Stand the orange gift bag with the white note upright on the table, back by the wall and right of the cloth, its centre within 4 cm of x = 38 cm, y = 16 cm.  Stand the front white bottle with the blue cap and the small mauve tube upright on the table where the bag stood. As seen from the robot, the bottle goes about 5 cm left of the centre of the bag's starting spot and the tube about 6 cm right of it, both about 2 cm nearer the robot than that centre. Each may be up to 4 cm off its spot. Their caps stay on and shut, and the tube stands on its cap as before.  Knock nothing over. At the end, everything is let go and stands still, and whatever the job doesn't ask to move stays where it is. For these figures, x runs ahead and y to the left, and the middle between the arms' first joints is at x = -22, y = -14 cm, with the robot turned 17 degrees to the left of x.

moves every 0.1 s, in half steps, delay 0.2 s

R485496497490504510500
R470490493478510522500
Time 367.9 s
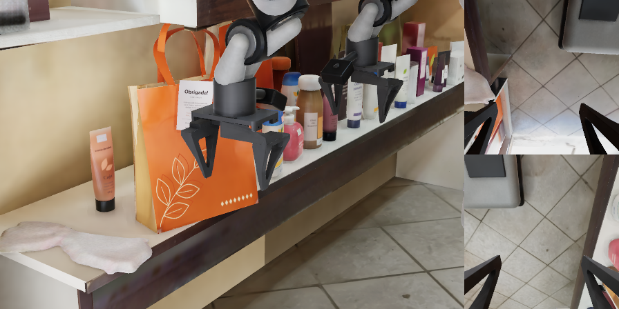C518 R559582548501600501420500560090e634493560 L503583470500600498584499445089e516494397

R465488496474512527500
R474492492474512523500
R472492493474512523500e513480492
R470490501476514525500e509480492
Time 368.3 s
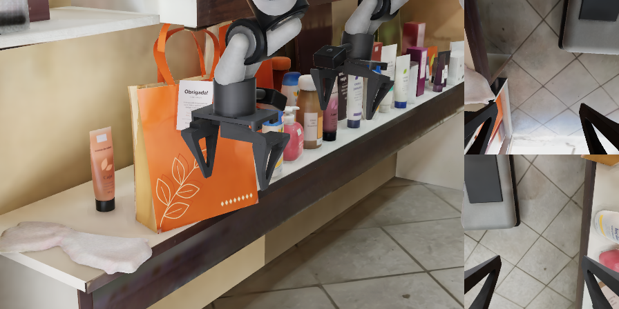C518 R551579544483597483423498564090e637492559 L503583470500600498584499445089e516494397

R464484504478514524500
R460482503478512526500
R467490500476512525500
R469492497474514525500
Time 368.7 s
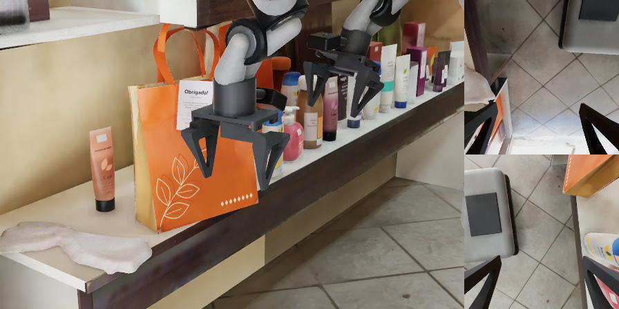C518 R543576542461586466429496571090e639491559 L503583470500600498584499445089e516494397

R465488500474514525500
R465490500474512525500
R464492502476512525500
R460494501476514525500
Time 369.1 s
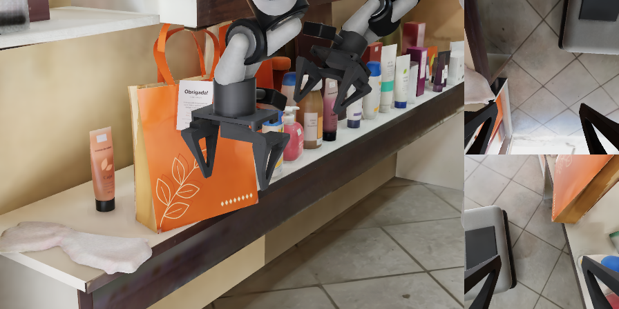C518 R537574541446571456435497576090e640494559 L503583470500600498584499445089e516494397

R453494500476512527500
R449496501477512529500
R450500505478512526500
R456502504482510524500
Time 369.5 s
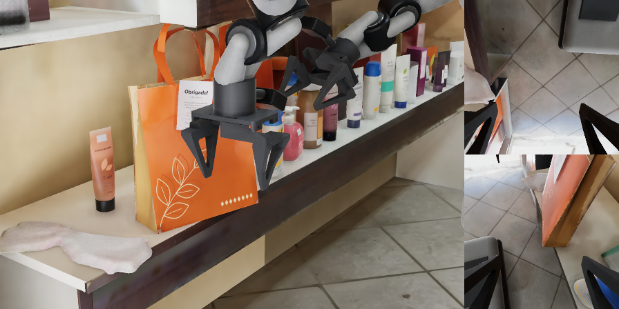C518 R528572541430551451442498581090e638501561 L503583470500600498584499445089e516494397

R460502505487508519500
R476502504492506510500
R480498503493504507500
R479496508494504509500
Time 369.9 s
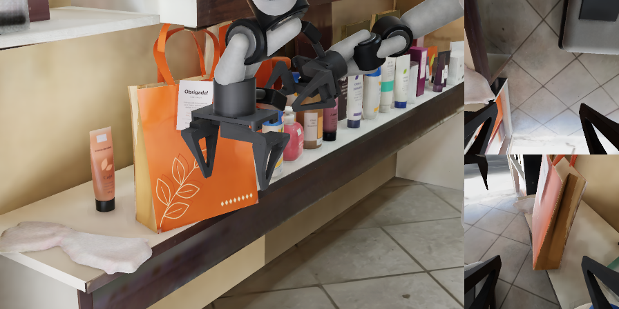C518 R521573541421537450446499584090e635511562 L503583470500600498584499445089e516494397

R479498508494506509500
R485502505493504507500
R485500505495504507500
R485498507497504507500
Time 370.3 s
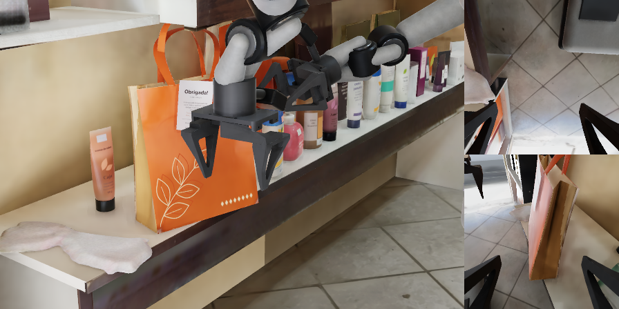C518 R517573542418530451448499585090e633514562 L503583470500600498584499445089e516494397

R487498504495504507500
R487500506497504505500
R489500506497504505500
R493496505
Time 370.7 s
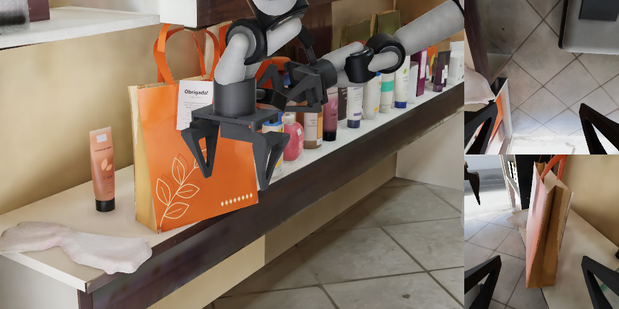C518 R515573542417526451449500586090e632517562 L503583470500600498584499445089e516494397

R497498507
R497500507
R497500507
R497498507
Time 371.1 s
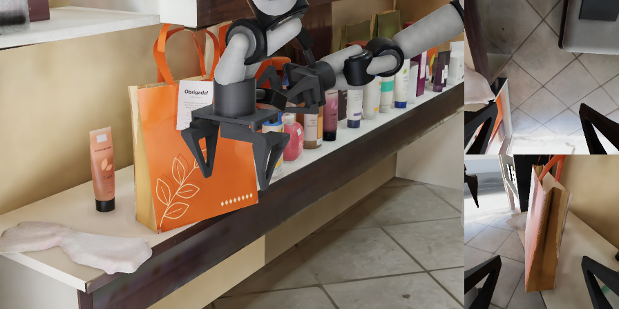C518 R515572542416524451450499586090e632518561 L503583470500600498584499445089e516494397

R499498504
R499498504
hold
hold
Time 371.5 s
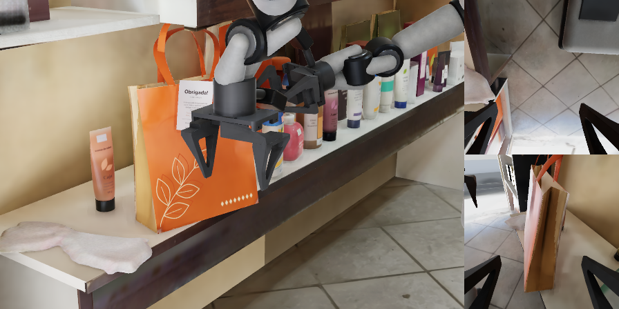C518 R514572542416524452450499587090e632518561 L503583470500600498584499445089e516494397

hold
hold
R482502491
R464504480
R452502470
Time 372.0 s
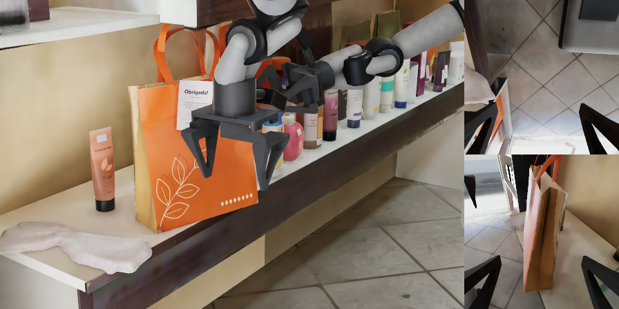C518 R514573542415524452451500587090e631520561 L503583470500600498584499445089e516494397

R450500470
R451502474
R453500476
R471500483
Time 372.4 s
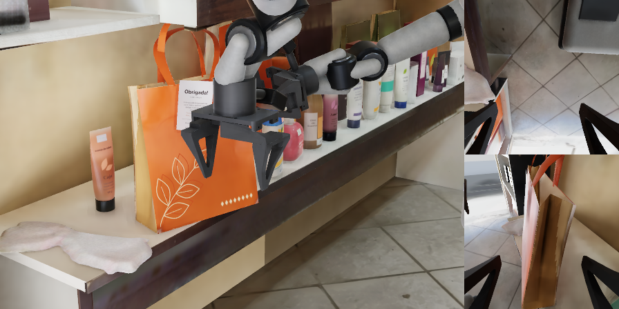C518 R504574537415524452451500587090e626525561 L503583470500600498584499445089e516494397

R488498492502500500460
R498500500502500500460
R500500500502500500460
R500500500502498500460
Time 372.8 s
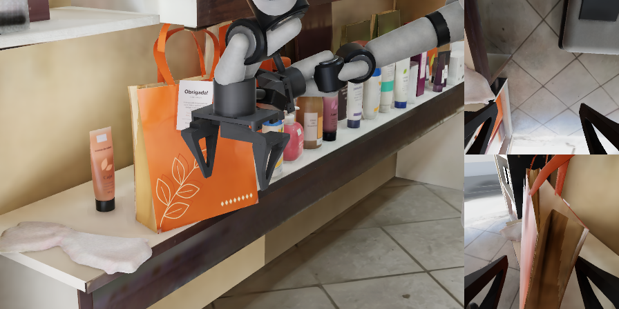C518 R500573535415523452451500587054e622527560 L503583470500600498584499445089e516494397

R500500500502498500460
R500500500502500500460
R500502500500500500460
R505490505500504500490
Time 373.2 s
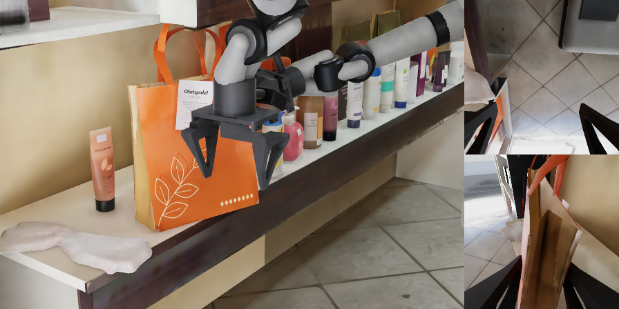C518 R500573535415523452451500587042e623527561 L503583470500600498584499445089e516494397

R508480513500508500490
R512484520500512498490
R511490518500510500461
R508494513498508500461
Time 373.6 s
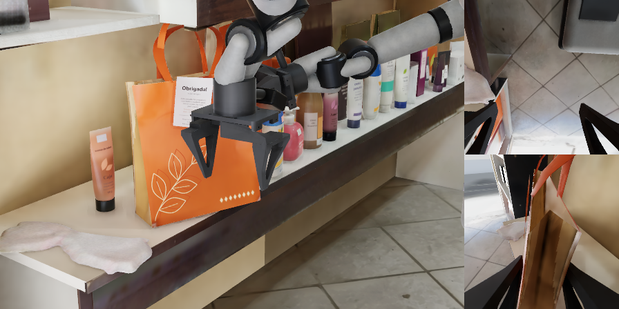C518 R502571538413525457455499589041e624525561 L503583470500600498584499445089e516494397

R508496509498508500461
R505494505498508502490
R507494503496506503490
R507496505496506503490
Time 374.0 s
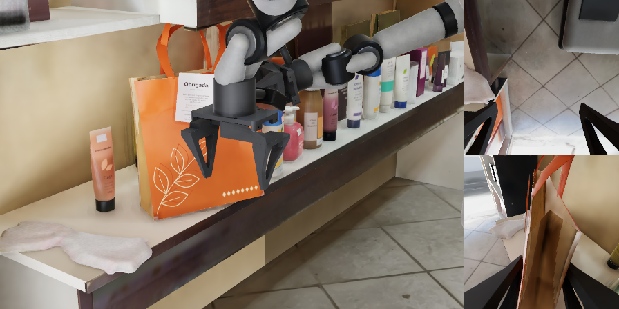C518 R503571541411526462460498592041e626523561 L503583470500600498584499445089e516494397

R507496505498506500490
R505496503
R502496500
R500496498
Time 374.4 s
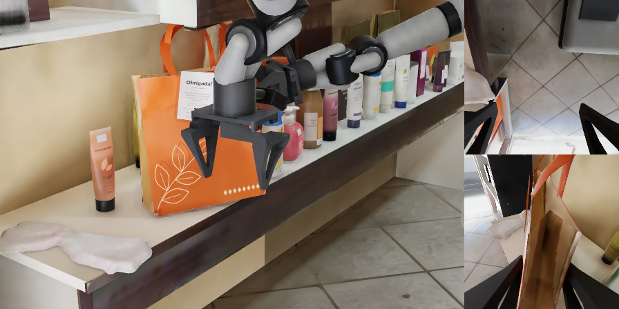C518 R504571543410525465463499593041e627523561 L503583470500600498584499445089e516494397

R499498496
R499498496
R499498496
R500496498
R499496496
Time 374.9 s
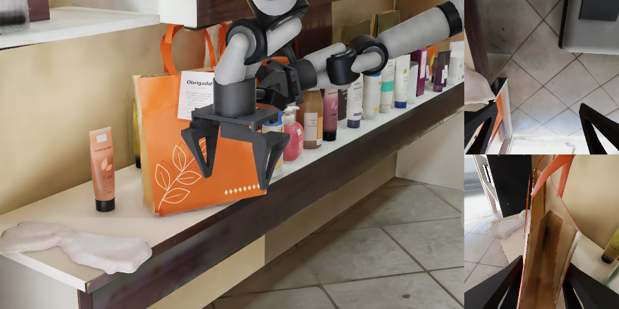C518 R504571543410525465463499593041e627522561 L503583470500600498584499445089e516494397

hold
hold
hold
R485502519498510502490
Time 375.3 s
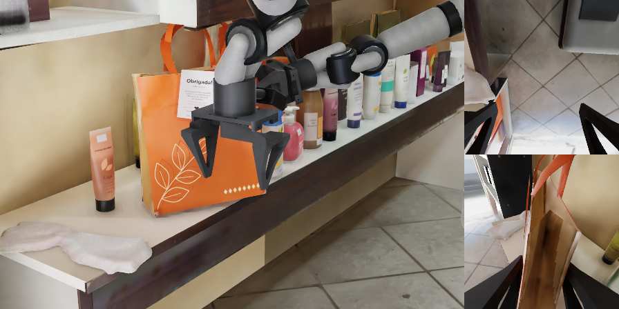C518 R504571542410525465463499593041e627523561 L503583470500600498584499445089e516494397

R472502537497518505490
R464504549497518507490
R465502553499518506490
R455502544499518504490
R447500536500516502490
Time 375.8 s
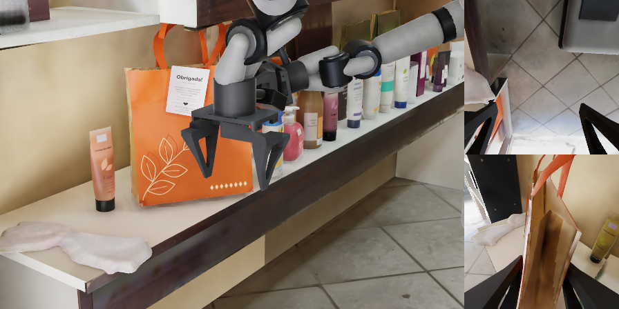C518 R499571551405521476475500597041e623527560 L503583470500600498584499445089e516494397

R434500520500506500490
R425496513500496500490
R438490505500492502490
R442490504500484502490
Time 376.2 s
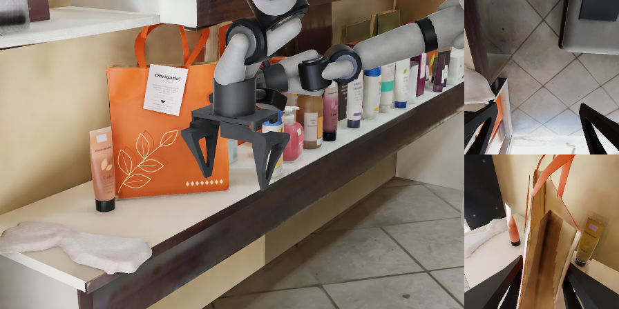C518 R486573557404521481481501598041e614533558 L503583470500600498584499445089e516494397

R438498507502474500490
R435494513502472502490
R438490507500470502490
R440490496500472502490
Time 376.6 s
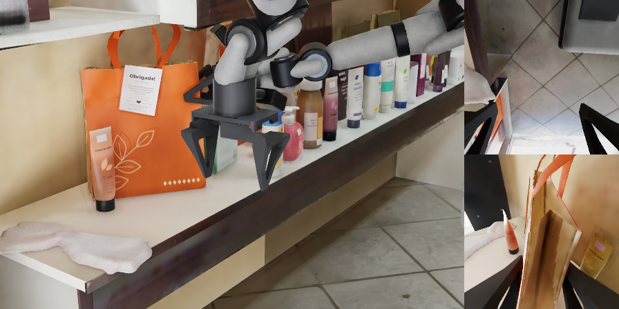C518 R476573559408521468467500594041e602535556 L503583470500600498584499445089e516494397

R442490492500474502490
R447488485498478502490
R454488482498482500490
R464490482500486500490
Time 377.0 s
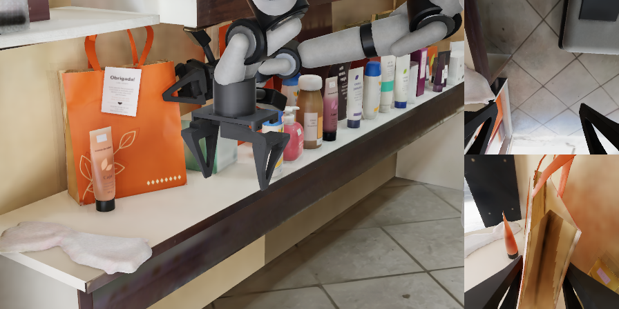C518 R466573560414521453452500587041e587534550 L503583470500600498584499445089e516494397

R471490483500488502490
R475492484498492502490
R479496483498494500490
R483496483500492500490
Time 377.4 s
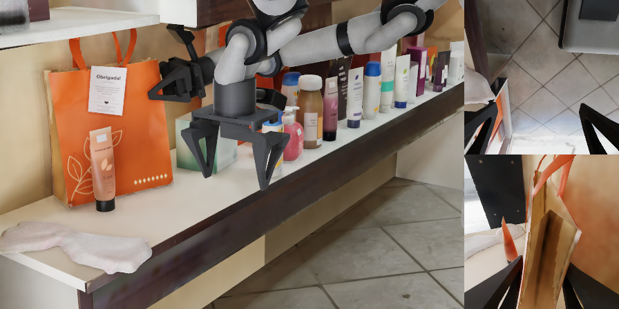C518 R460573559418520447446499584041e575531545 L503583470500600498584499445089e516494397

R485492486500494500490
R492500487
R496510489
R501514496
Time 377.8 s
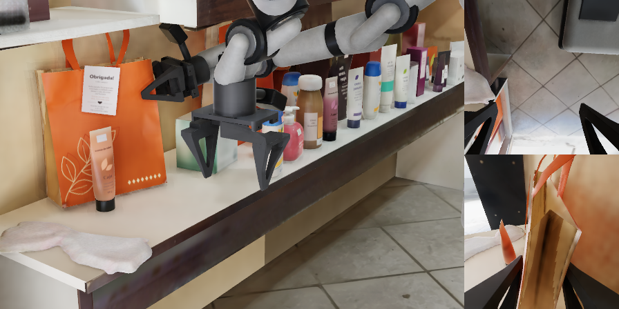C518 R457572557419521445443498582041e570530541 L503583470500600498584499445089e516494397

R503516491
R500506490
R499504492
R501504494
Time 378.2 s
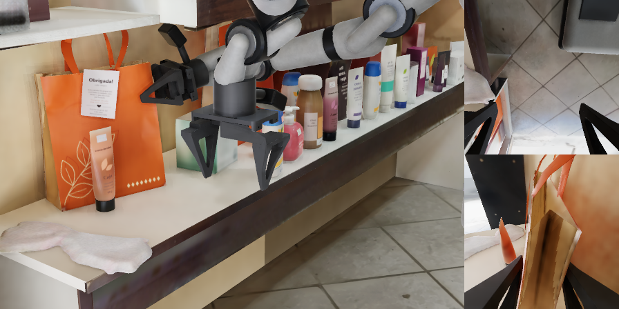C518 R457573557419521445444498583041e569531540 L503583470500600498584499445089e516494397

R501502494
R501504496
R502504500
hold
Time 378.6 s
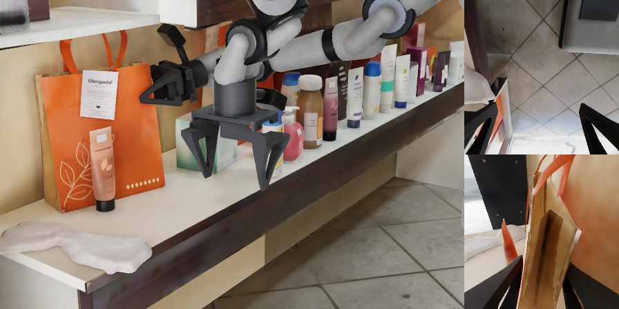C518 R457573556420520444443499582041e569532540 L503583470500600498584499445089e516494397

hold
R500502500500500500523
R500502500500500500523
R500502500500500500521
R499502496
hold
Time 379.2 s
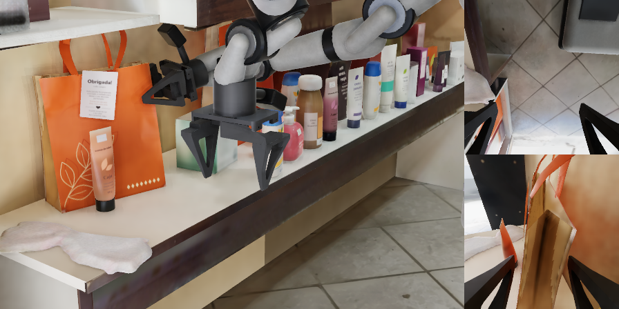C518 R457573557419520445443499582062e569532540 L503583470500600498584499445089e516494397

hold
hold
R519494513
R523494516500502498500
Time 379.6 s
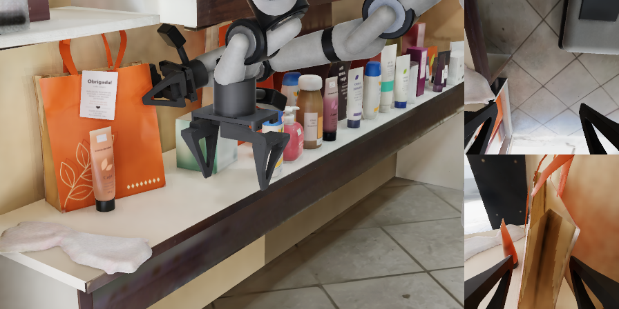C518 R457574556420520444443499582062e570531541 L503583470500600498584499445089e516494397

R541492548504508497500
R542488554504508499500
R553490549506508497500 L505502526511498494500e496494511
R561492544504508497500 L509504551521494490500e490502514
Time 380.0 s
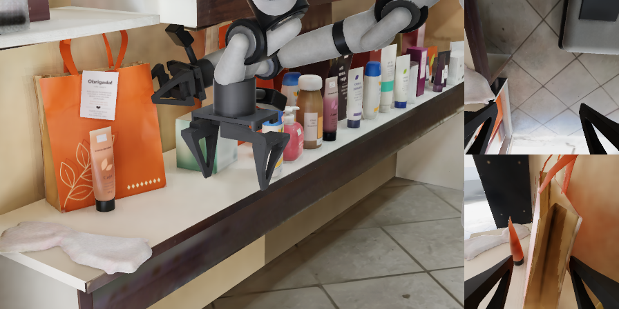C518 R464573558420521444442500582062e577530547 L503583470500600498584499445089e516494397

R560500538504506497500 L503502552519494493500
R564504539503510495500 L505502552519496493494
R573508522503508495500 L512510547519496491494
R578506517503508495500 L513510549520496488500
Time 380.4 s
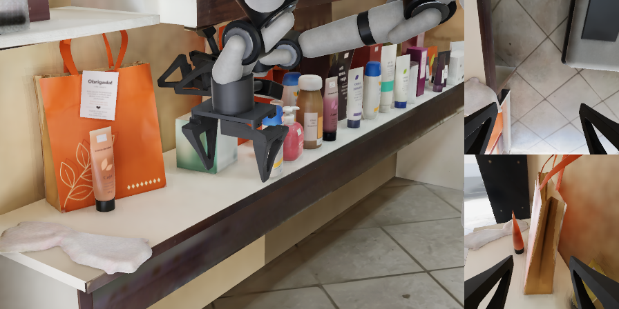C518 R474571564418523447446499584062e591528555 L504583480505599511586501449087e515495399

R555508523501508496500 L508506531513496492500e495504509
R554506521502506498500 L504508532513496494500e494502511
R563502513502506498500 L506502544517496493500
R576504517503508495500 L504500556521496492500
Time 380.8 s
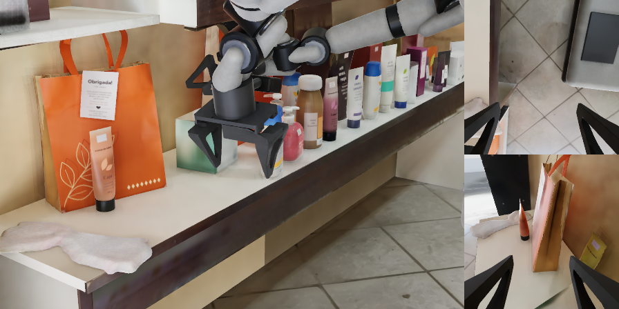C518 R486571565417525450448500585062e605525560 L507585487512597522587500451083e513499401

R554506521504508497500 L508506533513496494500
R552502517502506498500 L510510531513496492493
R563500509500506498500 L508504545519496491493
R575504513502508498500 L507506554521494490500
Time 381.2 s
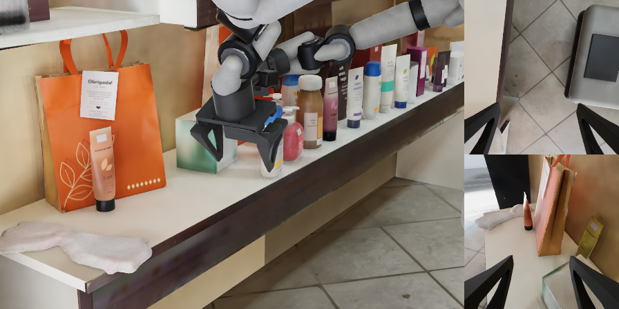C518 R498571567416527452451500587062e616521562 L507585496515593534589503454080e512502402

R554506519504508497500 L508506531513496492500
R553504515502506498500 L510506533513496492500e496514511
R561496512502506500500 L506504544519494491500e496520513
R578504515501508496500 L509506551521494490500
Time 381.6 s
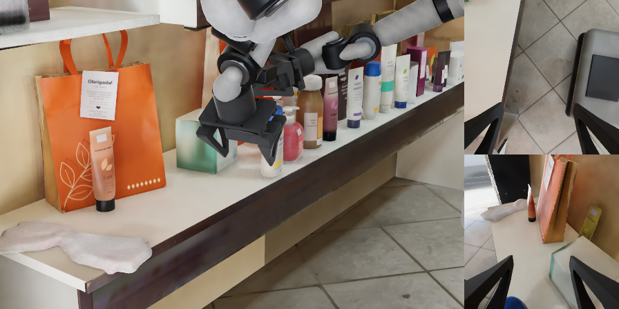C518 R509572568415528455453500588062e625516563 L508585504519587545590503457076e511507404

R556506517501506496500 L508504533513496494500
R551502513502506498500 L508506533513496494493
R561498510502506500500 L506502546519496491493
R578502515504508497500 L509506553520494488500
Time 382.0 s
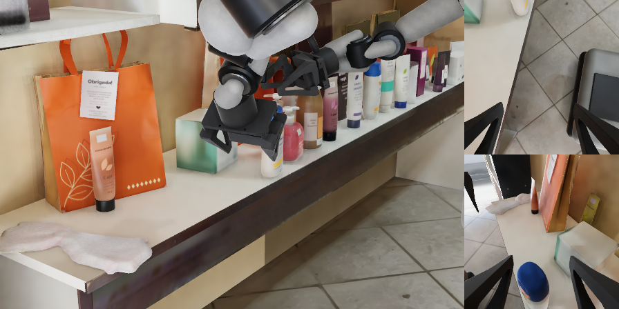C518 R521572569415530457455500589062e633510562 L510586512521581555591503460073e510512406

R554504517501508496500 L508506533513496492500
R550500518502506498500 L508506535515496493500
R558498518502506498500 L506502546519494491500
R574506526501508496500 L511506553520494488500
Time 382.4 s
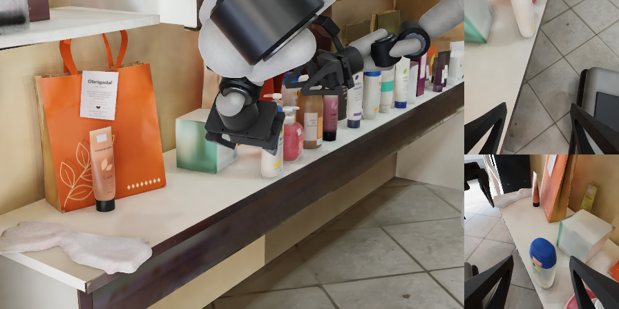C518 R533572571414532461458499591062e639504561 L511586520524572565593503462069e510519409

R571510536503508493500 L514506556522494488494
R566508539503506493500 L512508559523494490494
R561506544503508493500 L512510555521494490500
R558510553503508493500 L514510558519494491500
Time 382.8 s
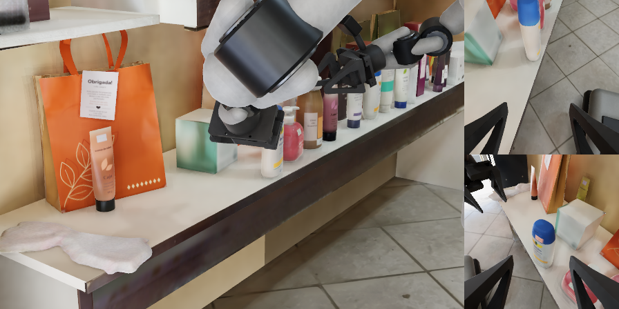C518 R546573577414536464462499592062e643499559 L513587531526560576594501466063e511527413

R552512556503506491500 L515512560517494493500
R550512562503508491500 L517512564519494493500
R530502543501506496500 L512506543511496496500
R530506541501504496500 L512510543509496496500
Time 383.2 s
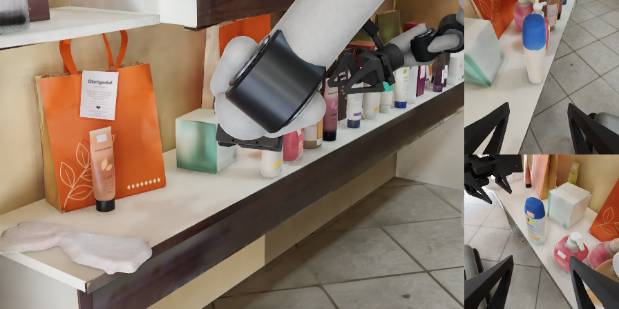C518 R556576587414541469466500594062e644497558 L516589543527548583595500470063e513537419

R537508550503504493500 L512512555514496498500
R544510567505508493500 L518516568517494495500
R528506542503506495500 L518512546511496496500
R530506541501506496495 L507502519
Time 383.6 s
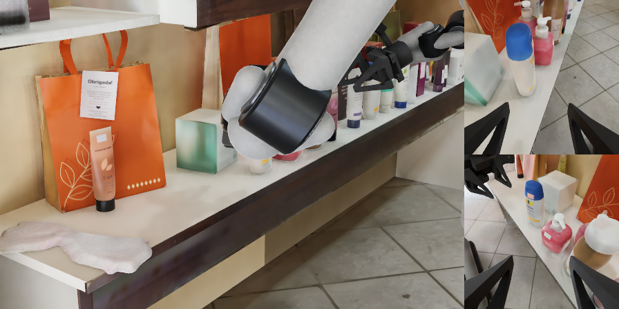C518 R563578597415546472469500595062e644498559 L519592553525540588596500472063e516544425

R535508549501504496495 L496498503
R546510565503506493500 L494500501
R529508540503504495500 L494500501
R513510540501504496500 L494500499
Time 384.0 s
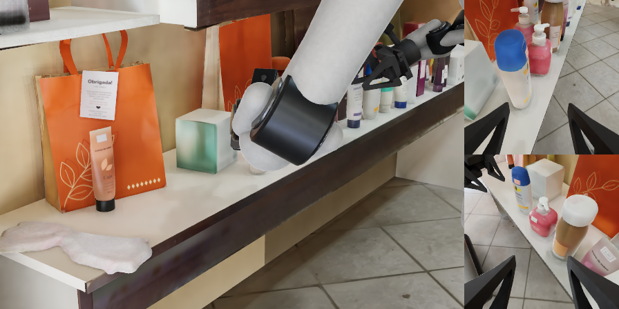C518 R571579607417550476472500596057e643500559 L521593555526538589596499473063e518548428

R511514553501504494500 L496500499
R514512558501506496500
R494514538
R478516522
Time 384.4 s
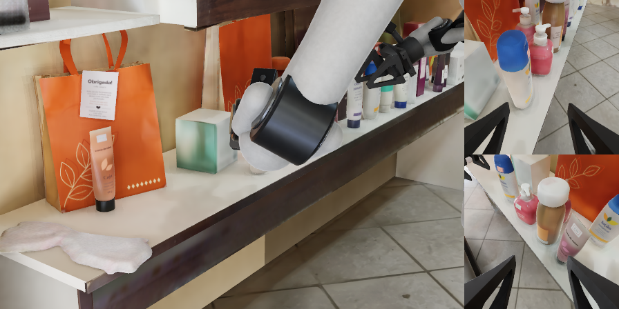C518 R574580617417552479475499597057e641504561 L520593556525538589596499473063e518548428

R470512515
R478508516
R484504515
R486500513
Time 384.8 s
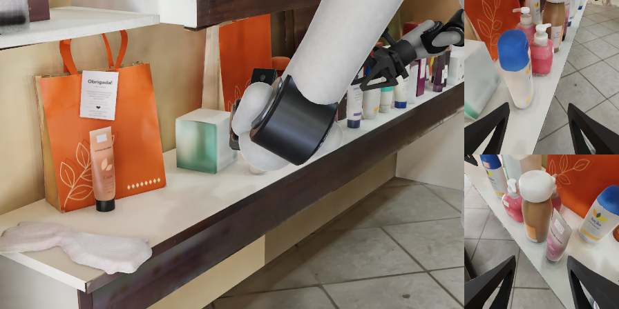C518 R570584621418553479475500597057e638510562 L520593555525538589596499473063e518548428

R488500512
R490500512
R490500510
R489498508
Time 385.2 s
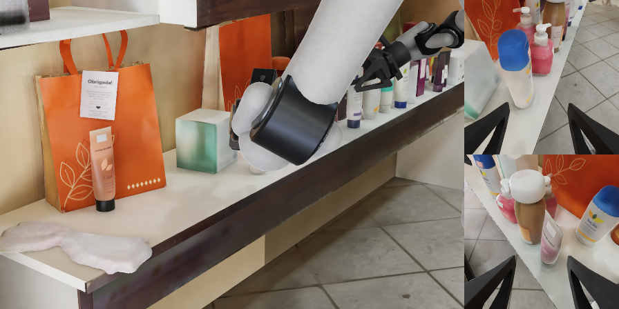C518 R567585623418553479475500597057e636513562 L520593555525538589596499473063e518548428

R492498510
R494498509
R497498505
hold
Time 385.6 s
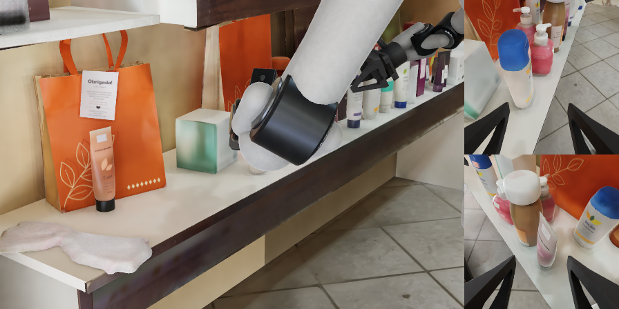C518 R566585624418552479475500597057e634514563 L520593555525538589596499473063e518548428

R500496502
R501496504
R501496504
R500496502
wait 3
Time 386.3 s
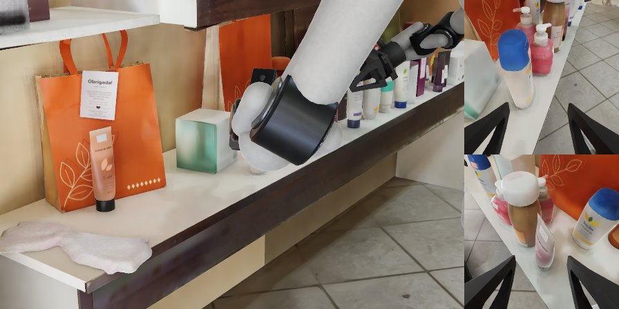C518 R566585625417552479475500597057e634515563 L520593555525538589596499473063e519548430

hold
L484504525
L468506550
L476502549
L503500552
L512510557
L511510541
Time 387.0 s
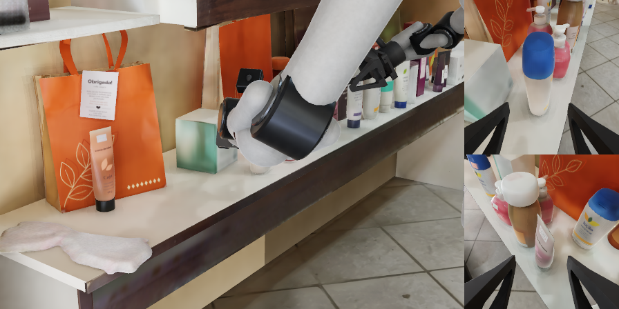C518 R566585625417552479475500597057e634514563 L514594564523539589597501475063e519549437

L514502536
L514506536
L516510536
L518504531
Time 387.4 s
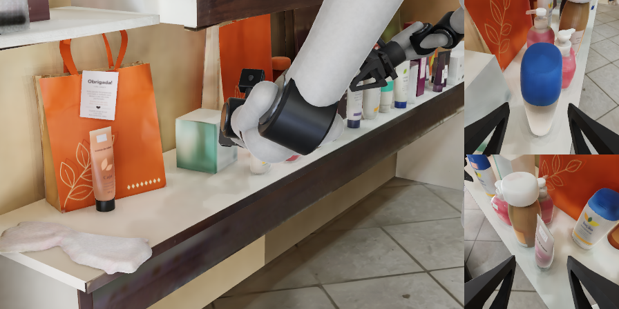C518 R566584625417552479475500597057e634514563 L515597571523539589597500475063e522550445

L511502518
L509502506500502498460
L506504501500502498460
L506504499500502498460
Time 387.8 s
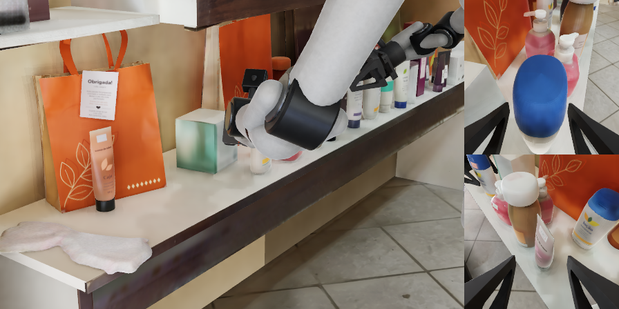C518 R566584625417552479475500597057e634514563 L516597576523538589597500474049e523551449

L504504499500502498468
L504502499500502498469
L504502499500500498469
L504484499
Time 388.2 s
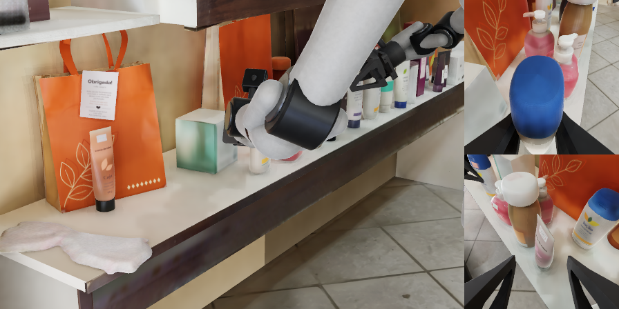C518 R566584625417552479475500597057e634514563 L516597576524538589597500474031e523550449

L502464500
L502468502
L497476507
L499486504
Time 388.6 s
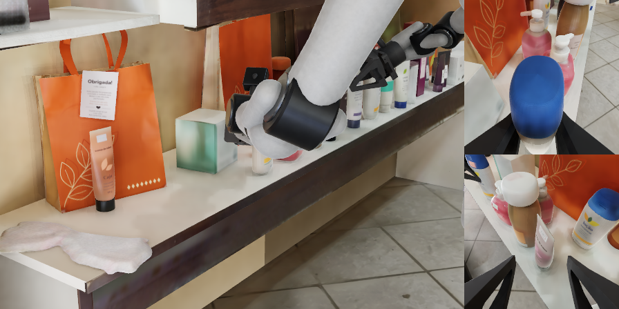C518 R566584625417552479475500597057e634514563 L517595575525539588596499473031e522550448

L499488504
L499488504
L501488504
L501488504
L500492502
hold
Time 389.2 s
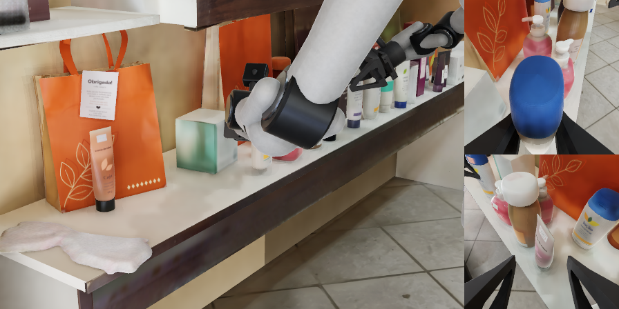C518 R566584625417552479475500597057e634514563 L517594575525538589596499473031e522550448

hold
hold
L485500474
L469500449
L459506438
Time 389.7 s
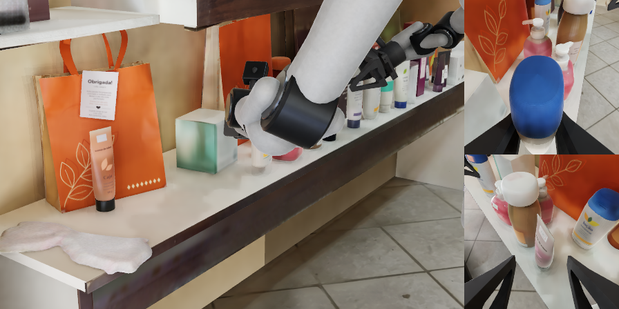C518 R566584625417552479475500597057e634514563 L516592573525538589596499474031e521549445

L456508437
L463500438
L467498441
L465504437
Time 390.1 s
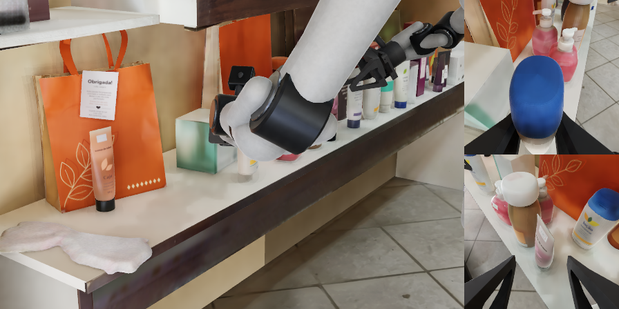C518 R566584625417552479475500597057e634514563 L509593562524538589597499474031e518547436

L462506434
L463504438
L465506437
L466504435
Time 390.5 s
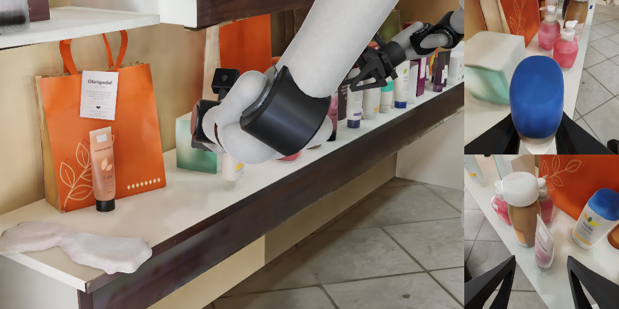C518 R566584625417552479475500597057e634514563 L501592550524539589597500474031e516544426

L467502437
L462506436
L462504436
L467502439
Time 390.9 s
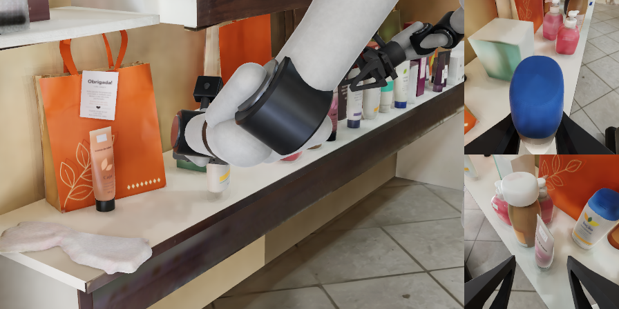C518 R566584625417552479475500597057e634514563 L494593538524538589597499474031e515541418

L467504437
L466502435
L467504439
L479504463
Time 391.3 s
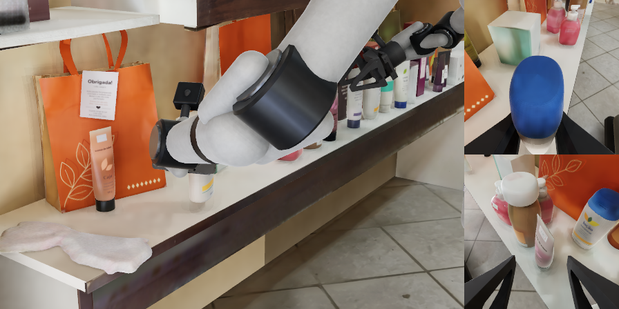C518 R566584625417552479475500597057e634514563 L487592526524538589597499474031e515537411

L484508468
L484508468
L477510463
L480510467
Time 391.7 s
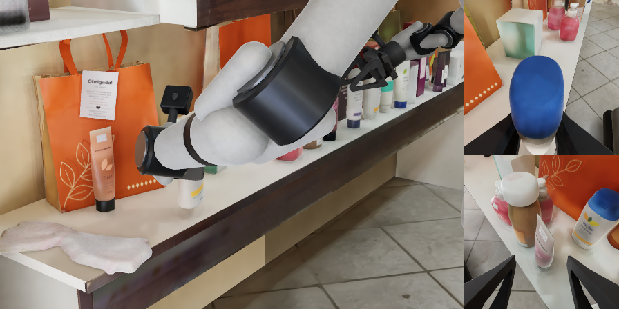C518 R566584625417552479475500597057e634514563 L484592520525537589596500473031e515535407

L487508474
L491508481
L494512489
L497516492
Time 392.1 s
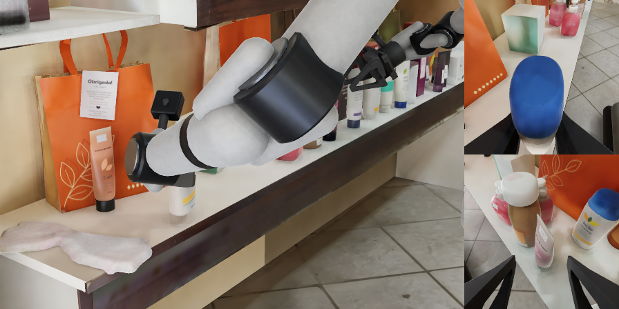C518 R566584625417552479475500597057e634514563 L481593515525538589596500474031e515534406

L497516494
L499516496
L499516496
L499516496
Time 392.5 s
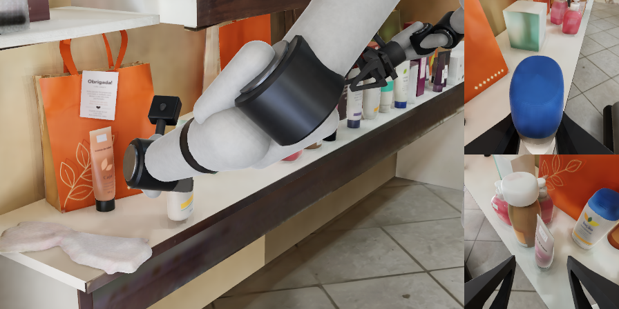C518 R566584625417552479475500597057e634514563 L481595515524538589597499474031e515535406

L499512496
L499508496
L497504496
L497504496
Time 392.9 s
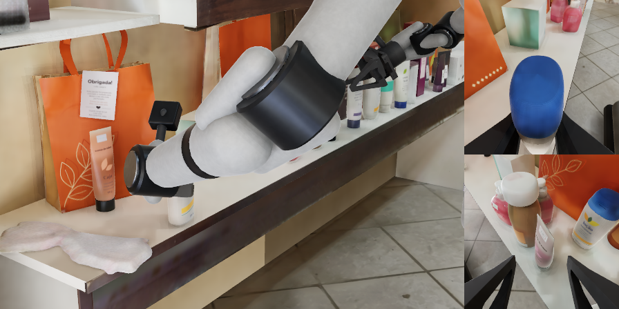C518 R566584625417552479475500597057e634514563 L481597515524538589597499474031e516536406

L499504496
L500504498
hold
hold
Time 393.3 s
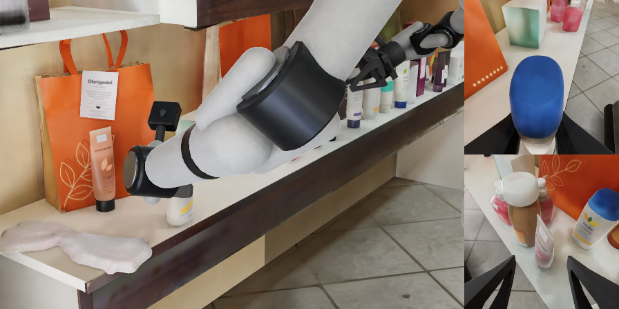C518 R566584625417552479475500597057e634514563 L481597514524538589597499474031e516536407

hold
hold
L500502498498500500531
L500502498498500500531
L500502498498500500527
L502502500500500500507
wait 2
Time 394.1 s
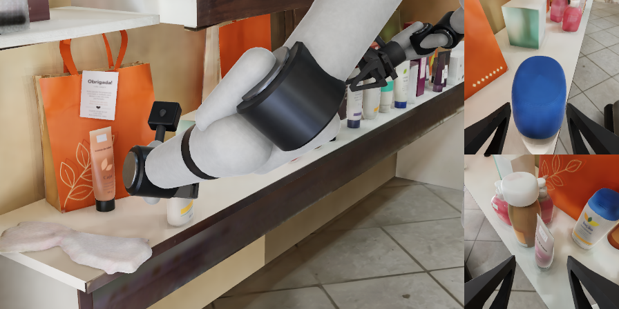C518 R566584625417552479475500597057e634514563 L481597514524538589597499474061e516536406

hold
R477510498502504498500 L493494471
R456520494502510498500 L486486444
R457518489500506500500 L484486446
R453522486498506502500 L497486448
R448526491500510500500 L512478443
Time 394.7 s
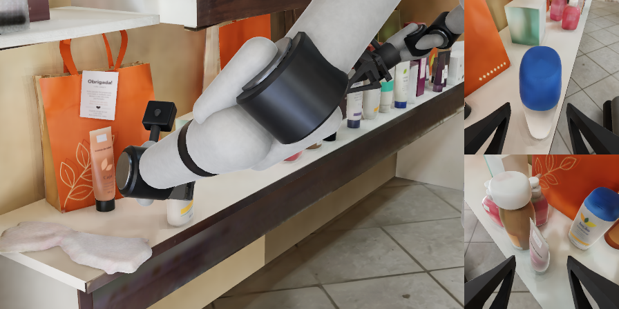C518 R560587624417553483479499598057e633515563 L478595506523539589597500474061e516532402

R462518491 L508486456
R478506490498500502460 L523492457
R498502498500500500460 L545482457
R500502500500500500460 L534488462
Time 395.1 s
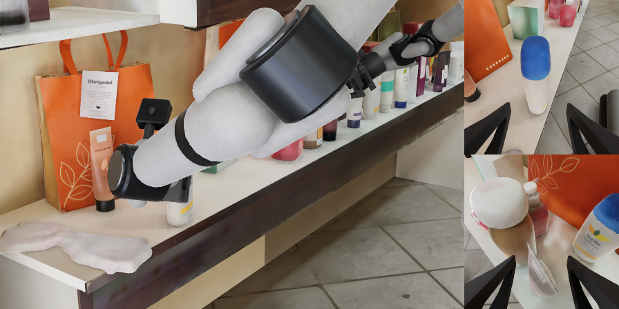C518 R553590623416553486483500599032e631517563 L482590497525538589596500473061e517524395

R500502500500500500479 L527490457
R500502500500500500487 L539482459
R502502500500500500488 L538486463
R502502500500500500488 L524490465
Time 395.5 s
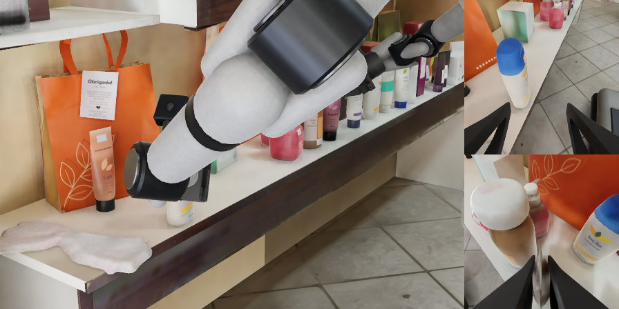C518 R553590623416553486483500599014e631517563 L489587490525538589596500472061e518517390

L525486471
L526488473
L519492478
L515492483
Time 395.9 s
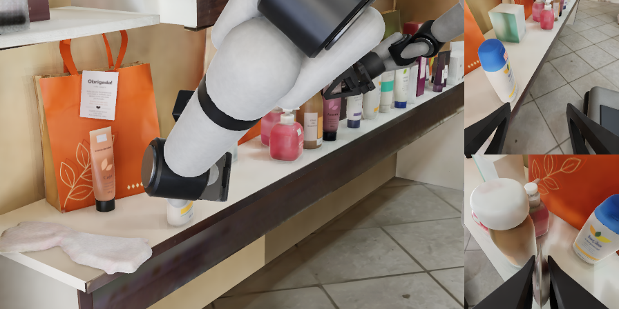C518 R553590623416553486483500599013e631517563 L494585484525539589596500472061e520510387

L512494490
L505498495
hold
R500494500
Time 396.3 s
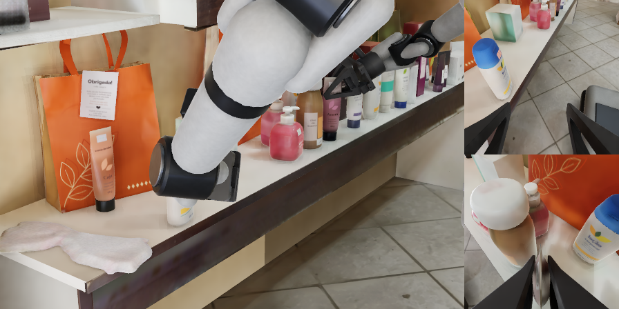C518 R553590623416553486483500599013e631517563 L496584482525539589596500473061e521506386

R500490500
R500486500
R496484501
R494480501
R494478501
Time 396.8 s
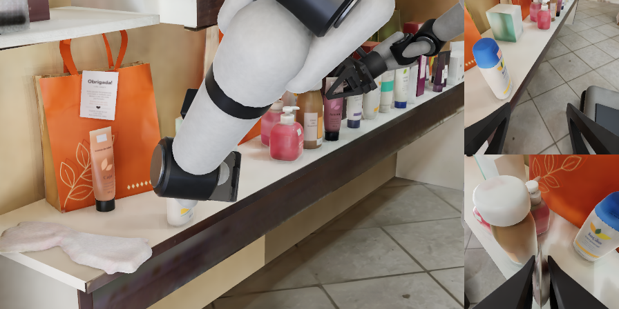C518 R554589623417554486483500599013e631516563 L496584482525538589596500473061e521506386

R494482503
R495488505
R494492501
R496494501
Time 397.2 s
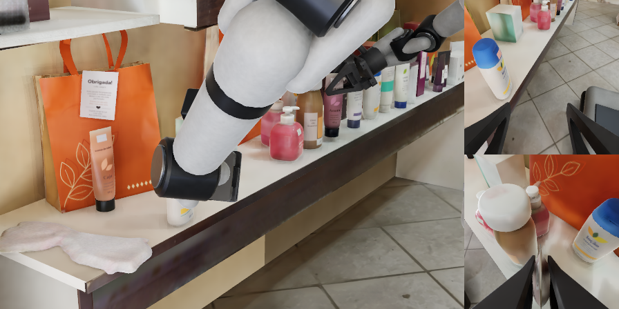C518 R554587623417554486483500599013e632514563 L496584482525538589596500473061e521506386

R494492501
R496492501
R496494501
hold
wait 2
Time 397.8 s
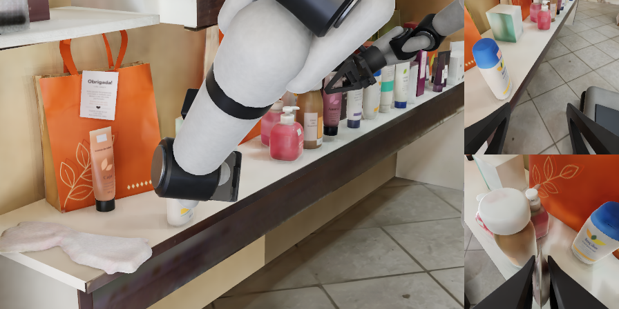C518 R554587623416553486483499599013e633513563 L496584482525538589596500473061e521506386

R519498478
R539498455
R545502457
R545506457
R537500447
R525500457
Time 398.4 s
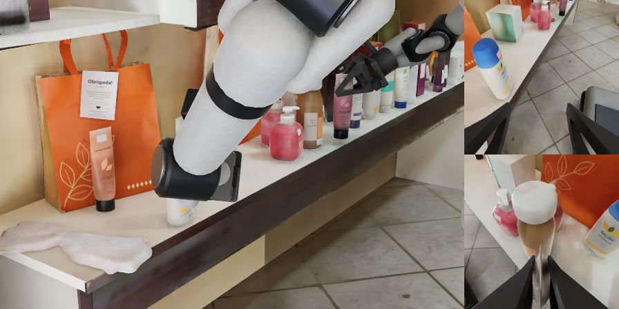C518 R560586614416553486484500599013e639507561 L496584482525538589596500473061e521506386

R507500458
R488498443
R484498446
R476498456502496500490
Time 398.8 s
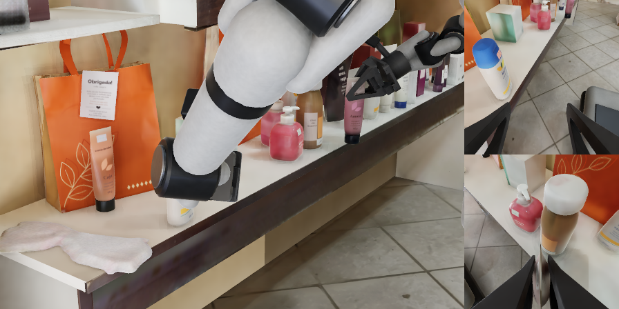C518 R562587603416553487485500599013e643501560 L496584482525538589596500473061e521506386

R466498457
R453496443
R453500439498496500490
R451502440
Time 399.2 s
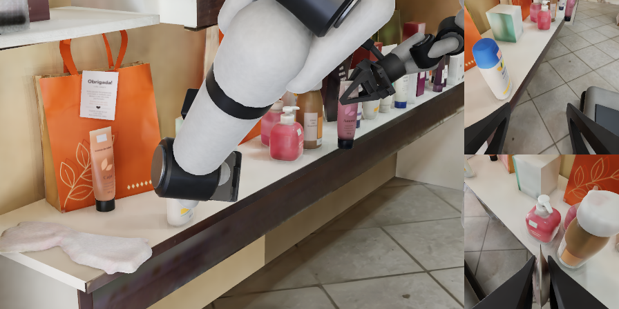C518 R556586594416553487484499599013e643499559 L496584482525538589596500473061e521506386

R449500442500494500490
R449500440
R447500442
R447500440
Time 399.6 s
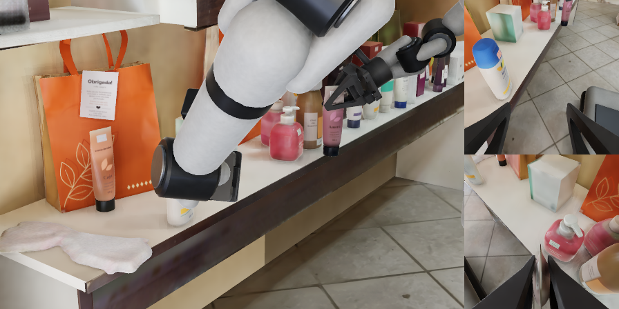C518 R545586581417554485482500598013e642500559 L496584482525538589596500473061e521506386

R445500443500496502490
R445500443
R443500441
R443498441500494502490
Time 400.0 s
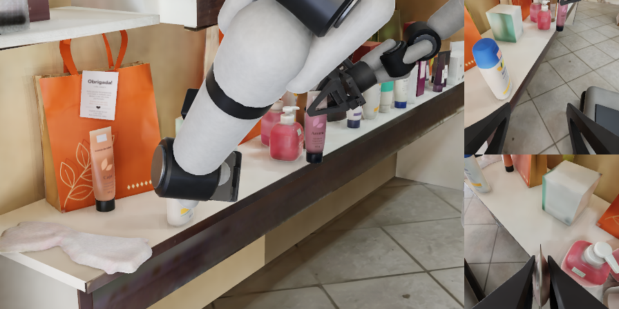C518 R536586572417553484481500598013e639503560 L496584482525538589596500473061e521506386

R443498441
R443500443
R441500441
R441498441
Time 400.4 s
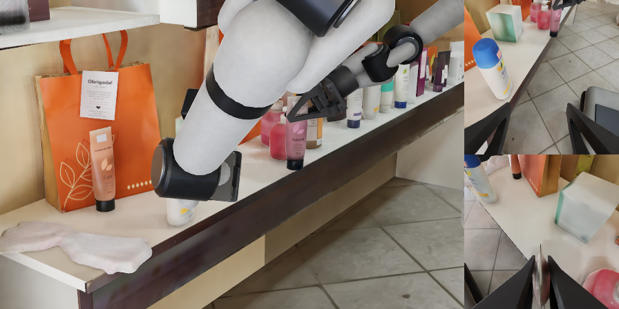C518 R526586562417553484480499598013e634508561 L496584482525538589596500473061e521506386

R443496441498494500490
R443496439498494502490
R441498441
R441498443
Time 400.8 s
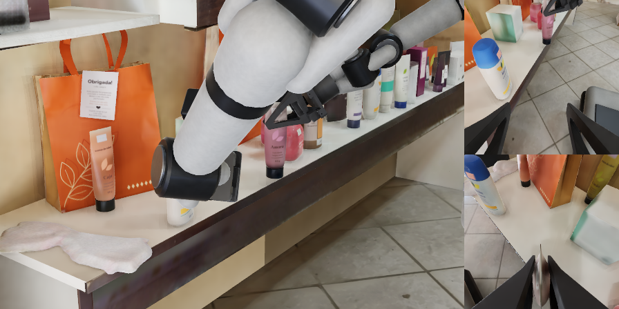C518 R515586551418553482478500598013e628514562 L496584482525538589596500473061e521506386

R441498443500496500490
R442498447
R443496451
R462494468
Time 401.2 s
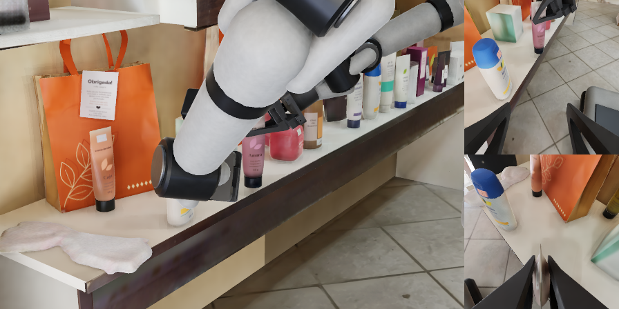C518 R504587540418554480477501597013e620521561 L496584482525538589596500473061e521506386

R469496475
R470502479502498502490
R467500473
R471498475
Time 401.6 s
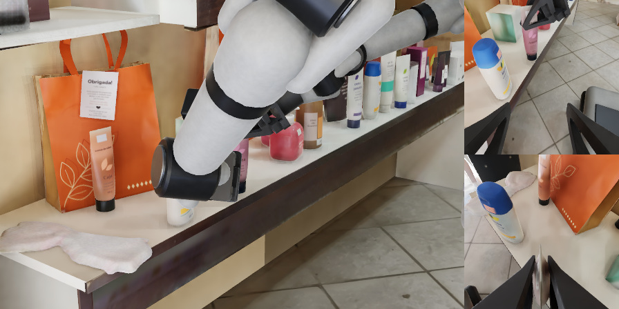C518 R498587534418554480476501597013e614525560 L496584482525538589596500473061e521506386

R478500481
R483500487
R489506494
R494512499e501522494
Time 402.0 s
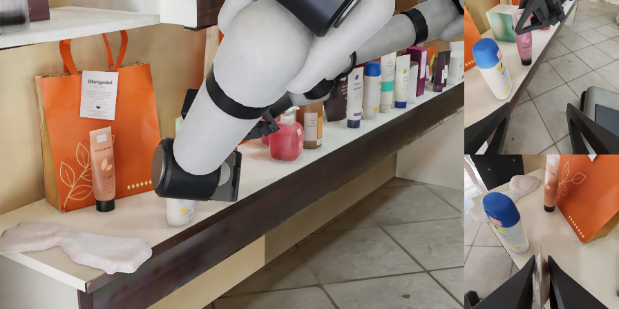C518 R494586530418553479475501597013e610528559 L496584482525538589596500473061e521506386

R496514503e503522493
R501516496
R500514490
R499512492
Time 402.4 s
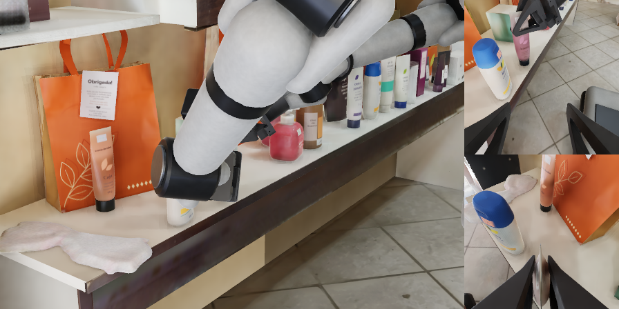C518 R493588531417553481477499597013e610530558 L496584482525538589596500473061e521506386

R499508492
R499504492
R497500492
R497500492
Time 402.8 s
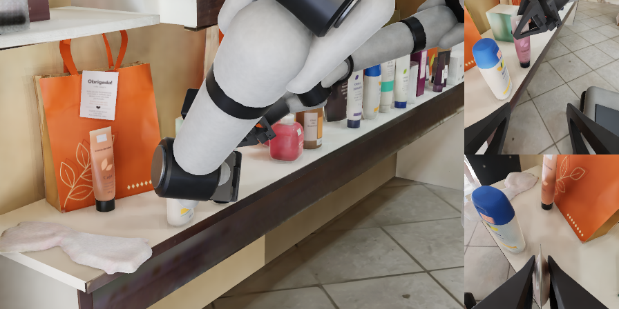C518 R493590531418553481477499597013e610531558 L496584482525538589596500473061e521506386

R499502492
R499502496
hold
hold
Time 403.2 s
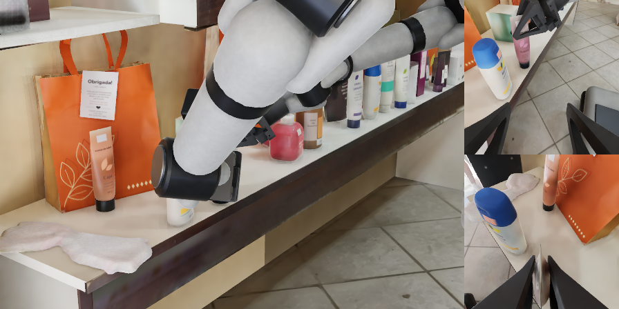C518 R493590530418553480476500597013e609531558 L496584482525538589596500473061e521506386

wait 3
R500500500500500500536
R500500500500500500536
R500500500500500500529
R502500500500500500508
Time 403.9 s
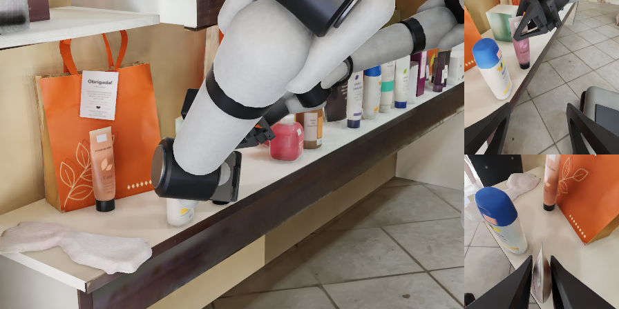C518 R493590530417553480476500597040e609531558 L496584482525538589596500473061e521506386

R500500500
R500500502
hold
R530492507
R555480515
R552488517
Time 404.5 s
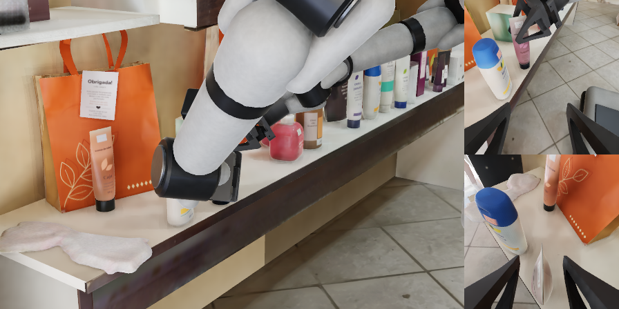C518 R494588530417552479475500597048e611530558 L496584482525538589596500473061e521506386

R552492509
R557484492
R559486490
R548494498
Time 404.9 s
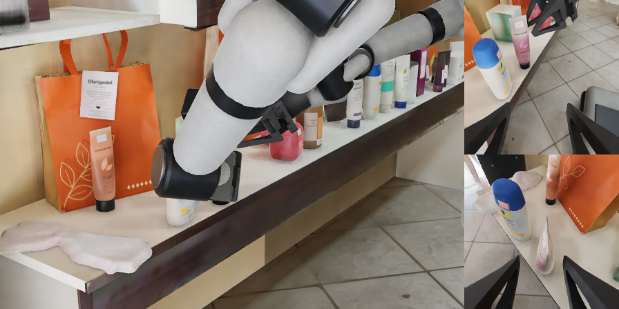C518 R505586529418552478474500597048e619525560 L496584482525538589596500473061e521506386

R539494493
R533496490e528496499
R527498493e524500498
R522502496
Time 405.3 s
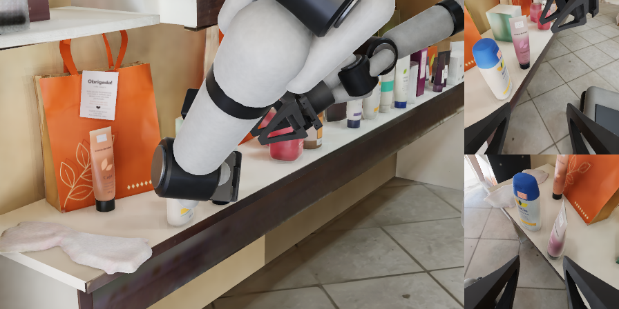C518 R513584527417552478474500597048e625521561 L496584482525538589596500473061e521506386

R518500499
R516500497
R514500498
R512498498
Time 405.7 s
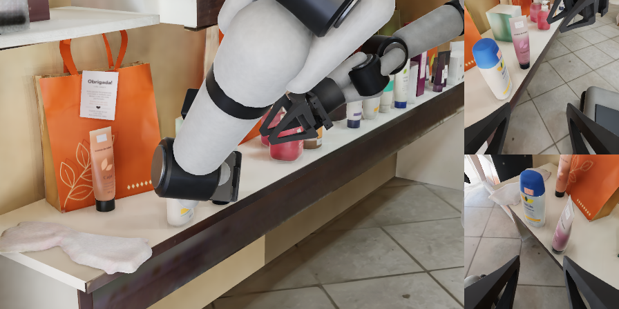C518 R517584526418552478475500597048e628520561 L496584482525538589596500473061e521506386

R512498498
R512500498
R510500498
R506500499
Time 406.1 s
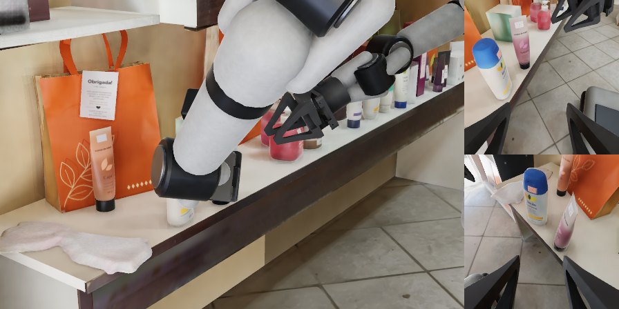C518 R519583525418552479475500597048e629519561 L496584482525538589596500473061e521506386

hold
hold
hold
hold
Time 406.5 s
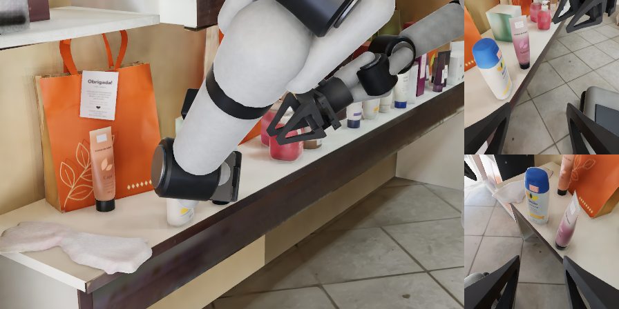C518 R519583525418553479475500597048e630519561 L496584482525538589596500473061e521506386

hold
hold
hold
hold
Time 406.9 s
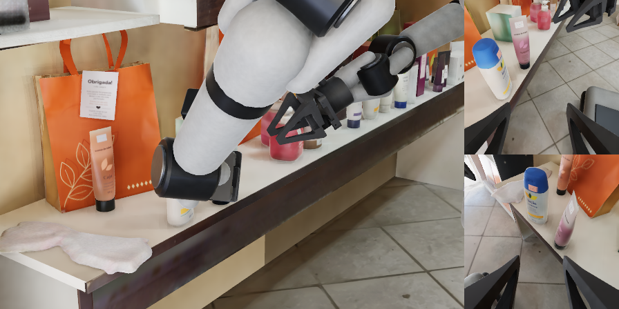C518 R519583525418553479476500597048e630519561 L496584482525538589596500473061e521506386

hold
hold
hold
hold
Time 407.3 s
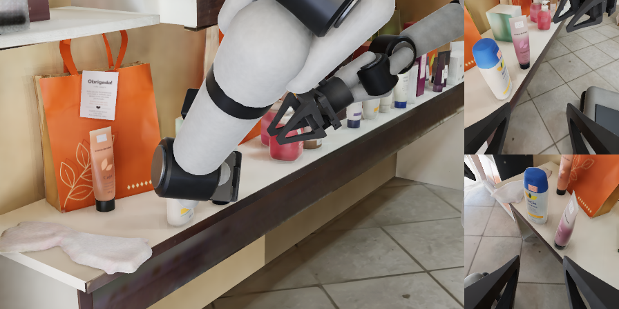C518 R519583525418553479476500597048e630519561 L496584482525538589596500473061e521506386

hold
hold
hold
hold
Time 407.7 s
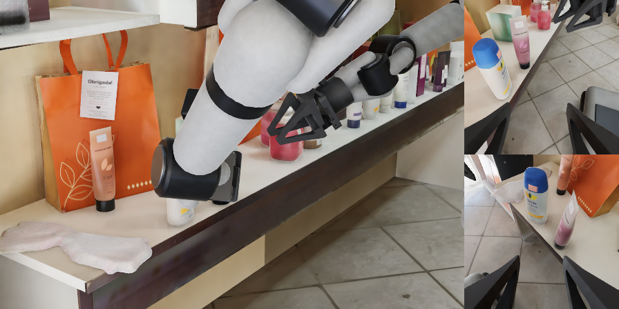C518 R519583525418553479476500597048e630519561 L496584482525538589596500473061e521506386

done
